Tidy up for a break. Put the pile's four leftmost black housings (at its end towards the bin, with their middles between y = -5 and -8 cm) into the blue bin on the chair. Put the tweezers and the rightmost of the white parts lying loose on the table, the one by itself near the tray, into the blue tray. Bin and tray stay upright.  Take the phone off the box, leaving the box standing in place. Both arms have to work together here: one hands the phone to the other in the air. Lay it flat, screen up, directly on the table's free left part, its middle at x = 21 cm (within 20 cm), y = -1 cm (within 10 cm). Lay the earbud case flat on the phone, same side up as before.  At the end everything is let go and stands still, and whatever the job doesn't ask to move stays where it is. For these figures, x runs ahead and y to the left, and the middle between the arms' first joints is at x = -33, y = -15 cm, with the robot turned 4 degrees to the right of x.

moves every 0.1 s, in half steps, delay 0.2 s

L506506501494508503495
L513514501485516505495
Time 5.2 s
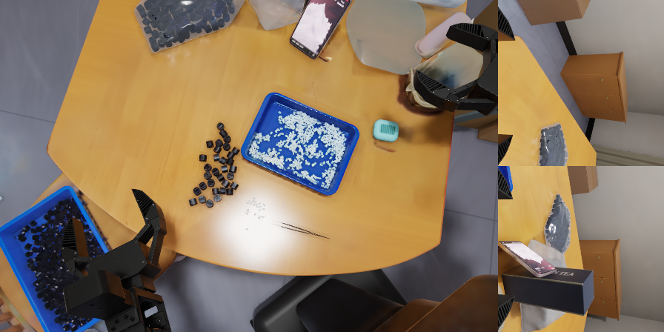C578 R569636327425525561563497578094e636661223 L442640267458527587590498544094e501669162

L518518501479522508488
L520520502476526509490
L521524503473528510486
L520524502473528510490e402458477
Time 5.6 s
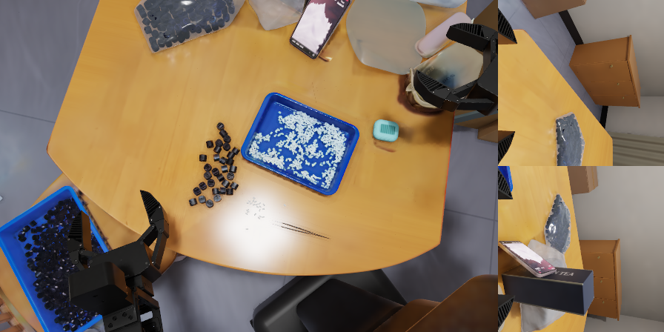C578 R569636327425525561563497578094e636661223 L447643267470537588595507530085e490666159

L520524502475528511486e404450478
L512524500474526513489
L520528502472528512485
L519526504472528512489
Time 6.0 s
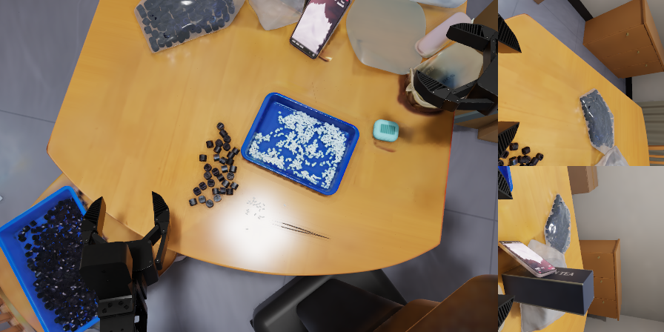C578 R569636327425525561563497578094e636661223 L451649268485551585598518507070e472657156

L517528503473528510485
L515528502473528510490e423420497
L515528502473528510486e426412500
L509526501474528513490
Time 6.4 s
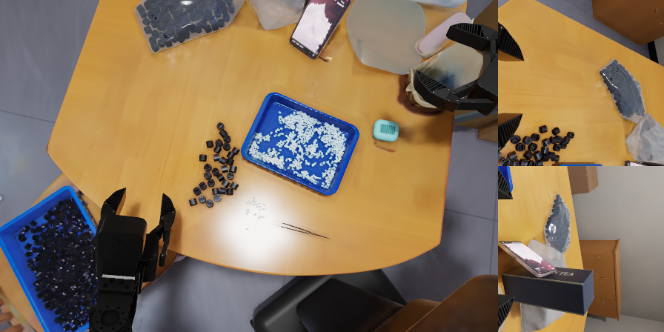C578 R569636327425525561563497578094e636661223 L457655268498566575596523482054e457644156

L513528501472530512485
L513530501472528512489
L511528502475528511486
L512528503475528511490
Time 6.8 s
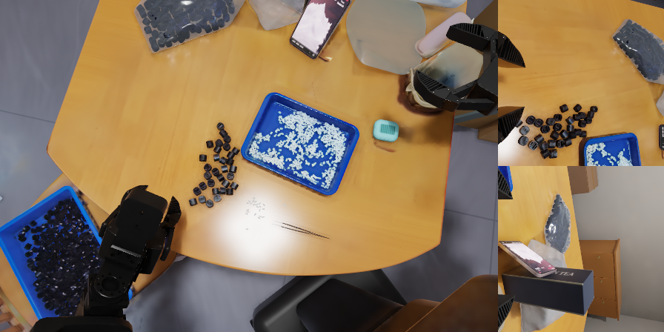C578 R569636327425525561563497578094e636661223 L460660268507579561588524458040e445628159

L509530501474528513489
L511530502474528513493
L511530502472528512494
L511530502473530510500
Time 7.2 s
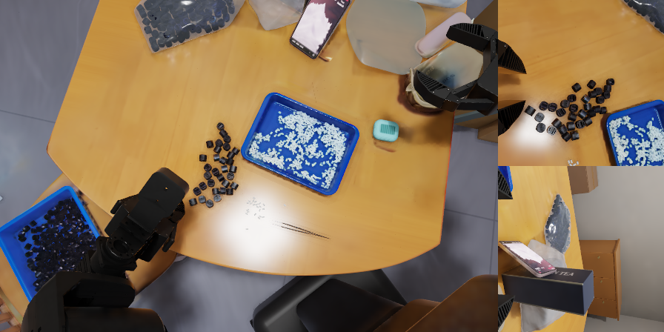C578 R569636327425525561563497578094e636661223 L463667268512590543575520437027e440617167

L508530502475530511500
L506530501475526511500
L504518500484516507500
L502516501487512506500
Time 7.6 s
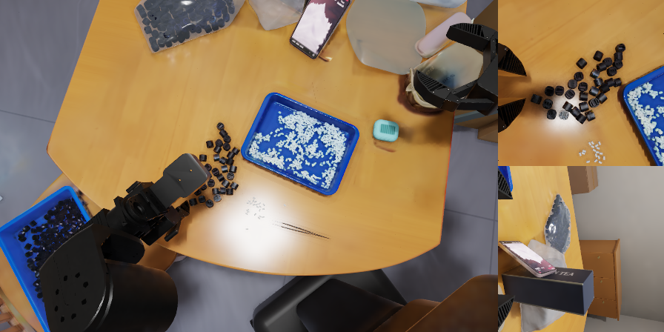C578 R569636327425525561563497578094e636661223 L466673268513597523559511420024e439610176

L502516501487514506500
L506516501487516506500
L502514501490512506500
L502514501490512506500
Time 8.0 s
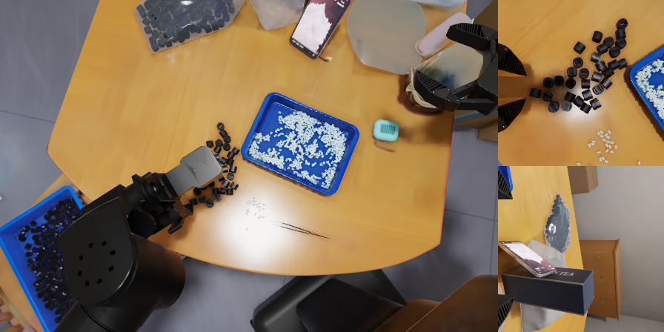C578 R569636327425525561563497578094e636661223 L467676268510599513550506414024e439607183

L502514501488512505500
L502512501489512503500
L499508502494506503500
L497504501
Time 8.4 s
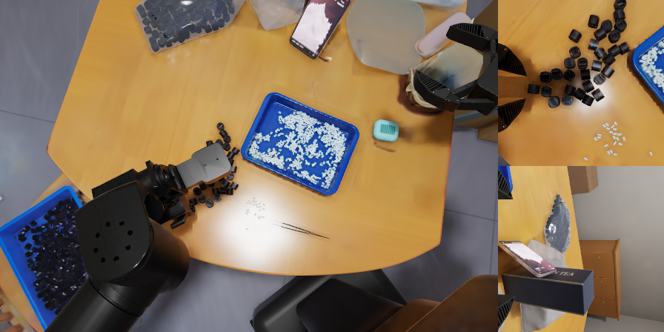C578 R569636327425525561563497578094e636661223 L468678268509600504542500409024e440605187

hold
hold
hold
L500508500
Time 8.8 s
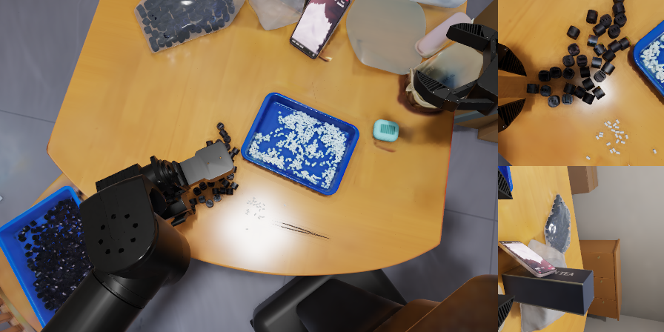C578 R569636327425525561563497578094e636661223 L467679268508600504542500409024e440605189

L503516499
L505526499
L505532499
L504532498
L504530498
L503522499
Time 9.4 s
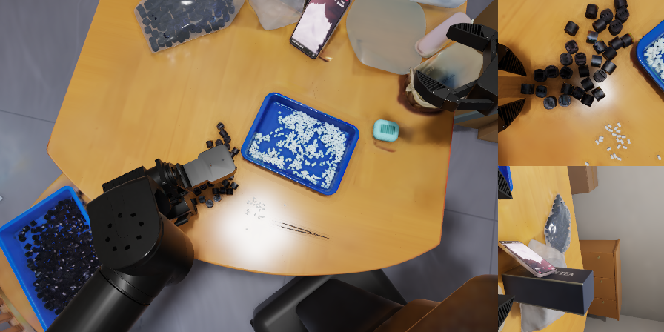C578 R569636327425525561563497578094e636661223 L468684268507600504542500409024e441607189

L503518499
L500510500501500498476
L501506498501500498476
L501502498500500500484
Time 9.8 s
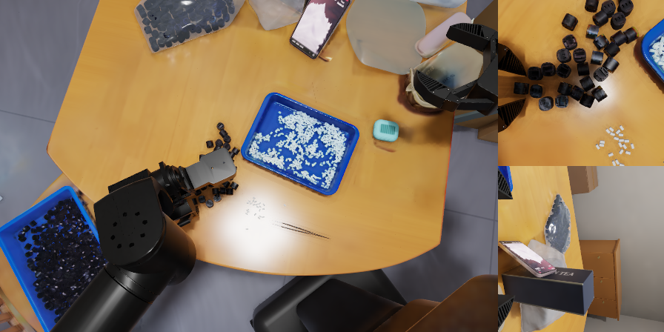C578 R569636327425525561563497578094e636661223 L468688268508600504542500409017e441609189

L501500498500500500490
L501500498500500500490
L501500498500500500490
L498484499
L497466498
L497456498
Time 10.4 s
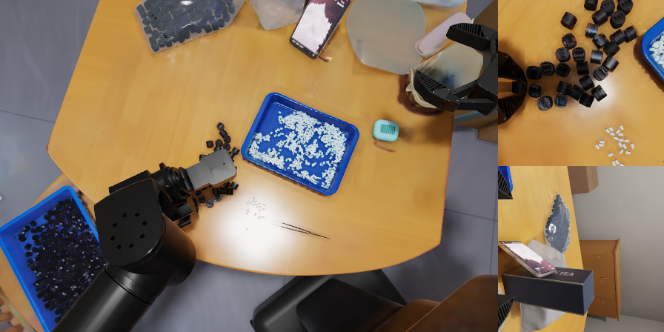C578 R569636327425525561563497578094e636661223 L468687267508600503542500409011e441608189

L496454500
L496472500
L497488501
hold
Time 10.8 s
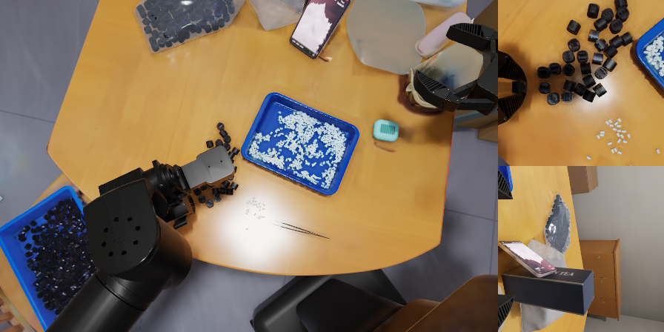C578 R569636327425525561563497578094e636661223 L467679267508600504542500409011e440606188

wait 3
L484498491
L469496482
L453494470502500504490
Re533484499 L444494465501500505490
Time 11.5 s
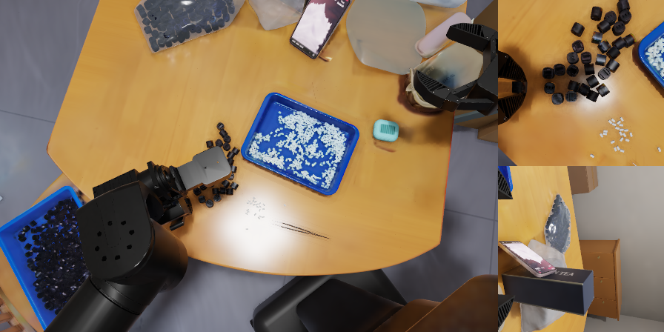C578 R569636327425525561563497578094e637660223 L465679265508600504542500409011e439604184

Re540478498 L439498462502500508490
R506506501 L439500462502500508490
R484506504495498492500 L442504461503500506490
R466510510492496486500 L441508463504500509490
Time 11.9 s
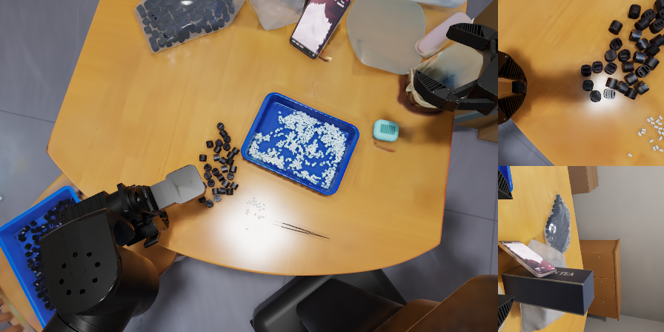C578 R569636327425525561563497578094e641659226 L453678258503600505542503409011e438603174

R446512505490492478489e526486625 L439514462504500509490
R438522498486490473489e508484648 L443518462502500508490
R442526484486490469484 L441524463502500508490
R443524471488490470488 L441528466502500508490
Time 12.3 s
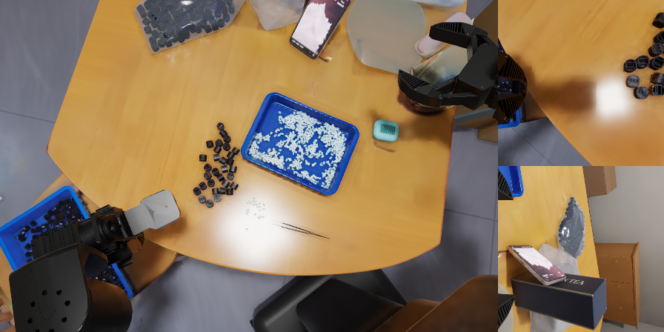C578 R561641328428542556560496580089e642657244 L441680250497600508542509410011e437602163

R453530461487490467487 L442534464502498508490
R457540451482490464491e574368631 L444538465502498508490
R460546437478488459487e585326636 L449542465502500508490
R472556433474492454491e566304632 L449546468502500508490
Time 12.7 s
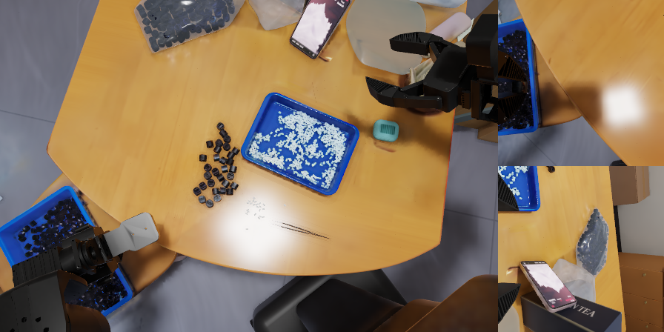C578 R550644323432556548553492584073e645645268 L429686244491599511541513410011e438603156

R484564437474496454487e519328613 L451550469502498508490
R489554445478496459491 L453552470502498508490
R487542444482496464487 L457556470500500507490
R486536445481496466491 L459558471500500507490
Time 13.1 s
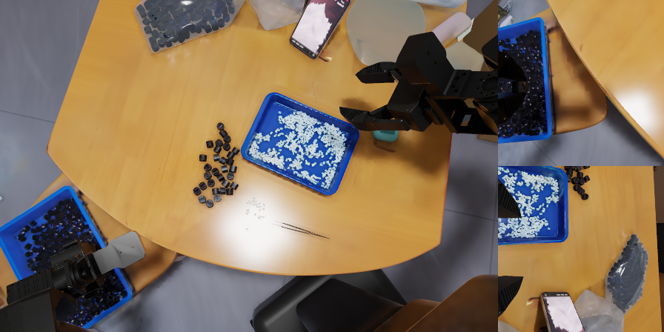C578 R543654309447578533544492589060e648621289 L419695239485598513541519410011e439605151

R484536440481494466487 L460562474502498508490
R489536445481496466490 L461564475502498508490
R492538442481498466487e427476538 L465566477500500507490
R496538444482498464491e433450539 L470566480502500508490
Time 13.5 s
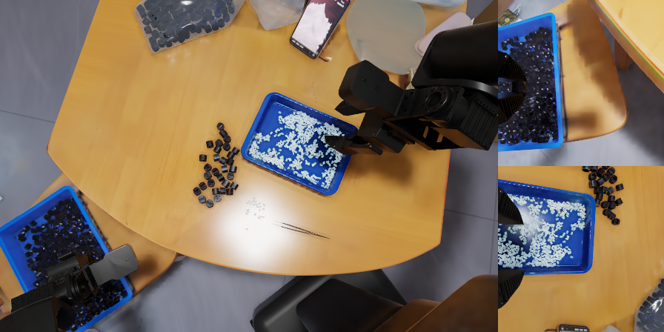C578 R537660297464591521536493593046e631618301 L411706234479597515540523411011e440607151

R499536446483498462489 L472568481502500508490
R500536449483498462492 L474570480500500507490
R501536447484500465491 L475570483500500507490
R500534449486500469494 L477570484502500508490
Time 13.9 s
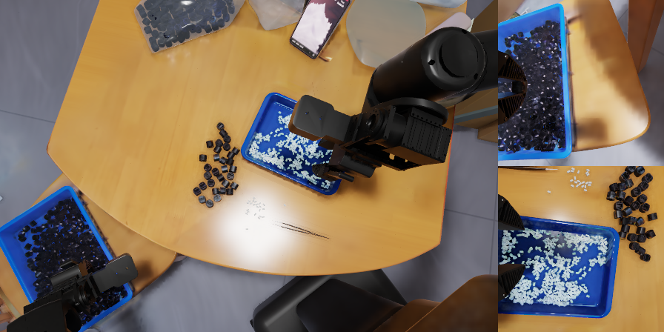C578 R533666283484598508529497596034e614612307 L404719231473595518539527412011e440612153

R499534446489502475500 L478572487502500508490
R499534446491504483500 L480574486500500507490
R503534444495506488500e466494499 L482574487501500505490
R505532445496506491500e470488499 L485570486500500504490
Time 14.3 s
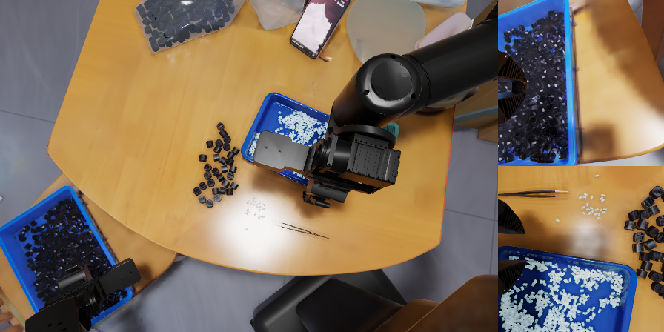C578 R529672272496600501526500597029e600608309 L399732229467592520537532413011e441618157

R511518469498504492500 L490546489
R512518475498506492500 L492538493
R510520476500508493500e484488500 L490538497
R513520470498506492500e481480501 L493538496
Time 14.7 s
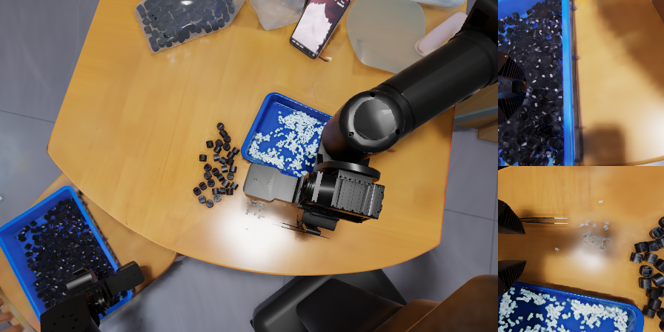C578 R526677263497600501526500597029e594607308 L397742228465592520536533413011e443624161

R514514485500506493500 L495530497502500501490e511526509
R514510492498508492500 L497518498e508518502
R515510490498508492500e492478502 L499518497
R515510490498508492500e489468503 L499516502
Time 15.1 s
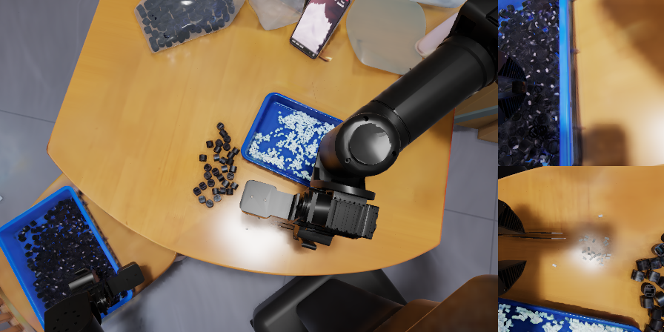C578 R525680258497600501525500597029e590604308 L395748227465591520537533413011e445628164

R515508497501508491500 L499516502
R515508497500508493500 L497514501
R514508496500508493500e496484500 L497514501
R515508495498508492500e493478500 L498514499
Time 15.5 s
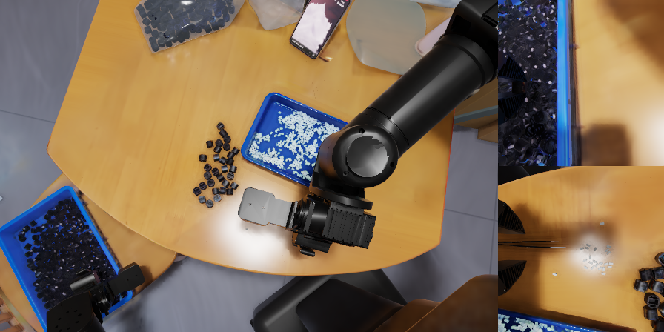C578 R525681255497600501525500597029e587600308 L394751227465591520536533413011e445630165

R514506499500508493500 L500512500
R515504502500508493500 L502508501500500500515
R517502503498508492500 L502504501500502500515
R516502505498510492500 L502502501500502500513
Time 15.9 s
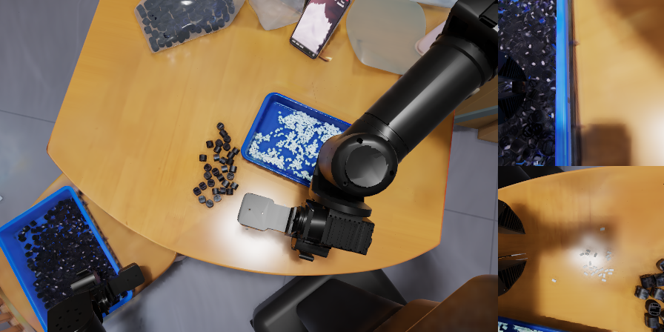C578 R525682253497600501525500597029e585597307 L394753227465591520536533413012e446631167

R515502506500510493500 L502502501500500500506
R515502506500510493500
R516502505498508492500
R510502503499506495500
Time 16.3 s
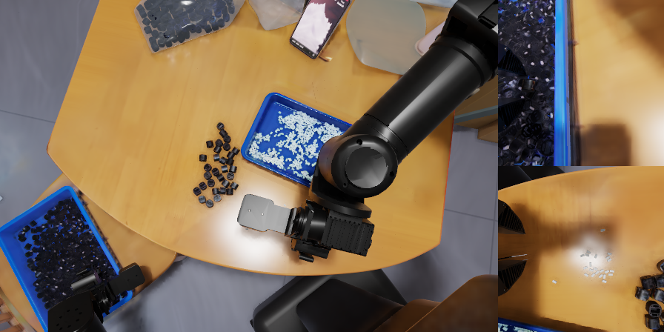C578 R526682254498600501526500596029e585598307 L394753227465591520536533413025e446631167

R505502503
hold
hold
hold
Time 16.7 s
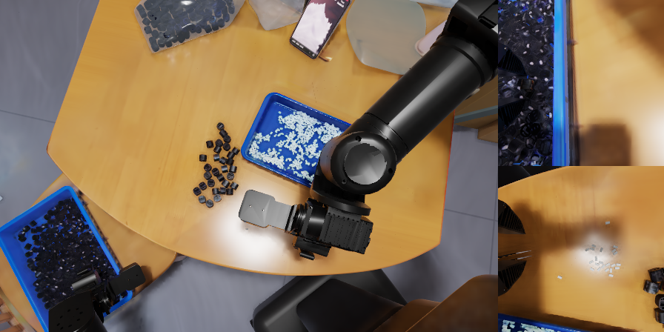C578 R527682254500600500529500596029e586598308 L394753227465591520536533413025e446631167

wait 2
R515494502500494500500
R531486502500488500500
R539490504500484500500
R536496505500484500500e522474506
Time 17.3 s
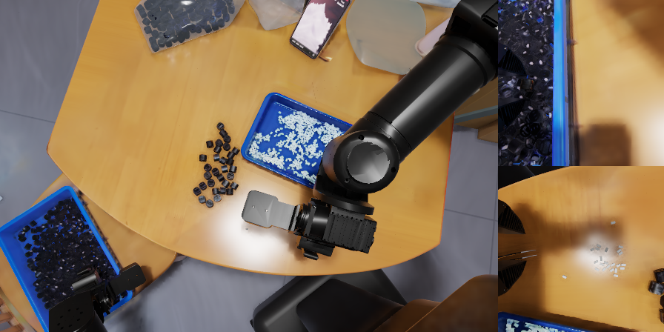C578 R530681254501600500525500597029e587597308 L394753227465591520536533413025e446631167

R533500503500488500500e519474504
R526500506502490501500
R517500503
R513502501500496500500
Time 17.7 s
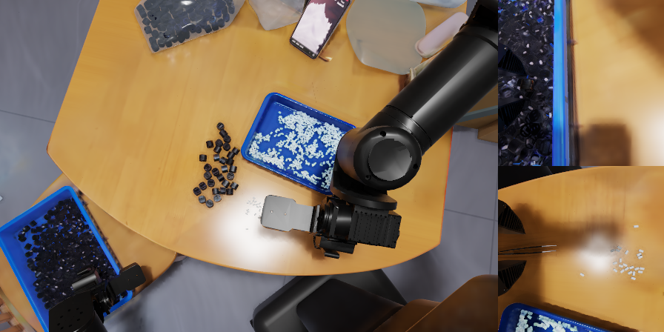C578 R536681255500600500516500599029e592594309 L394753227465591520536533413025e446631167

R513506501500496500500
R513506501500494500500e503488499
R513506501e502488501
R512504503501496498500
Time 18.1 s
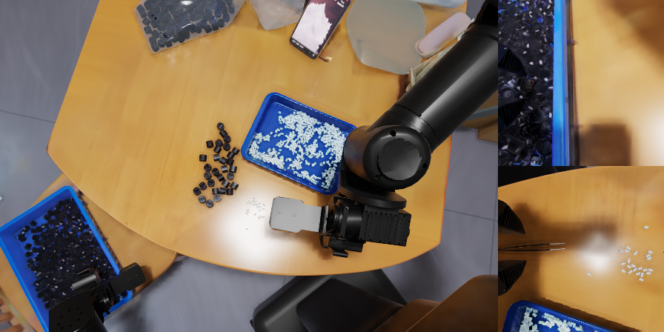C578 R539681255500600499513501599029e594594309 L394753227465591520536533413025e446631167

R513506501501496498500
R511504502
R506502501
hold
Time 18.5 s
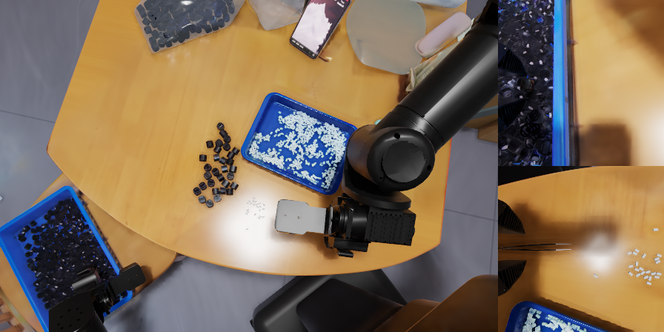C578 R541682255500600500511500599029e594593309 L394753227465591520536533413025e446631167

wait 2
R502510501500498500500 L503482502
R502520501 L508464502
R503524499 L512442507503496499500
R502526497 L517432510505492499500
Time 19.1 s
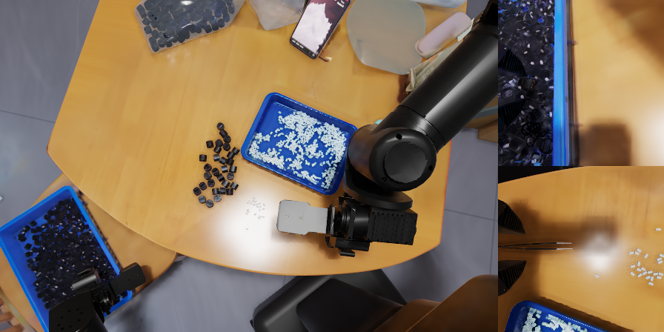C578 R541684255500600500510500599029e594594310 L395750226465592520537533413025e445629164

R501520498 L521428515509488496500
R501516498 L524430514511486493500
R500508500500498500471 L522428513514482492500
R501504498500498500471 L522428513514478492500
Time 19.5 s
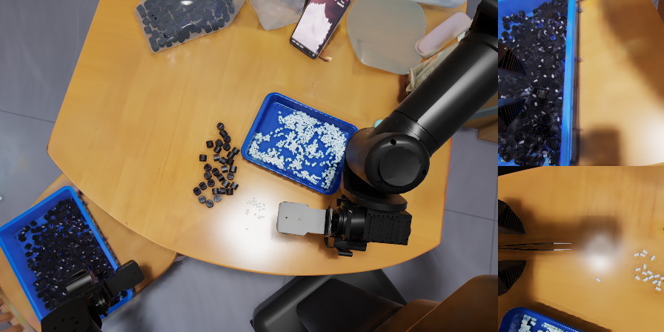C578 R541687255500600500510500599029e594596309 L399737228466591521545536418025e443622157

R501502498500500500479 L526428515515474490500
L528430519517472491500
L527430521518472492500
L532430521519474491500
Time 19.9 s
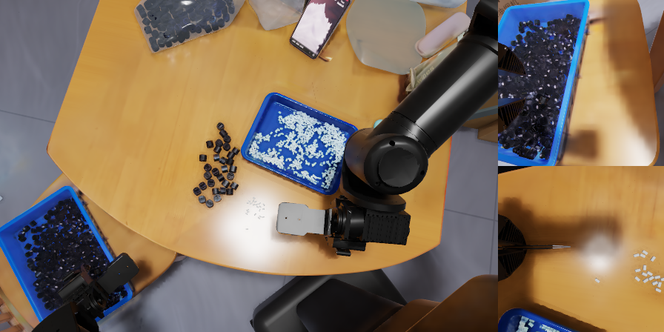C578 R541688255500600500510500600004e594596309 L403724230467591524562540432025e442616150

L531432518518474490500
L531438518517474491500
L520458514509484496500
R500482500 L524458514510484494500
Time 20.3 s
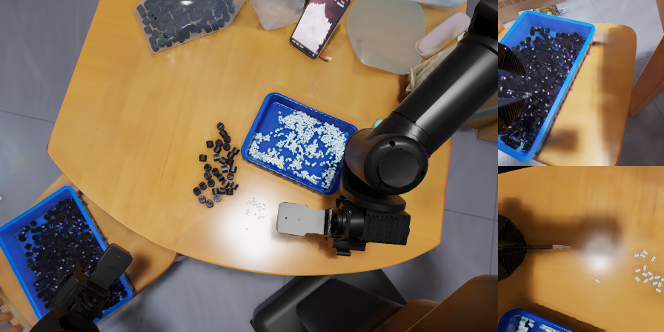C578 R541688255500600500510500600004e594596309 L410711233468590529577543452025e442613147

R500462500 L531450518514476492500
R495450504 L531446523516478493500
R494448506 L526454520513482494500e502506497
R495468504 L511474509506490497500e502508497
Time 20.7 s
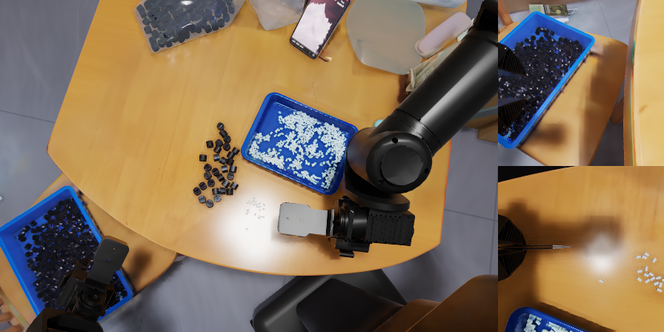C578 R542683255501600500510500600004e594594309 L416702236468589531585542467025e442611146

R494486503 L504492505
R496496502
R496496502
R496496502
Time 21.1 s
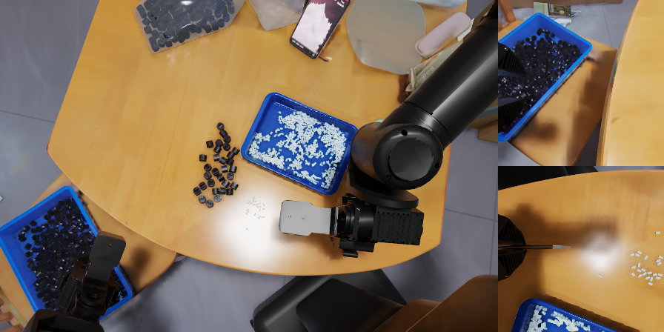C578 R542679255501600500510500600004e595591310 L417700237468589532587541472025e442612145

R496496502
hold
hold
hold
hold
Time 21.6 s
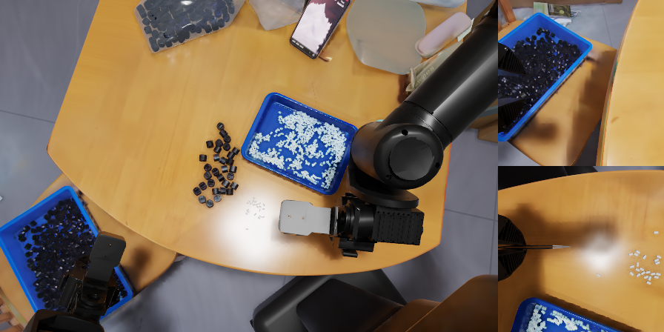C578 R541679255500600500510500600004e596590310 L417699237468589532587541472025e442612146

R496498519500502500497 L512486507504492498500
R491494534500506500497 L523472511508486495500
R485492554500510500497 L534460520513480494500
R484492563500510500497 L538456522514476492500
R482494570500512500497 L542456527514476492500
R480494569500512500497 L541458529516474493500
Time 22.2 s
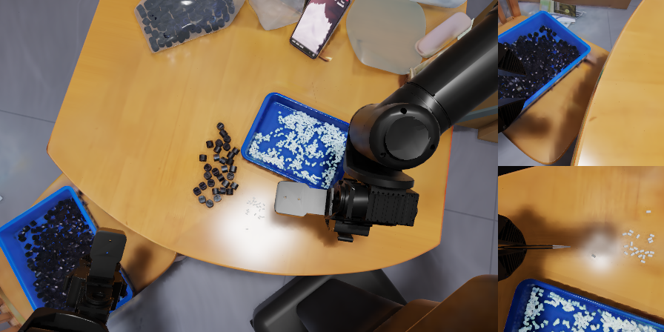C578 R539677264501600500514500599004e598589310 L424693240467588534592539488025e442613147

R479496571502514501497 L544466528514474492500
R479498571502514501497 L544472528514476492500
R482500570500512500497 L545476531515476490500
R482502570500512500497 L546480529513476489500
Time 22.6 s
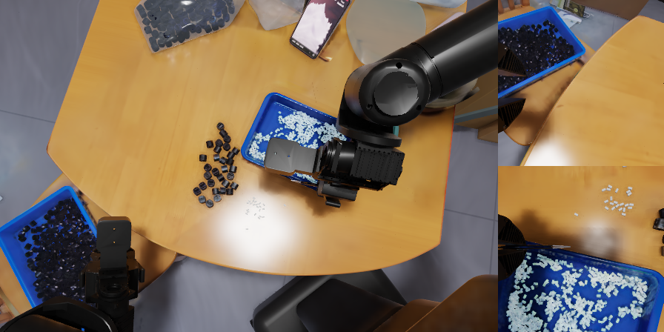C578 R536677278501600500523500597004e601587310 L433685246465586537594534509025e442617150

R481506572502512501497e502514501 L547484530512476491500
R482508570500510500497e497516501 L549486531514476492500
R485516565497508501497 L556490531512476491500
R483520564 L556492531512478491500
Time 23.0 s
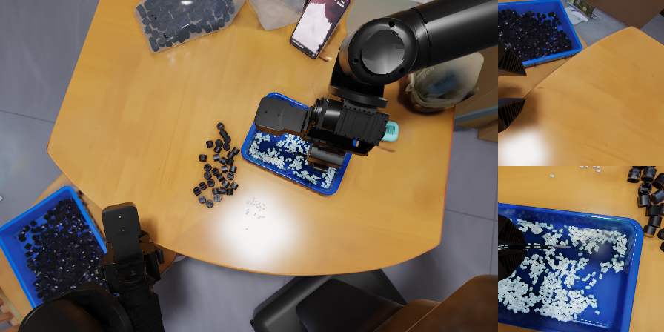C578 R532677292501600500530500596004e600589310 L442681252463584540592526529025e443622154

R486530552 L558496532513478489500
R488538540 L558498532513478489500
R495536520 L558500532512478491500
R498528508 L557500533512478491500e513532533
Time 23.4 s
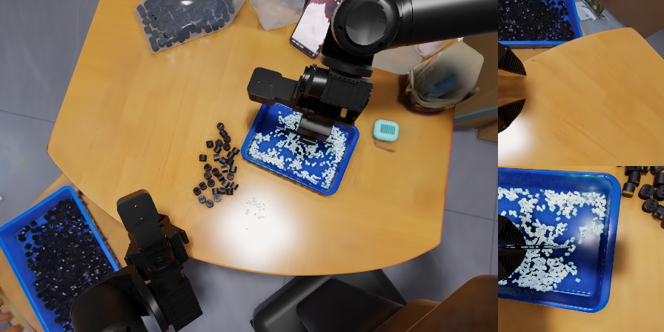C578 R529683304500600500531500595004e598592310 L452679259461583541586517547025e446629159

R500516500500500500523 L557502533512478491500e514528536
R501506498500500500523 L554500534514478492500
R501502498500500500519 L557504533511482493500
R500502500500500500508 L548502528509486496500e468438567
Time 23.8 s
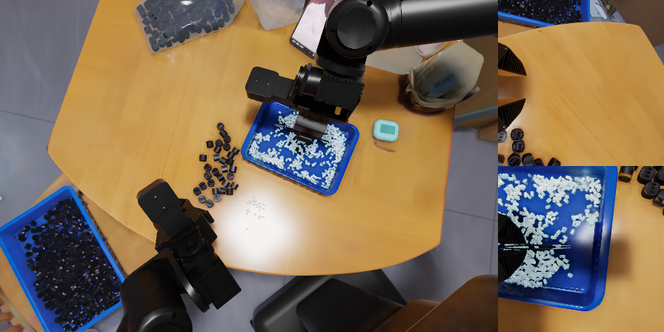C578 R529686305500600500532500595018e597594310 L463679266459581542577506563025e447632166

L528500519504492500500
R501488498 L521500515503496499500
R501476498 L520500517503496499500
R499472502 L518502513503496499500
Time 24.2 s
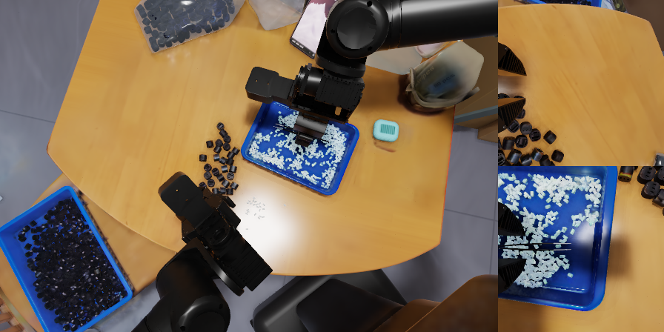C578 R529685305500600500532500595025e597594310 L471679270458580542572501569025e444626176

R501484503 L508500507
R502488501
R503488499 Le494480510
R502486501 Le493476512
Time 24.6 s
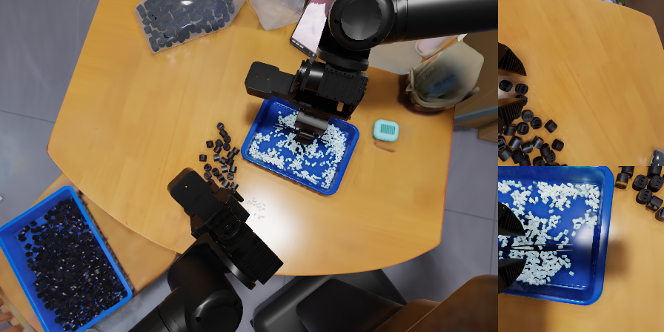C578 R529681305500600500532500595025e597592310 L473679272458580543571500570025e443622181

R502488501
R502490501
R502490501
R503490499
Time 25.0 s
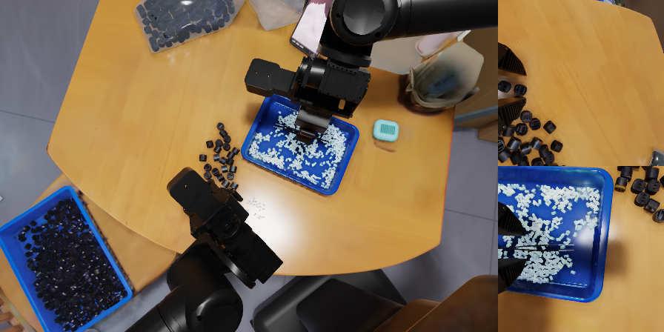C578 R529678305500600500532500595025e597590310 L473679272458580543571500571025e442620182

R502494501 Le496478511
Le496480511
hold
hold
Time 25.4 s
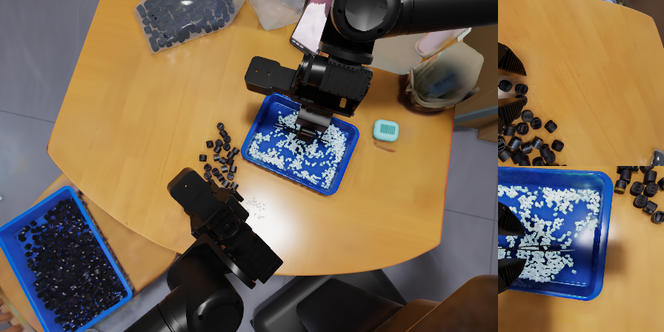C578 R529677305500600500532500595025e597589310 L473679272458580543571500570025e442618183

hold
L499510502
L497518501
L496524500
L497526498
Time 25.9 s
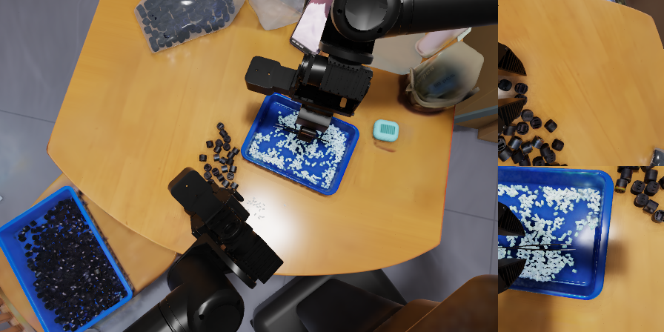C578 R529677305500600500532500595025e597589310 L473680272458580543571500570025e442618183

L498524499e500492512
L498520499e499488513
L497508498499500502475
L497502498499500502475
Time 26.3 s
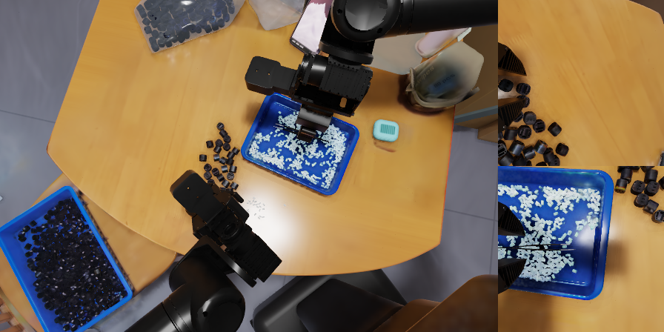C578 R529677305500600500532500595025e597589310 L473685272458580543571500570025e442618184

L497502501500500500483
L497500501500500500487
L497500501500498500487
L498500499500498500487
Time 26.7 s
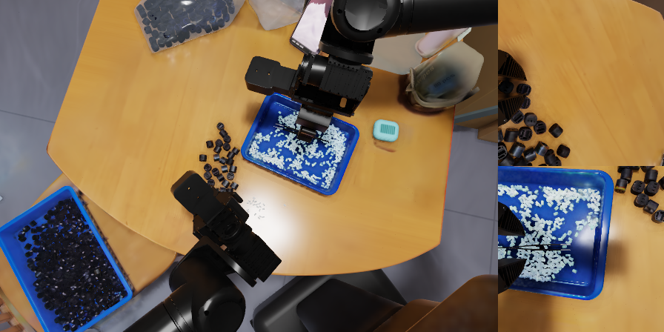C578 R529677305500600500532500595025e597589310 L473685272458580543571500570014e442618184

L497484498
L497468498
L494454499
L496454500
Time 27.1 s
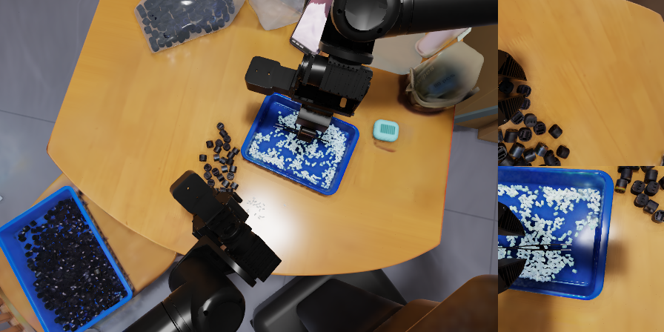C578 R529677305500600500532500595025e597589310 L473682272458580542571500571014e442616184

L496470500e494474503
L499488502e495482504
hold
hold
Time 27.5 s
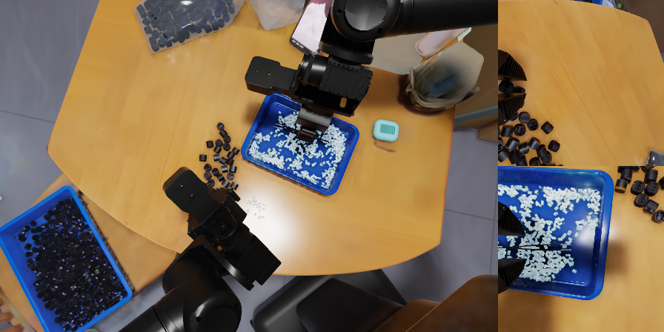C578 R529677305500600500532500595025e597589310 L472677271458580542571500571014e441612183

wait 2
L485498489
L471498478
L450496466
L444496460497500501490
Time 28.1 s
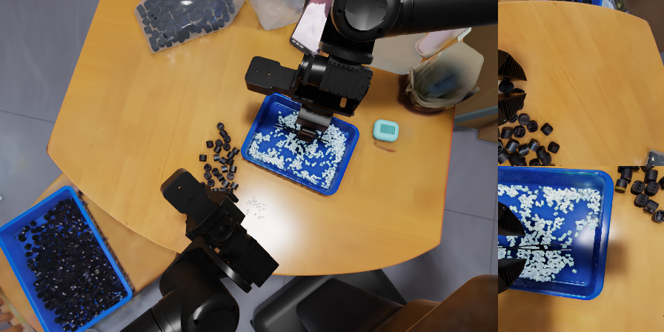C578 R529677305500600500532500595025e597589310 L469676270458580543571499571014e440610180

L438498459496498500490
L438498459
R496498484500504500500 L437500458496498500490
R490494469500508500500 L437504458
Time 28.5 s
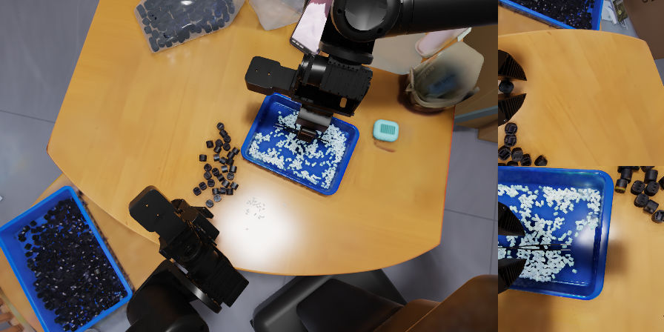C578 R529677305500600500532500595025e597589310 L458676262458581541571500571014e438606167

R487494451500510500500 L436506460496498500490
R485494443500512500500 L434508459
R485496435500514500496 L434512461496498500490
R485496435501514498500 L434514459494498499490
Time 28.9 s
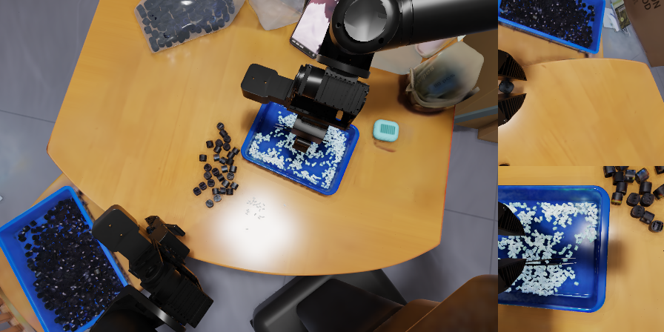C578 R526676296500600500539500592025e597588310 L446677254459583539571502571014e438603155

R486500434499514497495 L434518459
R483502434500514500500 L436520460496498500490
R485510435500514500500 L437526461
R486516434498512499500 L436526462496496500490
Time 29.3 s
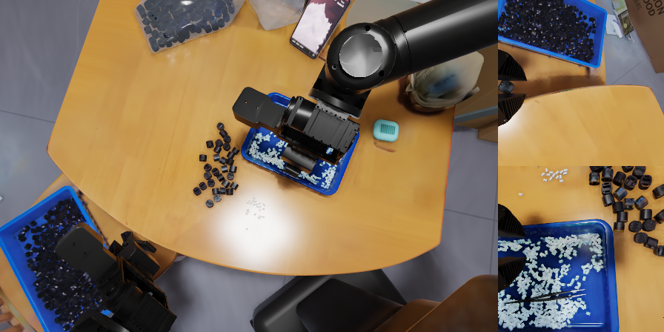C578 R522675284500600501550500587021e594588309 L435681246461584536571503570014e440601146

R486522436498512499500 L437532461494496499490
R486528441498514499500 L441536463
R490530450498512499500 L441540463496498500490
R495530462498510499500e486536496 L444544460494498499490
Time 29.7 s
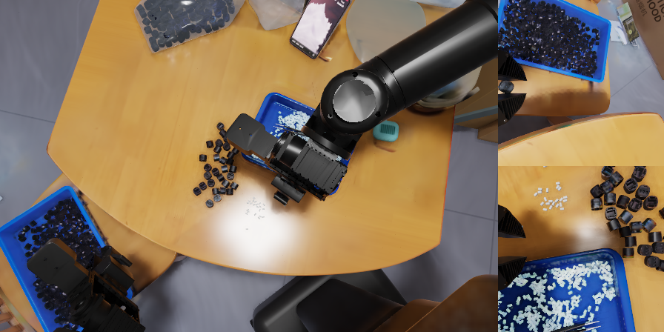C578 R518679272500600500559500581020e589591309 L423687240461585534570504571014e442601142

R499518481e496528500 L445546463494498499490
R500506488 L449550465494496499490
L452554467494498499490
L454556471494500499490
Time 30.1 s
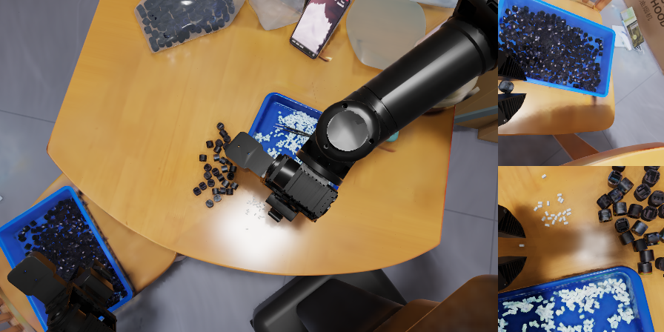C578 R518683268501600500562500578020e587595308 L413696234462587531570505571014e442602141

L455558469494498499490
L458560473494498499490
L461562475494498499490
L461564475494498499490
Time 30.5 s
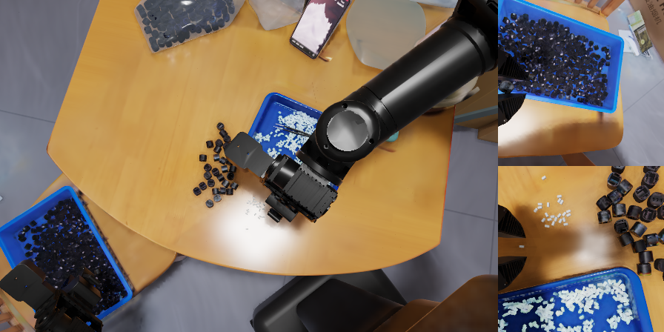C578 R518683268501600500562500578020e587596308 L405707229463588528570506571014e441604144

L463566476494498499490e497530524
L465566477494498499490e499534525
L470568480
L470568480494498499490
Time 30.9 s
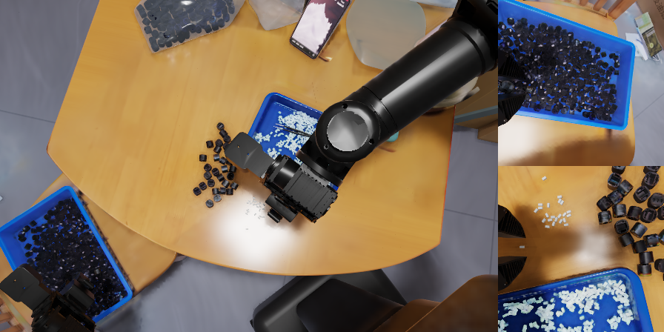C578 R518683267500600500562500578020e587596308 L398719226464590525569508572014e440608150

L472568481493498500490
L472570484494500499490
L475572483
L473566482495498501490
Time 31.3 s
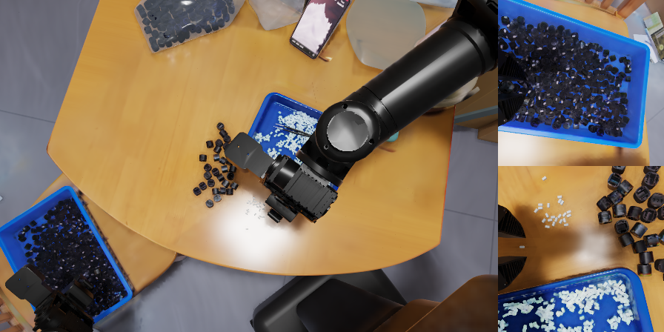C578 R518683267500600500562500578020e587596308 L393733224465591523570508571014e440615157

L484544484
L490536489
L488536493
L492538490
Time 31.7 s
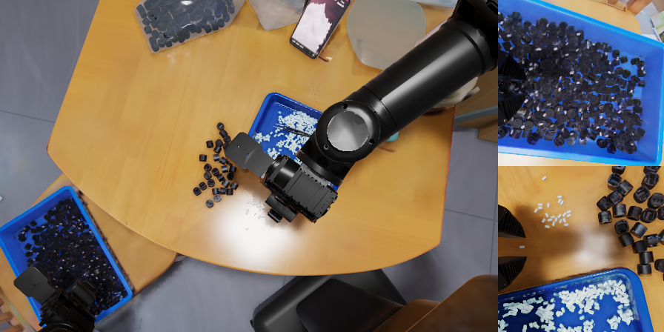C578 R518683267500600500562500578020e587596308 L389742222465591521569510572014e442621164

L490530489
L493518491
L494516494
L494516494
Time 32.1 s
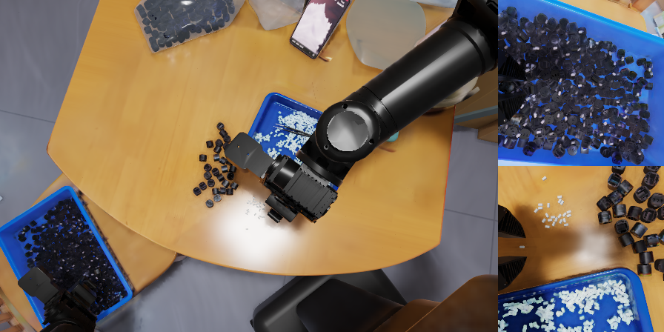C578 R518683267500600500562500578020e587596308 L388748221465591521569510572014e443625168

L496516495
L496514495
L496512495
L495512492
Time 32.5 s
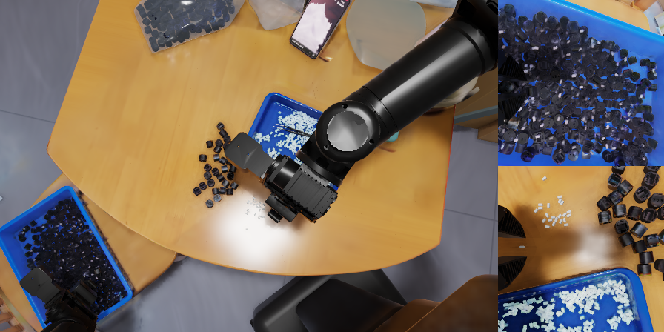C578 R518683267500600500562500578020e587596308 L387751222465591521569510572014e444627169

L496512495
L498508496500500500514
L499504497500500500513
L499502495500500500511
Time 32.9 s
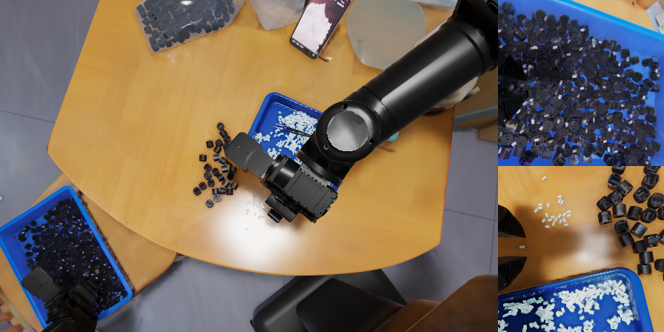C578 R518683267500600500562500578020e587596308 L387753221465591521569510571014e445629171

L499502495500500500505
L499502495
L496500495
L498500496
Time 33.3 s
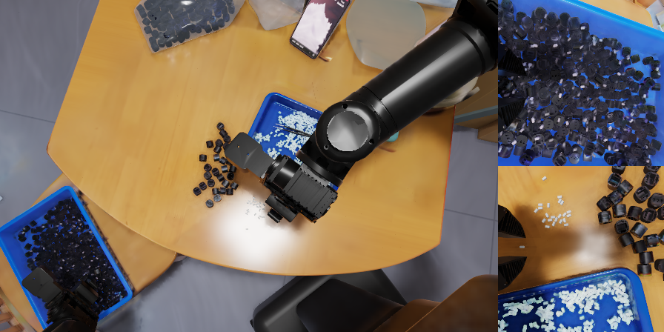C578 R518683267500600500562500578020e587596308 L387753221465591521569510571025e445629171

hold
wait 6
R503508499 L506482501
R503518499 L510466503
R504526498 L514444508500504500500
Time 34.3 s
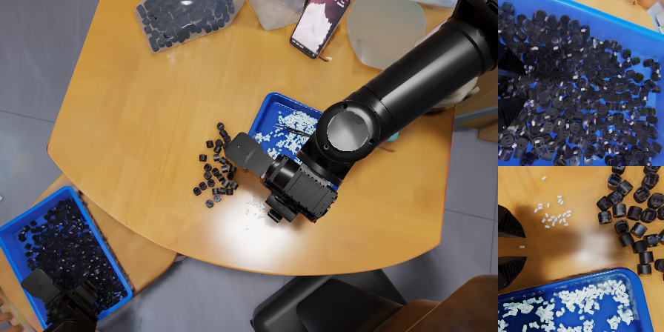C578 R518683268500600500562500578020e587596308 L387752220465591521569510572026e444627169

R504528498 L520434514498508499500
R503522499 L523428516498510499500
R503516499 L525428517498514499500
R502510501500500500480 L525428517498518499500
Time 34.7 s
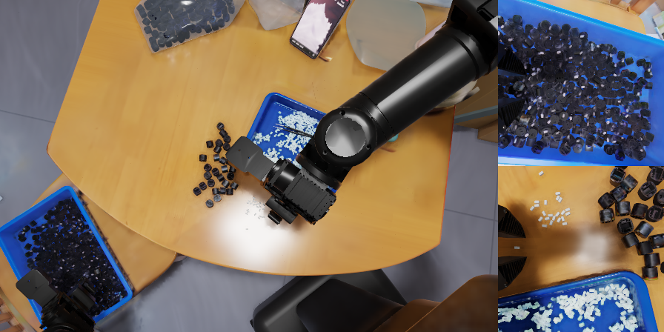C578 R518688267500600500562500579020e586598308 L390740220466592520572512568026e441619162

R502506501500500500480 L525428517498522499500
R502502501500500500486 L527430518497526498500
R502498501 L529432517497526498500
L530430520497526498500e500476472
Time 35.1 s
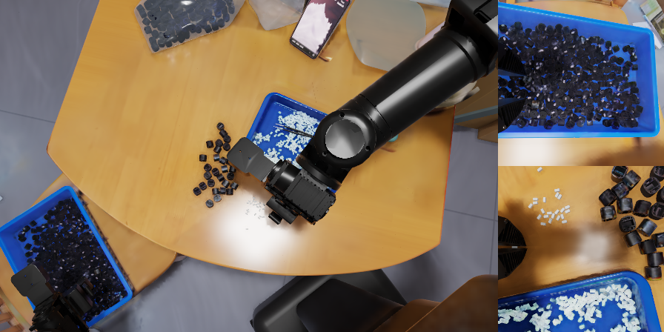C578 R518689267500600500562500578001e586599308 L396727222470593522582513556026e440611155

L533432519497528498500
L534434525497528498500
L535440523497526498500
L521458519498516499500
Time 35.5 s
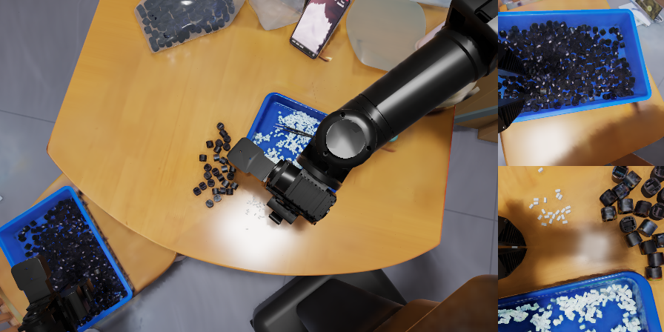C578 R518688267500600500562500579001e587598308 L403713225477595523592513536026e440605150

R500482500 L522458518497516501500
R500462500 L534450518496524500500
R496450502 L534446525498524499500
R496450502 L527454521498520499500
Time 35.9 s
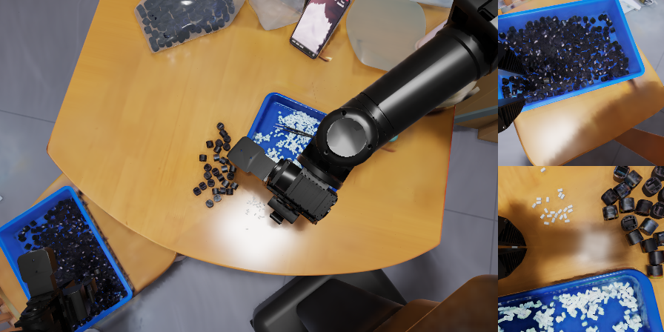C578 R519685267501600499562500578001e587597308 L409706227481595523596513524026e439602149

R497472501e506496501 L513474513498510499500
R496490500e502506501 L502488508
L501498503
hold
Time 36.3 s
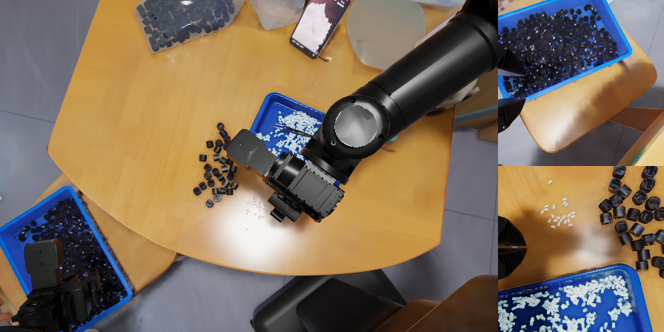C578 R519679267500600500562500578001e589594309 L412701229484596524598513516026e439600149

L501498503
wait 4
R510494515 L515484506497510501500
R520490528 L530466513496518500500
R531484546 L541454524498524499500
R538484550 L543454525497524498500
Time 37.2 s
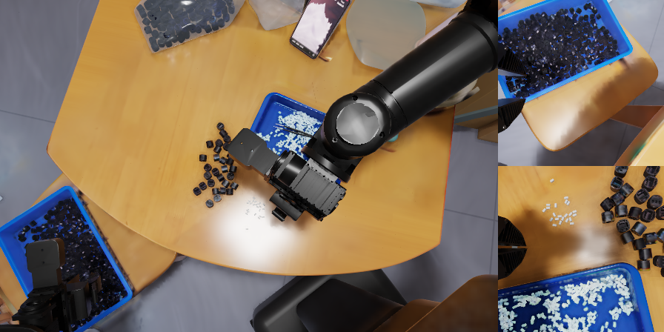C578 R520678270500600500562500579001e592594309 L415698230485596523599513510026e439600150

R541490557 L550458525496524500500
R542498555 L550460529496526500500
R541508557 L551468528497526498500
R540518554 L550470529496524500500
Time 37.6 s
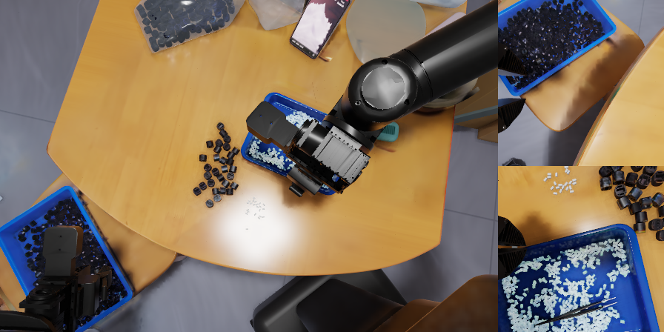C578 R528676280500600500561500579001e602592310 L424689235490597521599512492026e438597153

R531530542 L553474529496524500500
R524540530 L555476532497526498500
R517538515 L553482531496524500500
R509532508 L554484530494524499500
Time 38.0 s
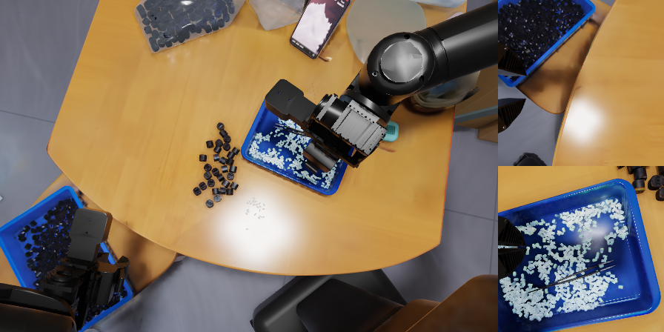C578 R534681289500600500561500579001e609593310 L435684241495598520596510475026e437595159

R504516500500500500517 L556488531495524497500
R503506499500500500517 L553490531496524500500
R501502498500500500515 L554494530494524499500
R501502498498500499506 L554494530494526499500
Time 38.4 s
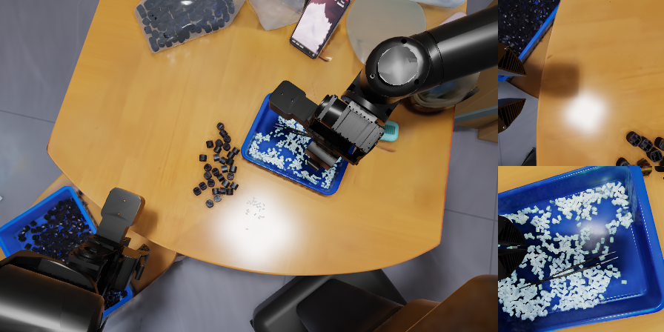C578 R535685290500600500562500579011e609595310 L446681247499599517591508459026e437593168

R501484498 L553496531496524500500
R501466498 L555498532496524500500
R498454503 L555500532494524499500
R498452503 L554502534494524499500
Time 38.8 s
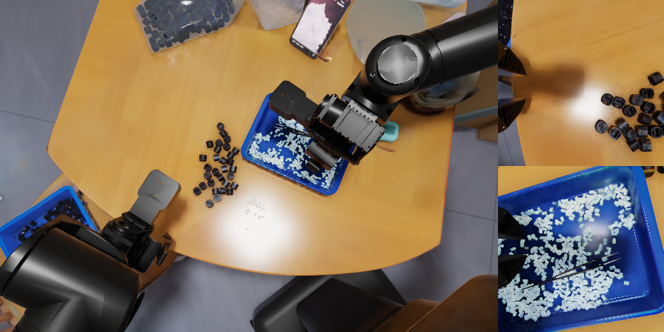C578 R536682290501600499562500579017e610594310 L457680253502599513582505444026e438590178

R499470502 L551502535496524500500
R499488502 L547502530497520498500
L531502518498512499500
L523504516498508499500
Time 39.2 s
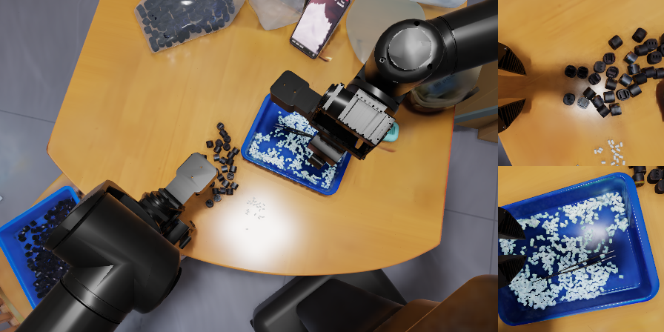C578 R535676290500600499562500579017e611591310 L468680260505599509572502431026e440588189

L525504517498508499500e512486530
L525504517498510499500e514484531
L515502514497508501500
L509502508
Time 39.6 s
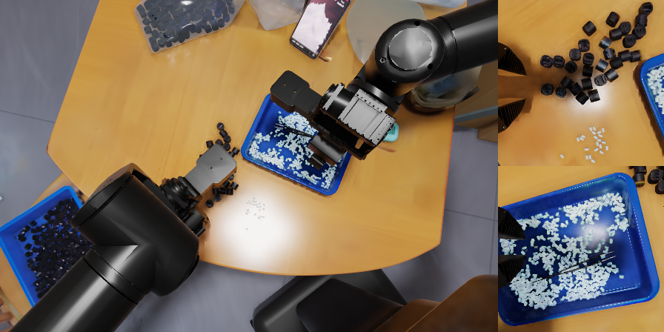C578 R535676290500600499562500579017e611591310 L473681263507600507567501426026e442587194

Re497486501 L508502507
Re496486500 L509502505500502500500
L510504506
L510504506
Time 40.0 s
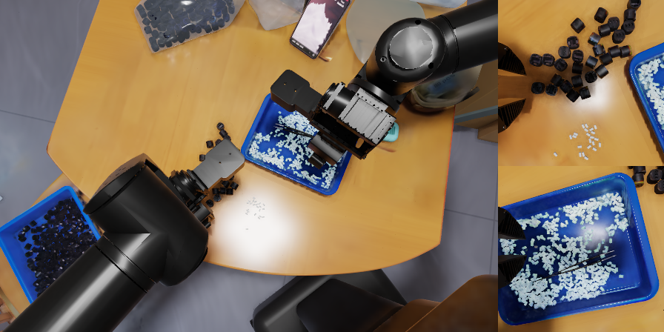C578 R535676290500600500562500579017e610590310 L475681265506600506566500425026e443586198

L510502506498502499500
L510502506e508490514
L506502506500502500500
hold
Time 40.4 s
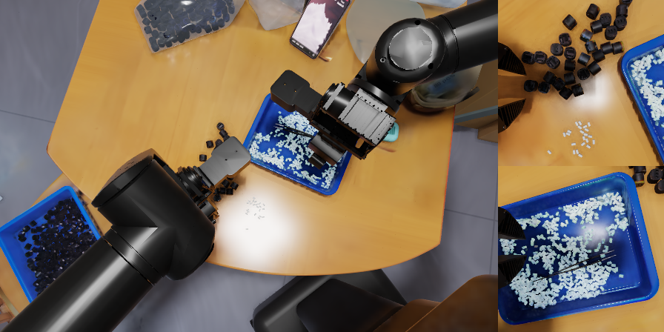C578 R535676290500600499562500579017e610590310 L478681266507600505565500424026e444586199

hold
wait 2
L500510500
L498518499
L498526496
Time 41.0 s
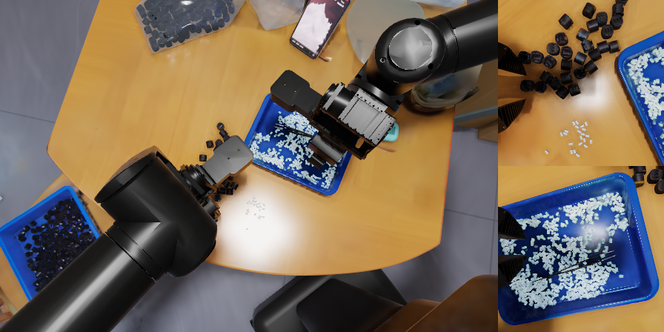C578 R535676290500600499562500579017e610589310 L478682267507600506564500423026e445585200

L498528496
L499524497
L501520498
L501512498500500500474
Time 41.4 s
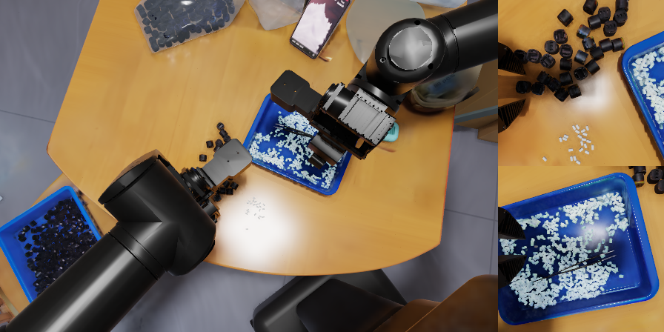C578 R535676290500600499562500579017e610589310 L477686266507600506564500423026e445587201

L501506498500500500474
L501502498500500500482
L501502498498500499487
L501502498498500499487
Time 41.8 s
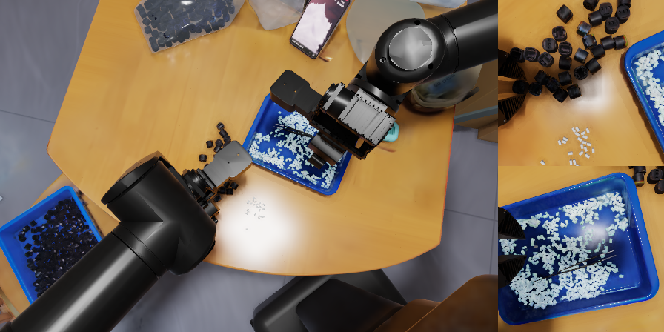C578 R535676290500600499562500579017e610589310 L477688266507600506564500423014e445588201

L501502498500500500487
L499484497
L498466496
L494454499
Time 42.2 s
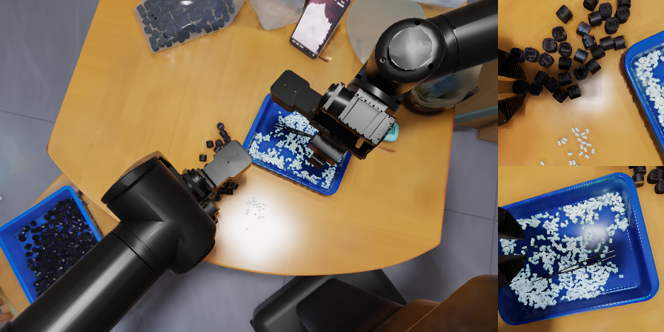C578 R535676290500600499562500579017e610589310 L477687266507600505564500423014e445587201

L495452501
L496470500
L497488501
hold
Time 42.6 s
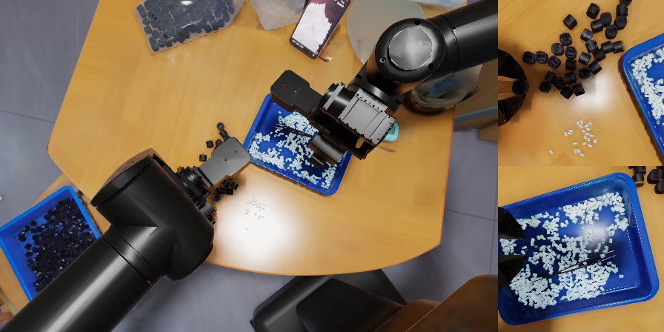C578 R535676290500600499562500579017e610589310 L477679266507600506564500423014e444584199

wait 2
R497496512506508501500 L485496489
R497492524512516503500 L470494480
R498488538519524504500 L453494470502500504490
R497486545521528503500 L445494463
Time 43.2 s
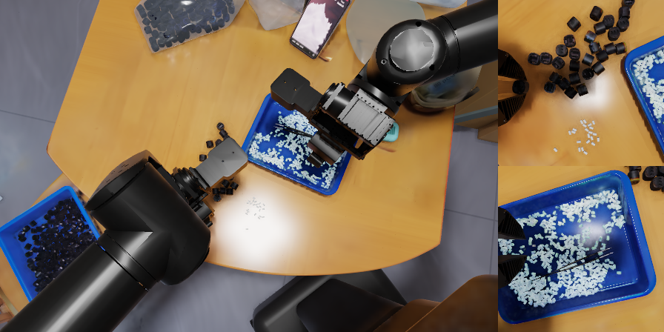C578 R535675292499600504566498575017e611589310 L474679264507600506564500423014e443583195

R498484547521528503507 L441496458501500505490
R498484547521528503507 L439496462502500508490
R499484548523530504516 L442500461502500508490
R499484546523530504513 L440504460503500506490
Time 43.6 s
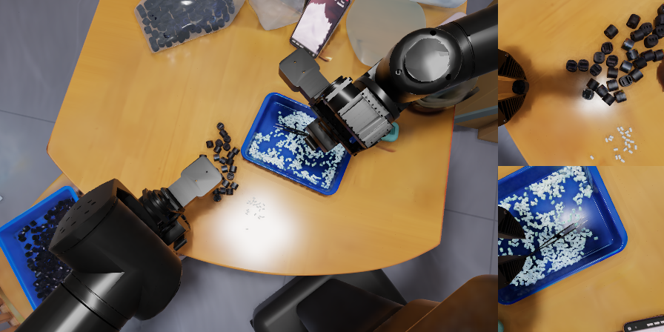C578 R534672302499598519580489558021e613588310 L462678256502600507564504423014e440581184

R499486546521530503521e487480499 L441508458503500506490e490512438
R499486546521530503515e477474500 L442510461502498508490e491516441
R498484550524528503522 L446516461500498507490
R499486548522528502516 L444520460501500505490
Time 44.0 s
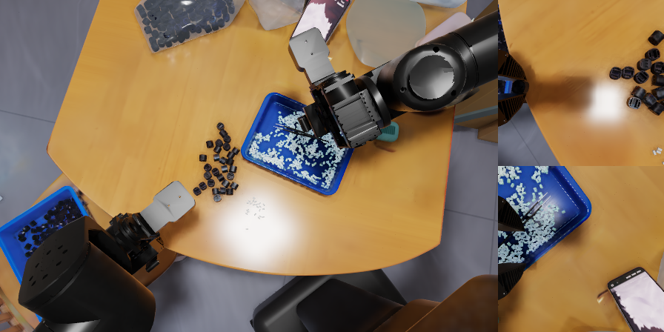C578 R533669312502594535592484537042e611587310 L449679249496599510564510424014e438582173

R499486546521530503522 L443522462503500506490
R499488548521530503516e460478497 L443524462502498508490
R500490547521530503522e454470496 L447530464502500508490
R499484553524530503516 L446534466503500506490
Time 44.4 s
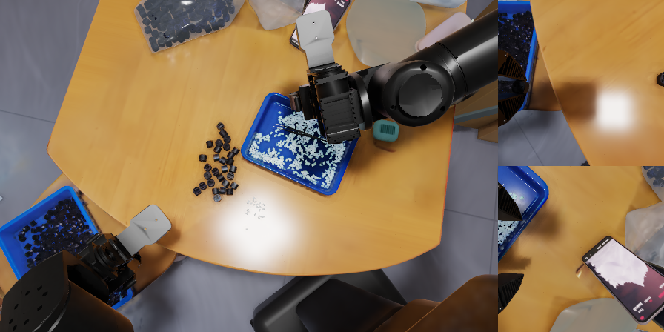C578 R533666322509588547598483514065e605584310 L438684241491599511563514424014e438585163

R500486551524530503520 L447540464501498505490
R501488549524530503514 L448540467500498507490
R502490548522530502513e442482489 L450544471502498508490e503530472
R501492549521530503508e436478486 L453550470503498506490e502532473
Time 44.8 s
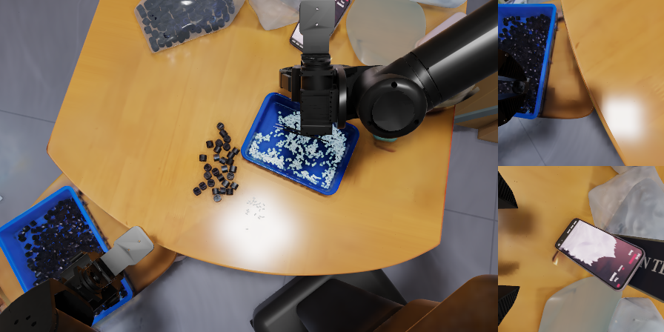C578 R533662332519578559598485489086e596581309 L427691235486598513562519424014e438588156

R500484556524530503500 L457554470503498506490
R504488553524532503500 L456554472502500508490
R503492550523532504500 L458558473500500507490
R505492551521530503500 L460560474500498507490
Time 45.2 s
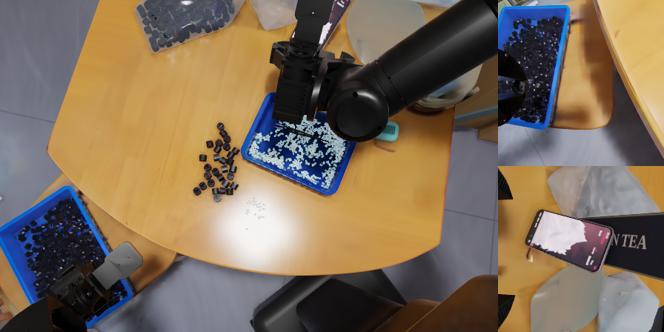C578 R533660342530569566594491466094e584579306 L418701230480597516561525425014e438593153

R506492552522530502500 L463562476500498507490
R506494552522530502500e440512476 L467564478501500505490
R508498553518524501500 L468566479501500505490
R510498557515518502500 L470566480500498507490
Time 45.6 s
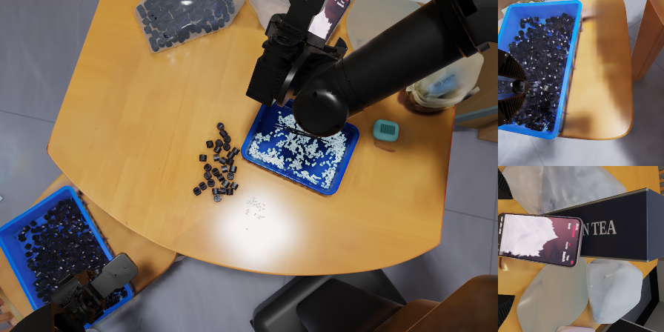C578 R533659352544560567584500446094e574581303 L410713226475595518560529426014e438597155

R515506550508512502500 L472568484500498507490
R514512543503506502500 L473568487502500508490e501540522
R509508524 L474568485502500508490e504544521
R506504506 L479570485500500507490
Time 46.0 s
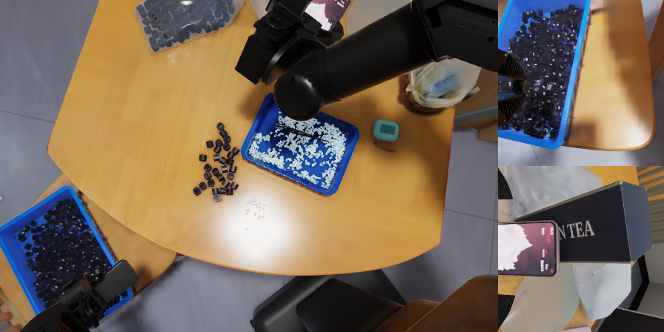C578 R535659363548556568579505439094e570585301 L404726223470593519559534427014e438603159

L480570491501500505490
L480566491
L486544492501500503490
L489536496
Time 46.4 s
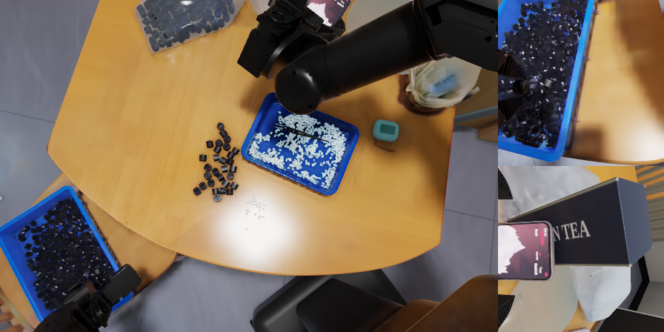C578 R536659363549556568579506439094e570586302 L400739221466592520557537427014e439611164

L491536499
L490534497
L492528498
L495518501
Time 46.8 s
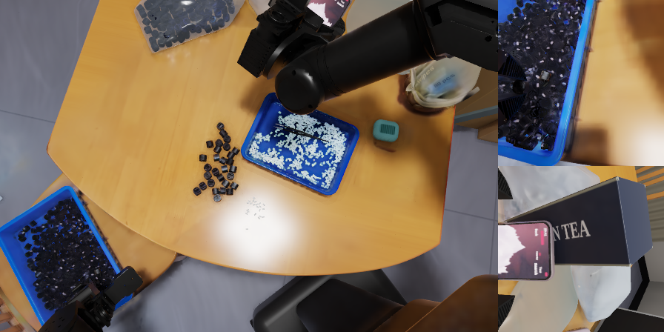C578 R536659363549556567579506439094e570586302 L398746220465592521557538427014e440616168

L496514500
L495512501
L496514502
L496512502
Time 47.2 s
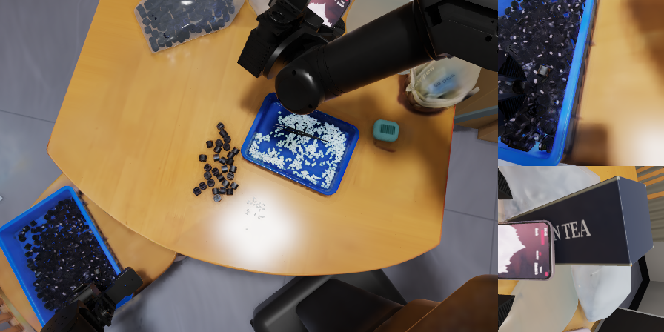C578 R536659363549556567579505439094e570586302 L397750219465592520557538427014e441619170

L496512502
L496512502
L498510503
L499506502499498502514
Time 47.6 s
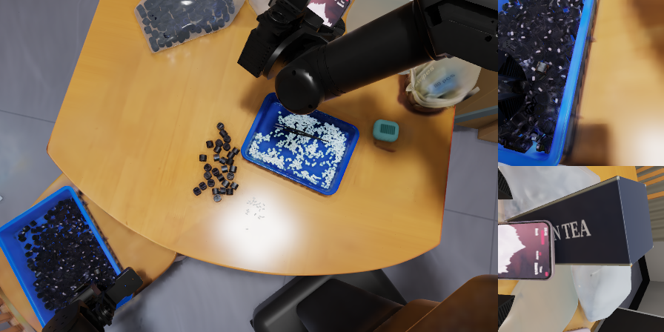C578 R536659363549556567579505439094e570586302 L397752219465592521557538427014e442621171

L498502503499498502513
L501500505500500500511e501506494
Le501504491
hold
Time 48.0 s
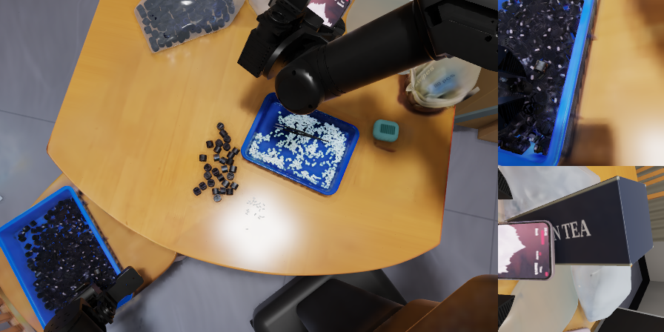C578 R536659363549556567579506439094e570586302 L397753220465591520557538427025e442622172

hold
hold
hold
hold
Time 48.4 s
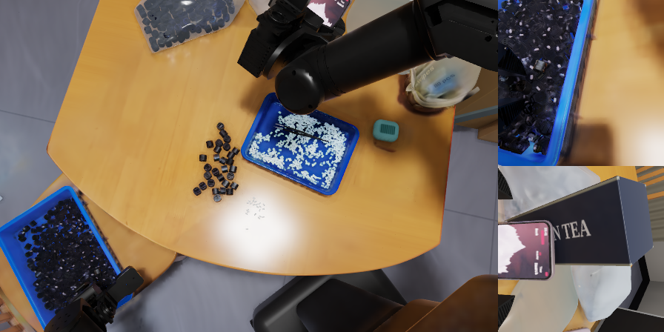C578 R536659363549556567579506439094e570586302 L397753220465591520557538427026e442623171

hold
hold
hold
R506506506 L503484502
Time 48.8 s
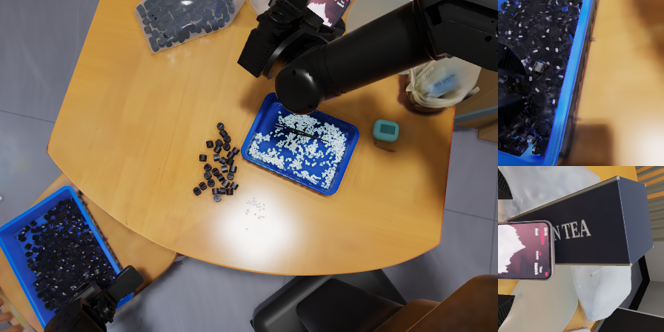C578 R536659363549556567579506439094e570586302 L397753220465591520557538427026e442621170

R513514510501500498500 L509468505
R519520516 L513448513
R523524520 L519440516503500499500
R525524524 L521436519
R523522525 L522436518505500499500
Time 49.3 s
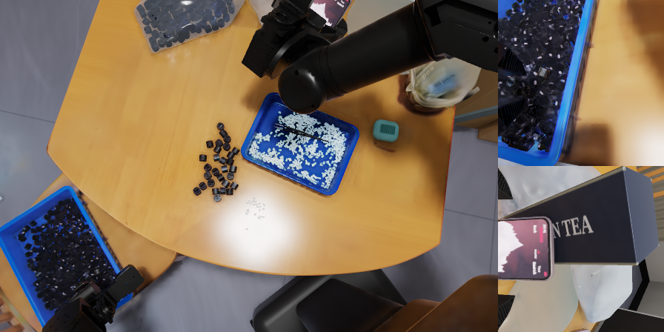C578 R539663366549555568579505439094e572588302 L399744221465591520557538427026e440616167

R517518522 L526436520507500500500
R515514518 L524436519507498500500
R508508510501498498460 L529438522509498496500
R504502505501498498460 L527438521511498497500e503482451
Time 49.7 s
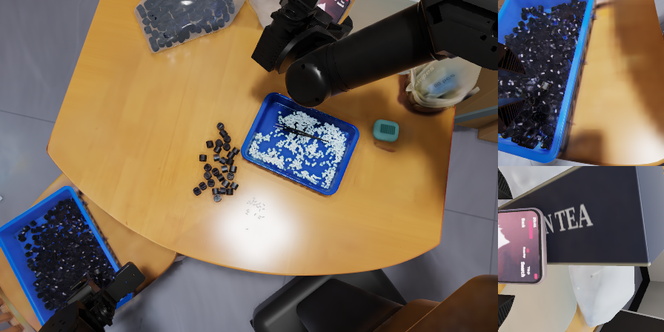C578 R542667370549555567579505439094e574590304 L404732224465591523558540429026e439609159

R501500503498500499460 L529438522514498496506e506486450
R501500503500500500460 L532440524516498496506
R502500501500500500460 L532442524516496496509
R502500501500500500460 L531440525518496497506
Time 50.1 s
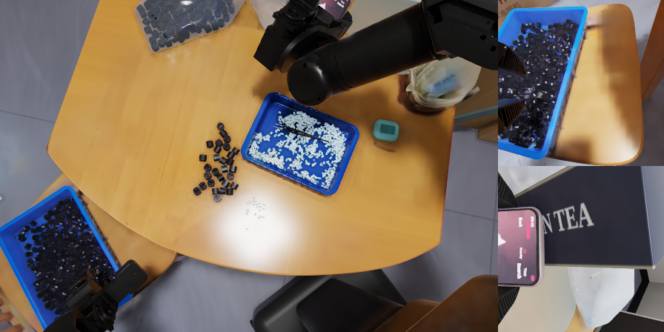C578 R543667370549555568579505439078e574591304 L410720228467590530560544434029e439605151

L533442526518496497508
L531448523516496496506
L520466517511498497500
R495482492 L516472512510498499505
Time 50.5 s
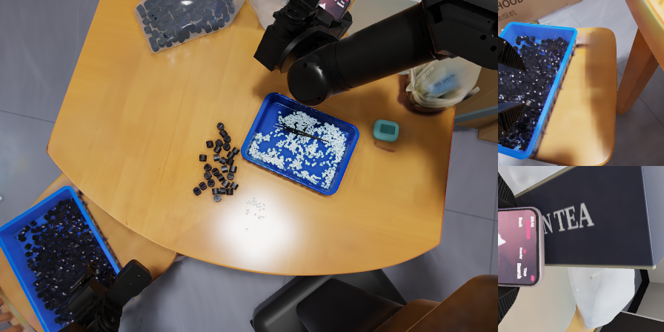C578 R543667370549555568579505439078e574590304 L417709232468586539563550441038e441603144

R490464485 L518470513511498497500
R484460488 L513478510508498498500
R486470492 L503490506
R491482492
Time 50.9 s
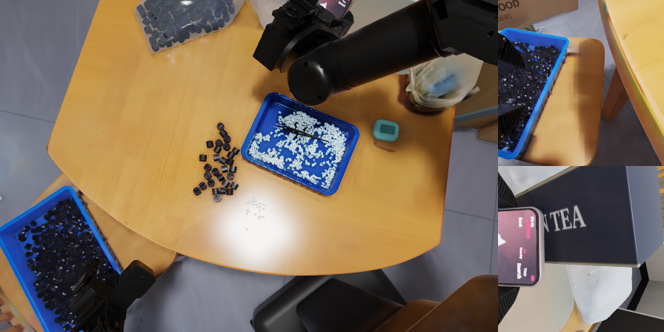C578 R542663368549555567579504439078e574588304 L420704235469584544565553445042e442602141

R490484494
R491486495
R491484495
R491484495
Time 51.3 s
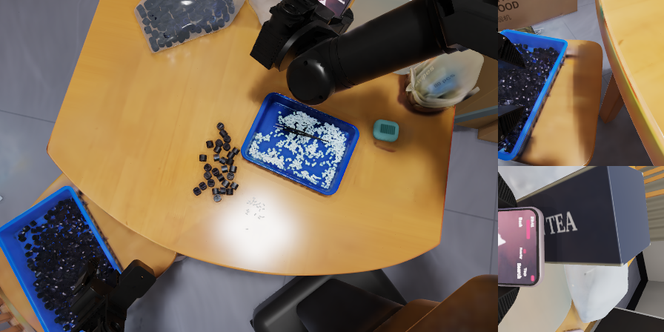C578 R541660367549555567579504439078e574585303 L420704235469584544565553445042e442602140

R491488495
R493492496
R494496499
R496496500
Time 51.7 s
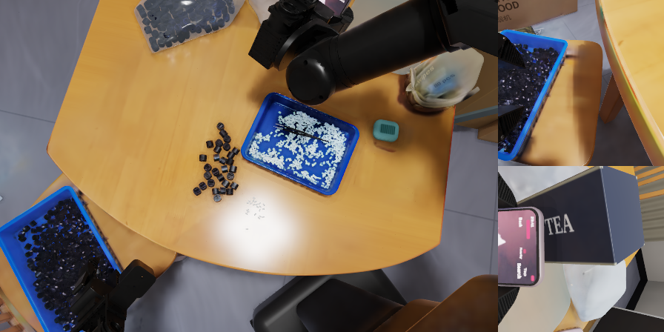C578 R541659366549555567579504439078e574584303 L420704235469584544565553445042e442602140

R496496500
R496496500
R496496500
R496498500
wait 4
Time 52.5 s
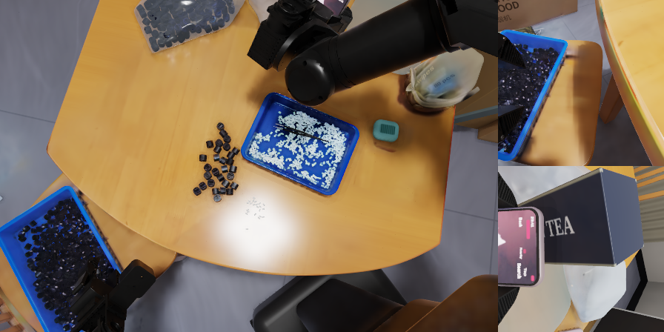C578 R540658366549555568579505439078e573584303 L420704235469584544565553445042e442602140

R492498486 L517478510505498499505
R483494469 L535458523514496496505
R469494454497490505490 L546448532519498495509
R461492447494484510490 L546450529519498495507
R457494442491480516490 L546450529516496496509
R455494443491476520490 L547450530516496496506
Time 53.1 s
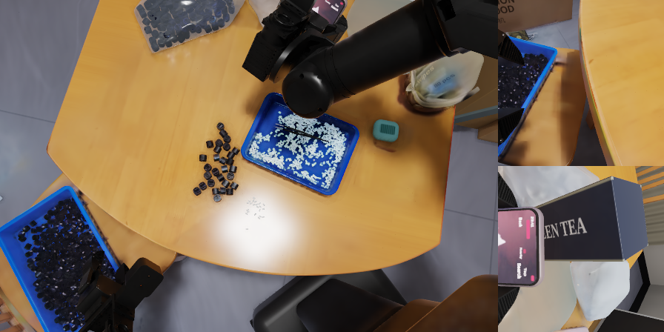C578 R535657358544558569582506443078e573582302 L428695240470579553568557453050e443601138

R455498443490474522490 L550450534518498497509
R454498445487472522490 L549454531518496497507
R451500446487472522490 L551456532517496494509
R451498446488472521490e532492509 L554458534517498494506
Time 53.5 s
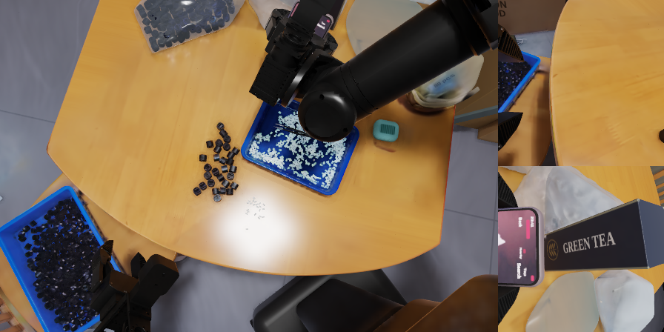C578 R525657347522568570589516458078e579578304 L437686246470573561571560463059e443600137

R449502445488472521490e532500509 L553458536518498497509
R451500446488472521490 L554462534518498497506
R450502447487472522490 L554464534516498496509
R451504446487472522490 L556466535515498495506
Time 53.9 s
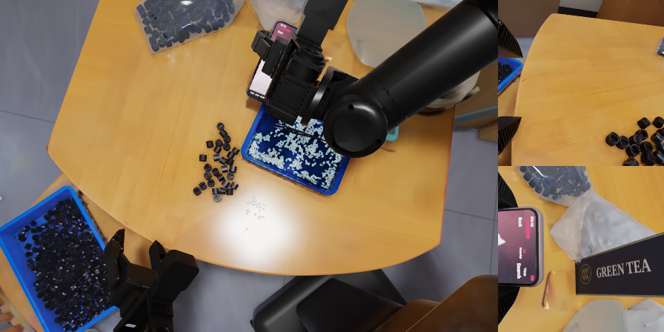C578 R515656337497575566593527474078e586579306 L447677253470565569574562473068e442600140

R450504447489474523490 L557466538516498496509
R448506446488474521490 L557468538517498494506e492518533
R447506448488472521490e535544511 L558472536517498494509e493522535
R449504449487472522490e536548510 L558474536517498494506
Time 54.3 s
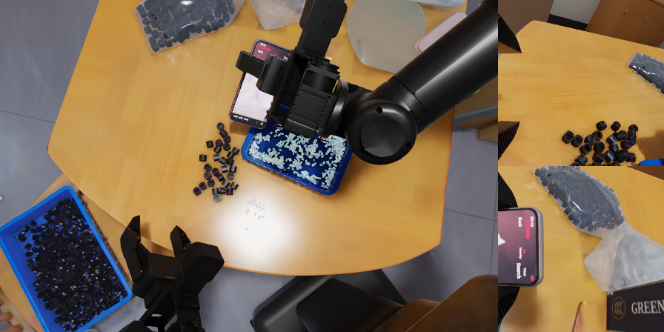C578 R504657327473577557591540489078e593584309 L457670260470558576576563483077e440601147

R451508450487474522490 L558476536515498495509
R449506449488474521490 L556474540516498496506
R455504458490478517490 L556476542517498494509
R464504467492482514490 L555482541516498493506
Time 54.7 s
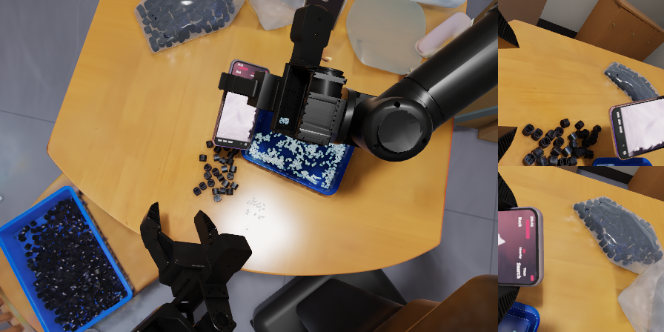C578 R493657317450575543584554503078e599591310 L468663268469548582578562493085e438605157

R482502483495490509490e513526501 L551484544515498495507
R496502495e509520501 L552484547516496496505
L549488550514496496500e513544568
L546494548509498496500e516544560
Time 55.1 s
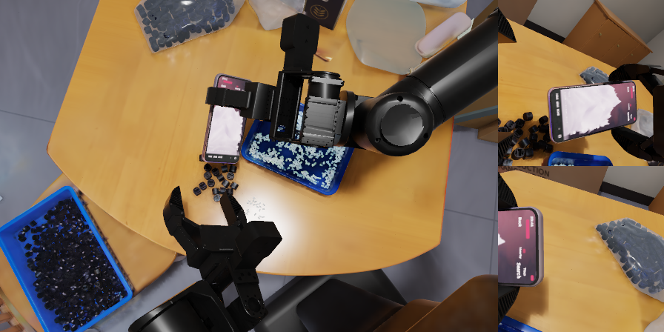C578 R489658313443573536580559507078e601594310 L478659276468539586580560502093e439610169

L527498530506498497500
L522502527
L519502530
L519500530
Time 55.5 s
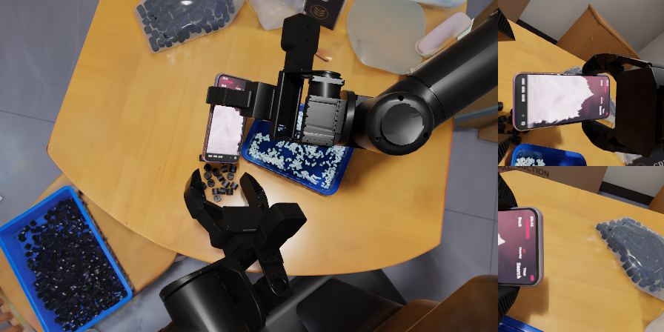C578 R489658313442573536580559507078e601595310 L485658284468535588581559506094e441616180

L514500524503500499500
L508500514
L507502511
L506502513e508518510
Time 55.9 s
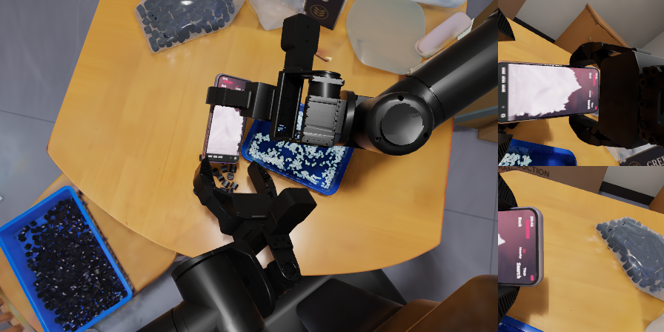C578 R489658313442573536580559507078e601595310 L488658288468534588581558506094e443618186

L506504513e509518508
L507504511
L507504511
L505502512
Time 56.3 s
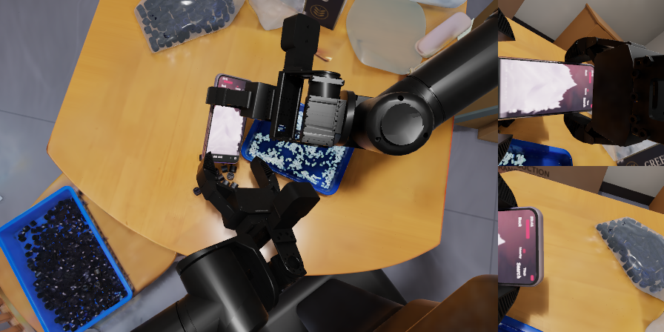C578 R489658313442573536580559507078e601595310 L490658291468534588581558507094e444620187

L504504509
L501502505
hold
hold
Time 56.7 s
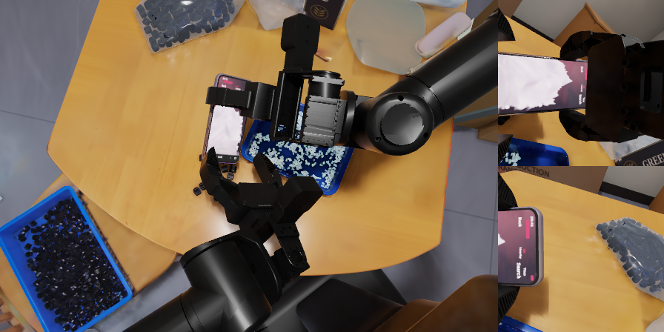C578 R489658313442573536580559507078e601595310 L490658292468534588581558507094e445620190

hold
L498502508
L495500516497498501500
L490502524
L488500528501496503500
L492500518
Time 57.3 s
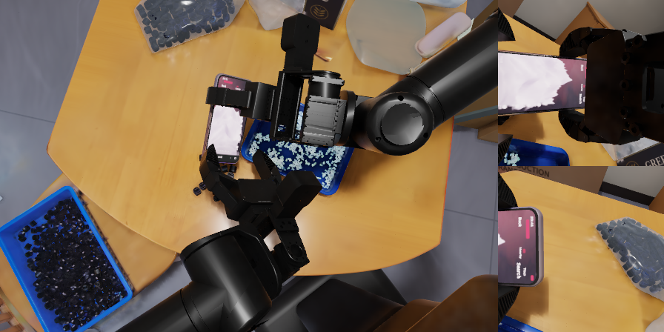C578 R489658313442573536580559507078e601595310 L490658295468536588581558506094e445620191

L495502516
L494504515e504512500
L494504515e505514499
L496506511
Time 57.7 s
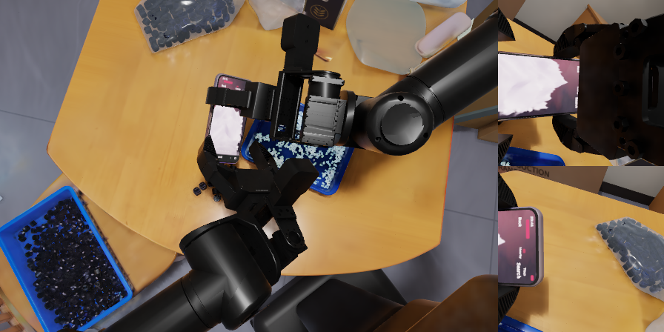C578 R489658313442573536580559507078e601595310 L488659299466535587580559508094e446621193

L496506511
L495504513
L497504512
L499502506500500500460
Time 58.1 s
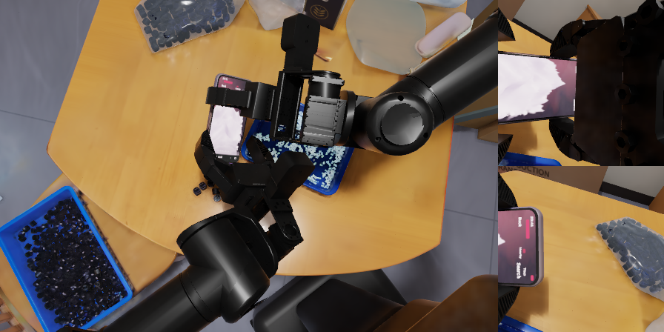C578 R489658313442573536580559507078e601595310 L487660301466535587580559508094e447622194

L501500503500500500460
L500500500500500500460
L500500500500500500460
L500500500500500500460
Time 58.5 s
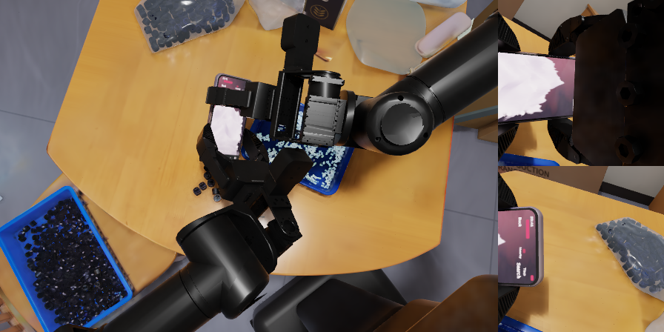C578 R488658313442573536580559507078e601595310 L487660302466535587580559508078e447622194

L500500500500500500460
hold
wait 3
R500500500500500500517
R500500500500500500517
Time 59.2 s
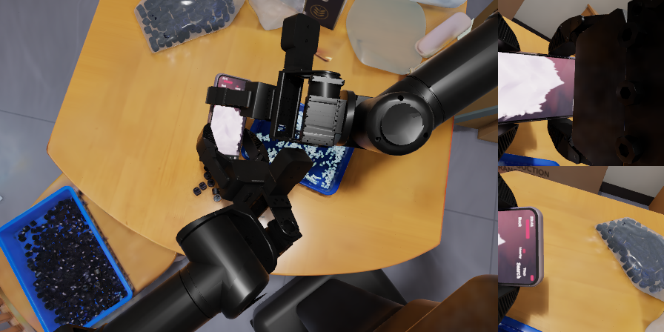C578 R488657313442573536580559507078e601595310 L487660302466535587580559508078e447622194

R500500500500500500515
R502502501500500500509
hold
hold
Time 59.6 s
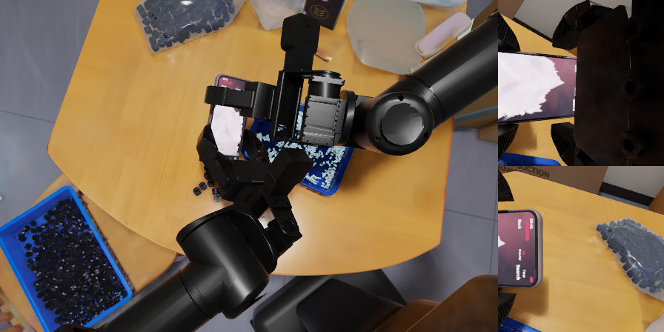C578 R488657313442573536580560508094e602595310 L487660301466535587580559507078e447622194

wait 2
R519486495
R537470489501498498500
R553466489504492498500 L484504495495500492490
R561474492506488497500 L468508488489502484490
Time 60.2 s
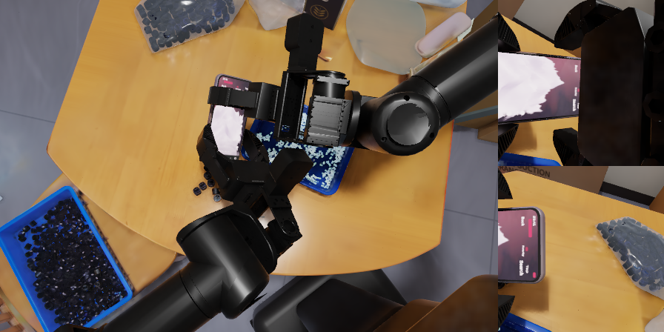C578 R492655312442574536580559508095e606594310 L487660301466535587580559508078e446621193

R569492497510482494500 L446508482482500475490
R572502496516476493500 L439508478480500472490
R573508499517474491500 L432510478480498472490
R571508498517472491500e597506469 L430514477478498471490
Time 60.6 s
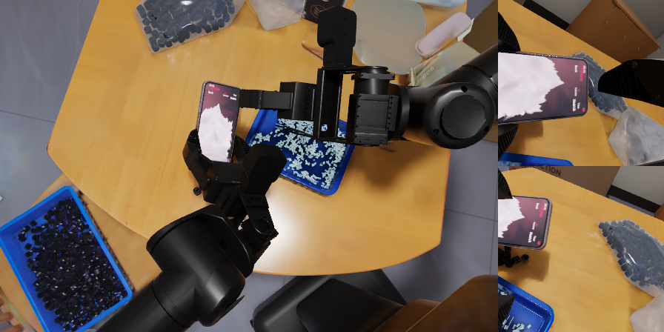C578 R505652311440573534580555523095e622591308 L479664298475551582589545499078e443617186

R569508501516472493500e596512463 L433518477476498470490
R570512499514472492500 L430520477477498472490e491484464
R570512499517472491494 L433526479477498472490e494490475
R571512502518472492494 L438532480476498470490
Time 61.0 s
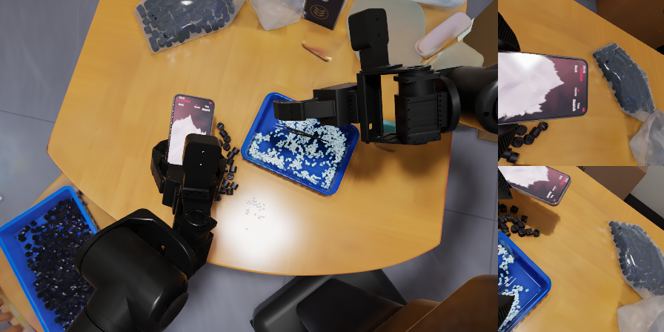C578 R519654309438573529576546546095e640592301 L467668293488569572597525492078e439611177

R569516501517472491490 L442540480480498472490
R566518502516474493492 L443544483482498475490
R565520504516474493491 L455556483486498485490
R566522502517472491494 L466560487491498492490
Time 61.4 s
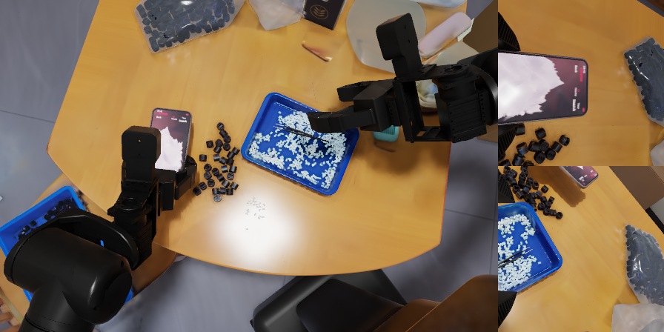C578 R533658309436573525565535567086e655594291 L456676289504580560599503490078e439610175

R565524504517472491492 L489558491496500495490
R564524505518474492494 L494554494
R562526504518474492492 L502538497
R561528499516472493494 L505528496
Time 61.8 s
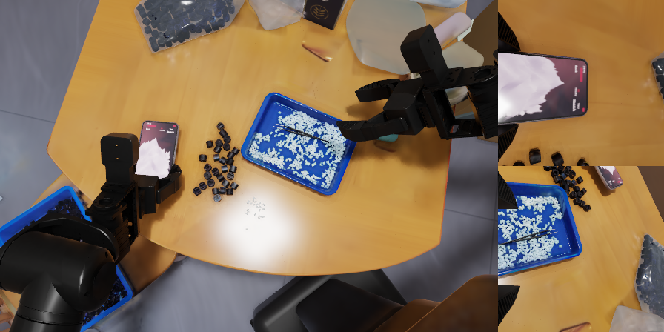C578 R547663309436574520551521583078e664597280 L451686288505582558600500491078e439612175

R561532499516472493493 L505514499499500497517
R557532498514474492495e526494455 L505508499499500497517
R534520497508484495500e514488476 L504502500501500498516
R529518498506488497500 L505504499500500500509
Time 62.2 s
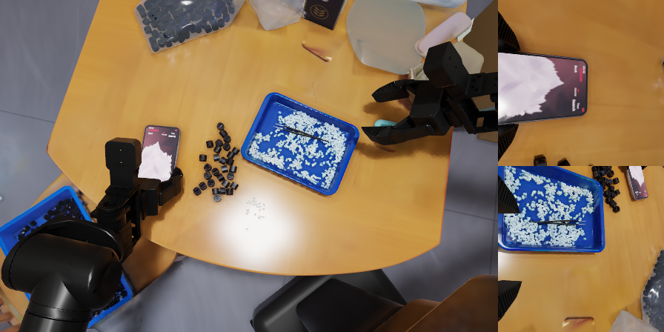C578 R559670309436575516533509594070e671599271 L451689287506582557600499491086e439613175

R529520498506488497500 L504504498
R528520496505492496500 L505504496
R521516496504492498500 L504504498
R514510496 L504504498
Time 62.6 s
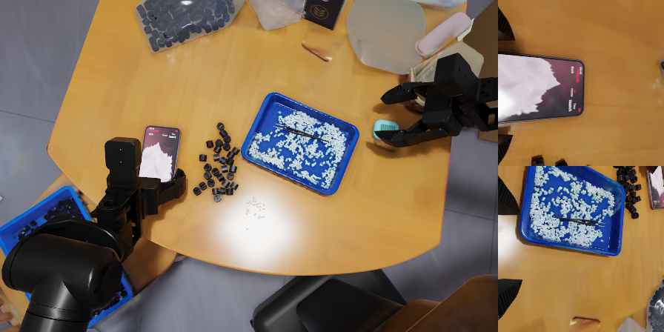C578 R565673309437576514526503597069e673597266 L451689288505581558600500491095e439613175

R513510498501498498500
R512510500
R510510499500498500500
R510508499500496500500
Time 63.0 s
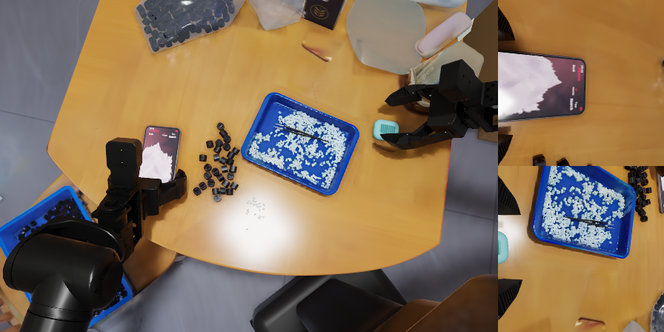C578 R567675308437577514523501597069e674597263 L451690287506582558600499491095e439613175

R512508500
R512508500503498499500
R509508501
R504506498
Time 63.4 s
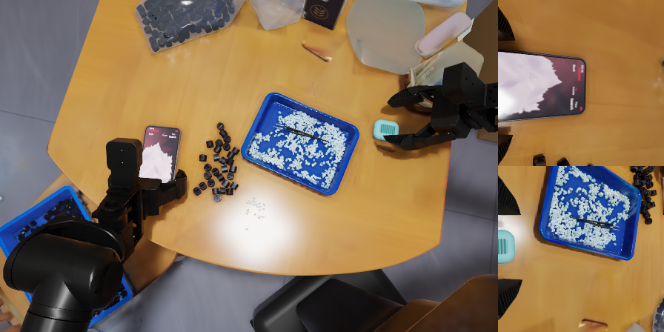C578 R569677308437577513521500598069e675597262 L451690287506582558600499491095e439613175

hold
hold
hold
hold
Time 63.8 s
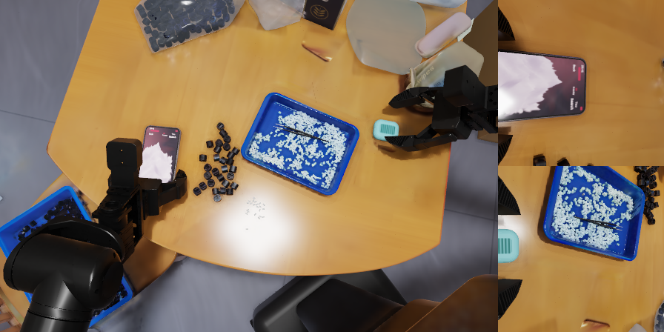C578 R570677308437577513520500598069e675597261 L451690287506582558600499491095e439612175

R503512499 L501478494497504501500
R503522499 L503456488497506501500
R505534496 L505442487492514505494
R502538497 L509448484488522509494
R502536497 L519460491487528511481
R501528498 L523474488484530511483
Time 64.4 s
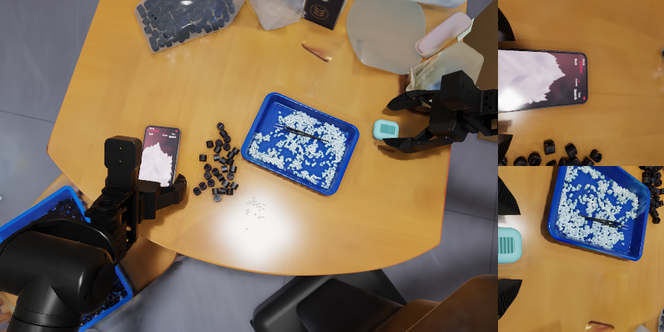C578 R570683308437577514520500598069e675597263 L453682284509586551598501481092e439608176

R501514498498498499460 L527482486481532512472
R501506498498498499460 L527484486481532512479
R500500500500500500460 L530490485481532512471
R499500502500500500460 L528496484481532512480
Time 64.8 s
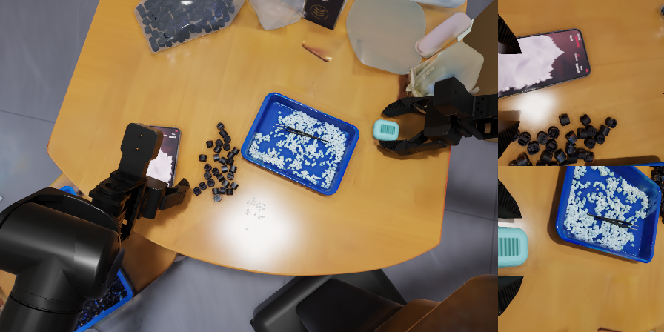C578 R570686307437577512520501598045e674597264 L459678280513592537591504459064e439602184

R499500502500500500460 L529500482481532512473
R500500500500500500460 L527504481480532514481
L526508483481532512482
L526512483481532512489
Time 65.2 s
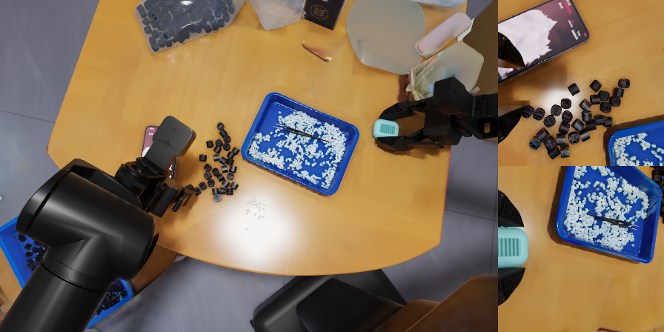C578 R570686308437577512520500598045e674597264 L465679276512597520579503439035e441595192

R496480500 L520510486485524510494
R493466500 L514506492489518507500
R486460504 L506504497492512505500
R492474502 L503502499496508502500
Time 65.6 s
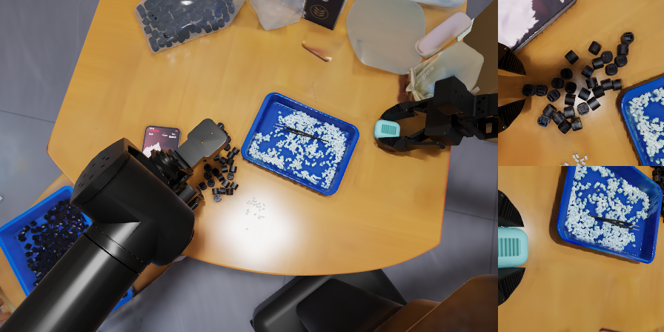C578 R570684307438577512520501598045e674597264 L470681273508599507566500425025e443591199

R495478501
R495480501 L496498502
R492478502 L496498502
R495482501 L498498503
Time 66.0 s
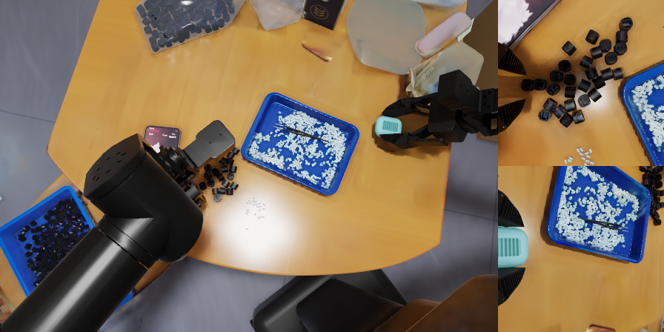C578 R569680307438577512520501598045e675597263 L471682272507600505564499423025e444590201

R495484501 L499498502
R495484501e499490502
R495484501e499490502
R496486500
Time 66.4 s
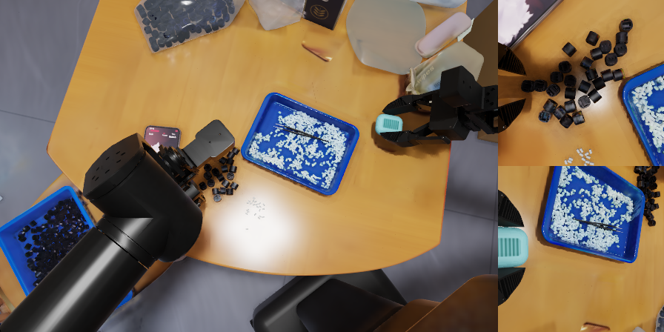C578 R569677307437577512520501598045e675597263 L471682273507600505564499423025e444589201

R497492501
R497494501
R499496502
hold
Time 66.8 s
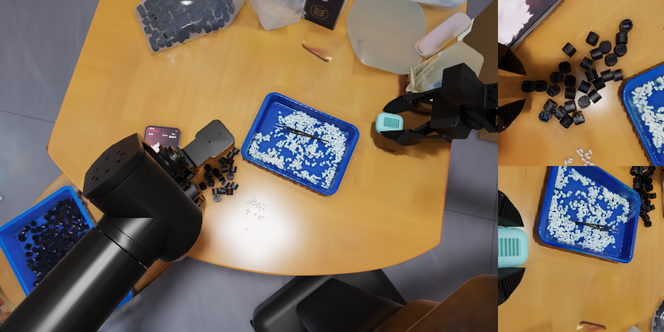C578 R568675307438577512520501598045e675596263 L471682273507600505564499423025e444590201

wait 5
L500508500
L500516500
L500524500
L500528500
L501526498
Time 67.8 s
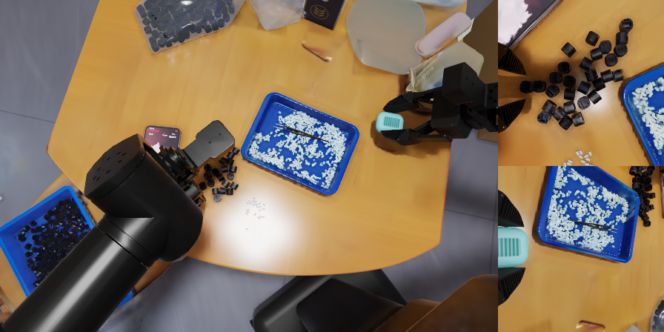C578 R568675307437577512520501598045e675596263 L471683273507600506564500423025e444591201

L501522498
L501512498500500500475
L499506497500500500475
L499502497500500500483
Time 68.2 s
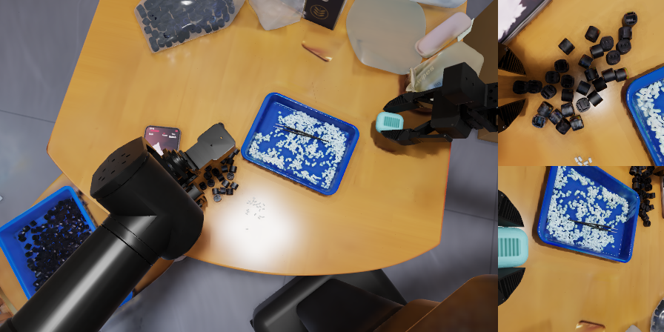C578 R568675307437577512520501598045e675596263 L471687273507600506564500423018e445592201

L501502498500500500487
L500502500500498500487
L499502497500498500487
L498486496
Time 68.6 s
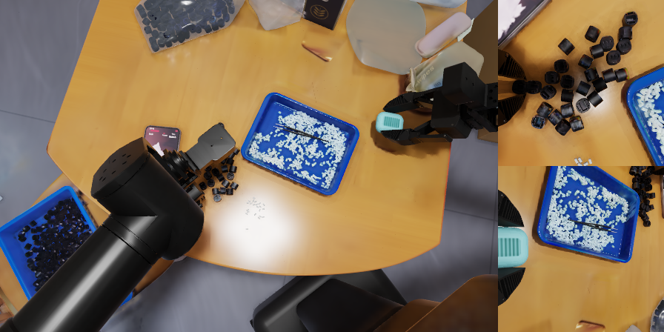C578 R568675307437577512520501598045e675596263 L471687273507600506564500423014e445592201

L496468495
L496456500
L496454500
L497472501
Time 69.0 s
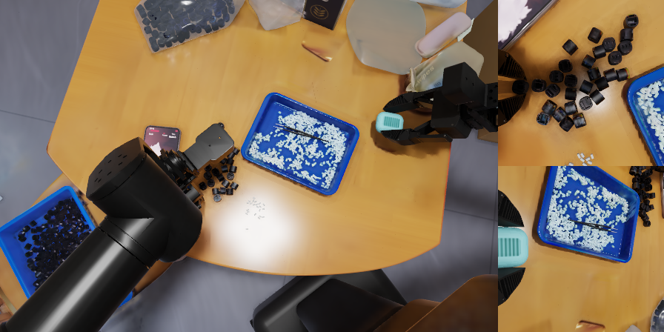C578 R568675307437577512520501598045e675596263 L470683272507600505564500423014e444590200

L499488502
hold
hold
hold
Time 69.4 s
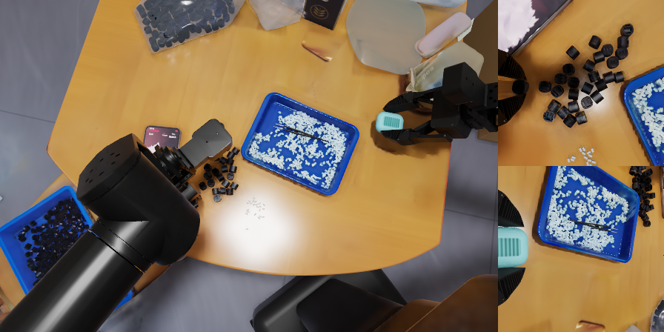C578 R568675307437577512520501598045e674596264 L470679272507600506564500423014e443588198

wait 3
R483498497 L485498489
R465494496 L471496478501500503490
R445492491500496500490 L453496465
R436490490 L450496459501502503490
R432492490 L442498457501500505490
R433492491500498500490 L443498455500500507490
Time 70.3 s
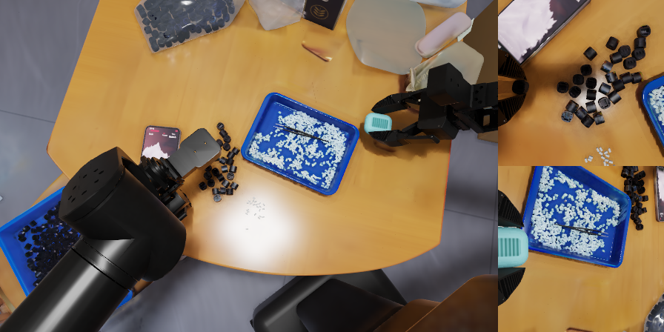C578 R558673306437577512519501598045e670596272 L462678266505600506564502423014e441586192

R433494491500496500490 L443502455500500507490
R433496491 L445504456503500506490e487508439
R432498490 L446508454503500506490e488512437
R432498490501496498490 L448510453501498505490
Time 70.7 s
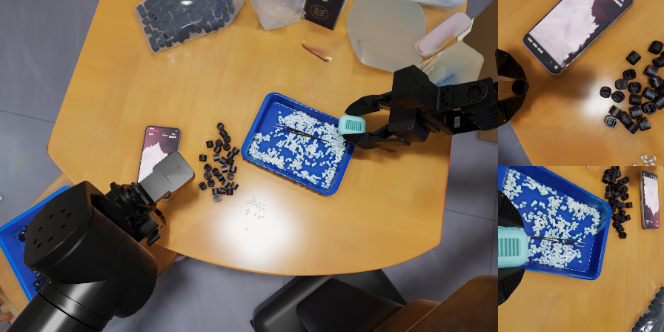C578 R544671304437577511518500598045e660595286 L450678258500600508564507423014e439585181

R432498490 L448514453501500505490
R431496492 L445514456503500506490
R431498492500498500490 L446520454500498507490
R431500492e434516538 L447522455500498507490
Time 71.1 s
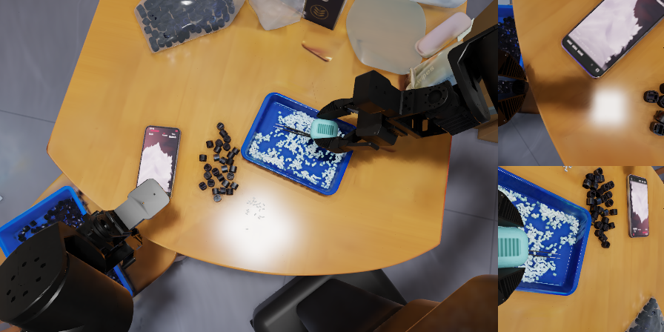C578 R530671302437577510516500599045e647595297 L439680249495599510563511424014e437587169

R433502491500498500490e434520533 L449526456501500505490
R433502488 L449530456501500505490
R432502490498498499490 L448534458503498506490
R431502492500496500490 L448536458502498508490e505528456
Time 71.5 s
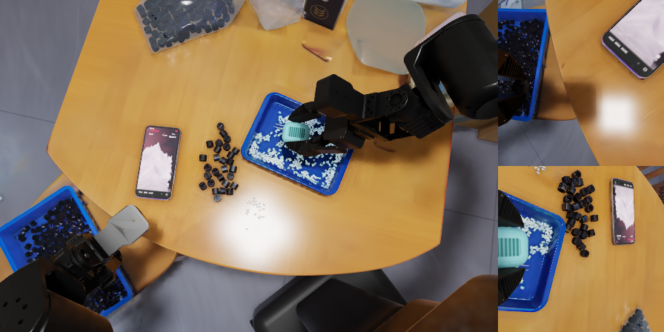C578 R516670300436577510515500599045e633596304 L429685241490599512563515424014e437589159

R432504493 L452540460500498507490
R432506490 L456546460501500505490
R432506490498498499490 L455548462501500505490
R431504492e430520508 L457552459501498505490
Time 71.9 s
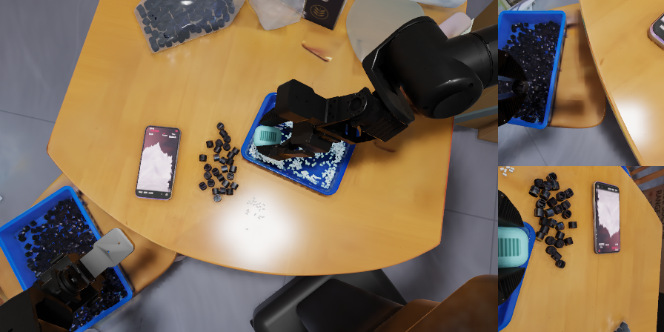C578 R502671298436577508513500599045e618597309 L419691235484598514562521424014e438593152

R431504494500498500490e431524503 L459554464500498507490
R432506490 L461556463500498507490
R432508490 L464558467500500507490
R432510490499498497490 L465562465501498505490
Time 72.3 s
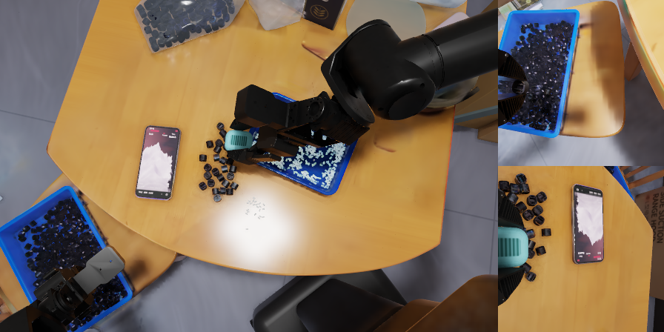C578 R488671296436576507511500599045e604600310 L410701229479596516561526425014e439597149

R431510492 L465564468501498505490
R431508494500498500490 L469566470499500506490
R431510494e437520484 L472566472499500506490
R431512494e437522481 L474568473500500507490e501532514
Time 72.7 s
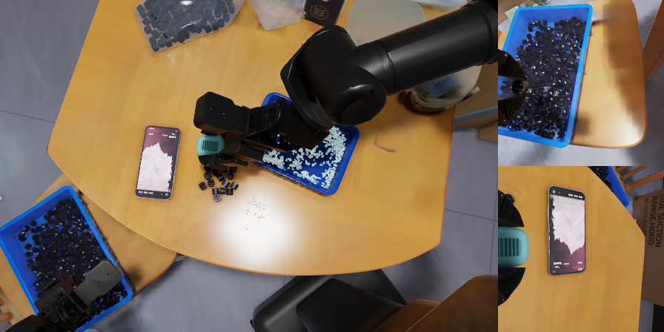C578 R474673294436577506509500600045e590602308 L403713224474595518560530426014e439600150

R433518491 L476570474500500507490e501536514
R434518494 L479572476501500505490
R436524495 L482570480501498505490
R439530494 L480570479500498507490
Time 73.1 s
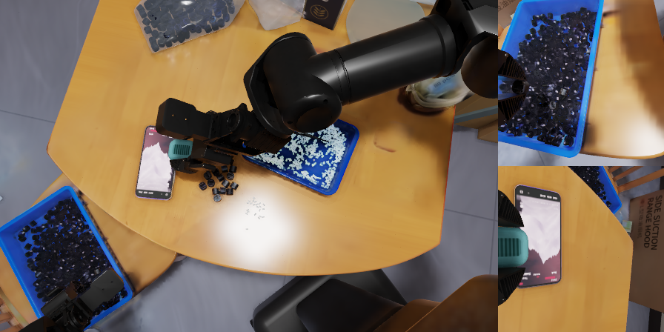C578 R460674292436576506509500600045e577604304 L398726220469593520558535427014e439606154

R455536497 L483572481
R469536501 L483568481498500503490
R485528503 L488544486
R496520500e492520490 L494536490
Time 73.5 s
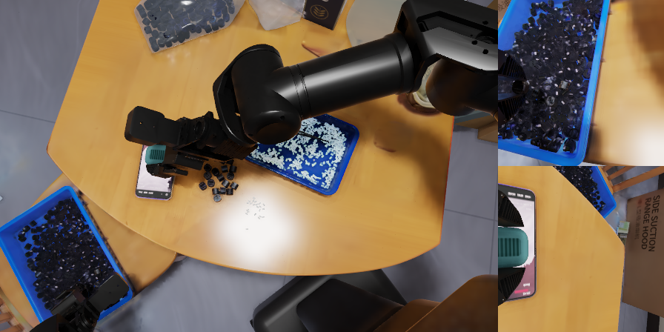C578 R450680292436576506509500600045e568607299 L394739217466592520558538427014e439612160

R500516500e499518495 L492536493
R499514497 L493538491
R498510499 L492530493
R501508498 L496518495
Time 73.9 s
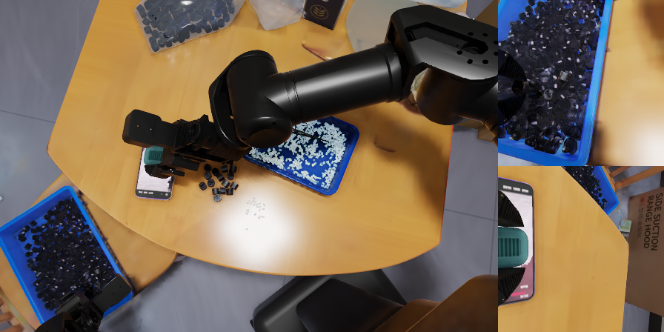C578 R449682292436577506509500600045e566609298 L392746216465592520557538427014e440617164

R501508498501498498524 L498514496
R501506498501498498524 L498516496
R501504498500500500522 L498516496
R503504499500500500511 L497514498
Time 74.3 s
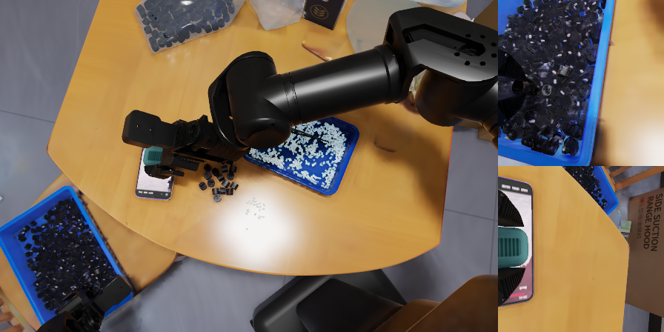C578 R448683291436577506509500600057e566609297 L392749215465592520557538427014e441620166

R503504499 L498514499
R503504499 L498514499
R503504499 L499512497
L499506497502500501514
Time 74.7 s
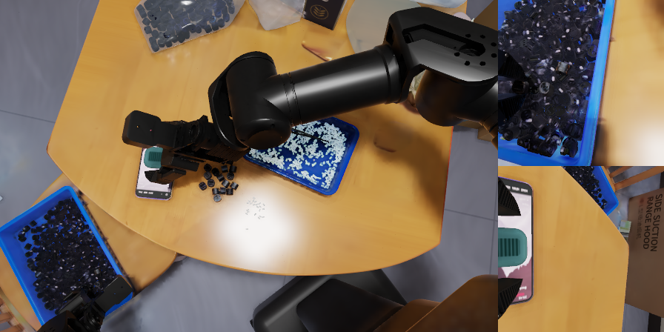C578 R448683292436576506509500600068e566609297 L391752215465592520557538427014e442622167

L500504500502500501513
L501502498500500500511
hold
hold
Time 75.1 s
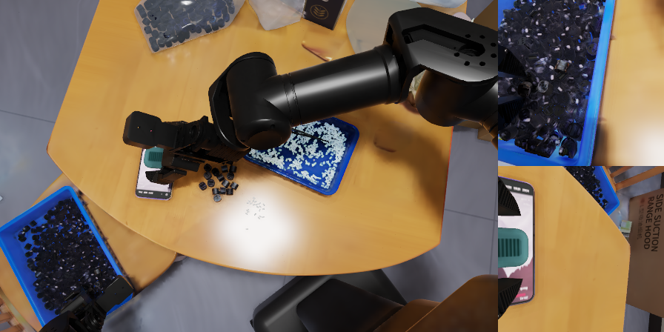C578 R449683291436577506509500600068e566609297 L391753215465591521557538428024e442623168

hold
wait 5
R507474500 L503482499
R515448497 L507464500
R519428499 L506450501
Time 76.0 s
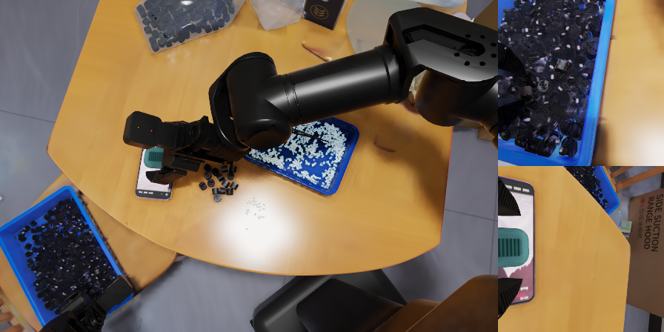C578 R450683291437577505509500600068e567608298 L392752214465591520557538427026e442621166

R522428499 L510446503
R526432499 L510444503
R527432497 L510444503
R530434497e530488516 L510448503
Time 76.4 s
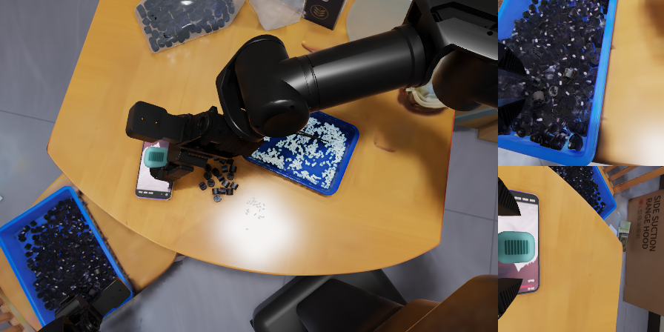C578 R455670291436577506509500600068e572604302 L393742214465591520557538427026e440615160

R533436496e531490514 L508450502
R519460495 L505472503
R504484498 L501490503
R498496499
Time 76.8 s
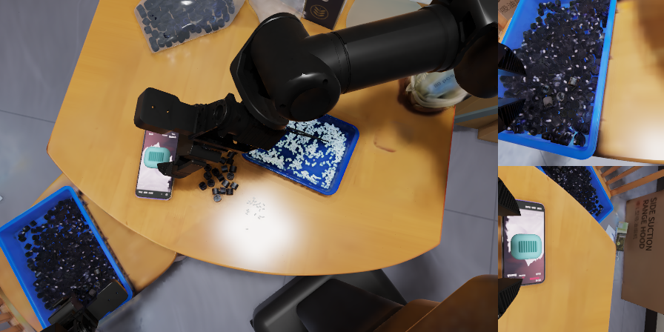C578 R461660291436577506509500600068e577601305 L394733214465591521557538427026e439609155

R500496500
R500496500
R498496499
R497496501
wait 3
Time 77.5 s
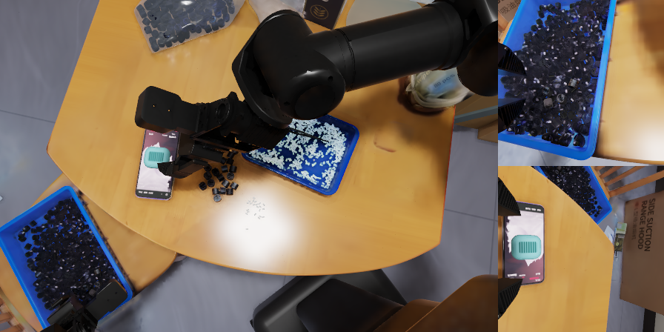C578 R461659290436577506509500600068e578601305 L395733214465591520557538427026e439609155

hold
hold
hold
hold
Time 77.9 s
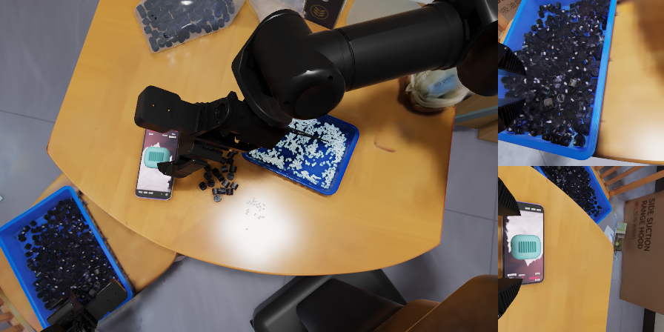C578 R461659290436577506509500600068e578601305 L395733214465591520557538427026e439609154

hold
hold
hold
hold
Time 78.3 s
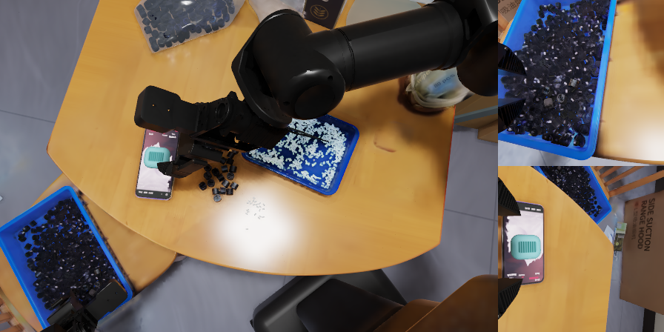C578 R461659290436577506509500600068e578601305 L395733214465591520557538427026e439609154

hold
hold
hold
hold
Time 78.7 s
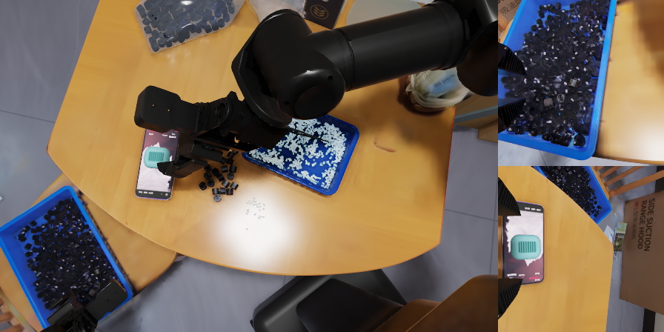C578 R461659290436577506509500600068e578601305 L395733214465591520557538427026e439609154

done
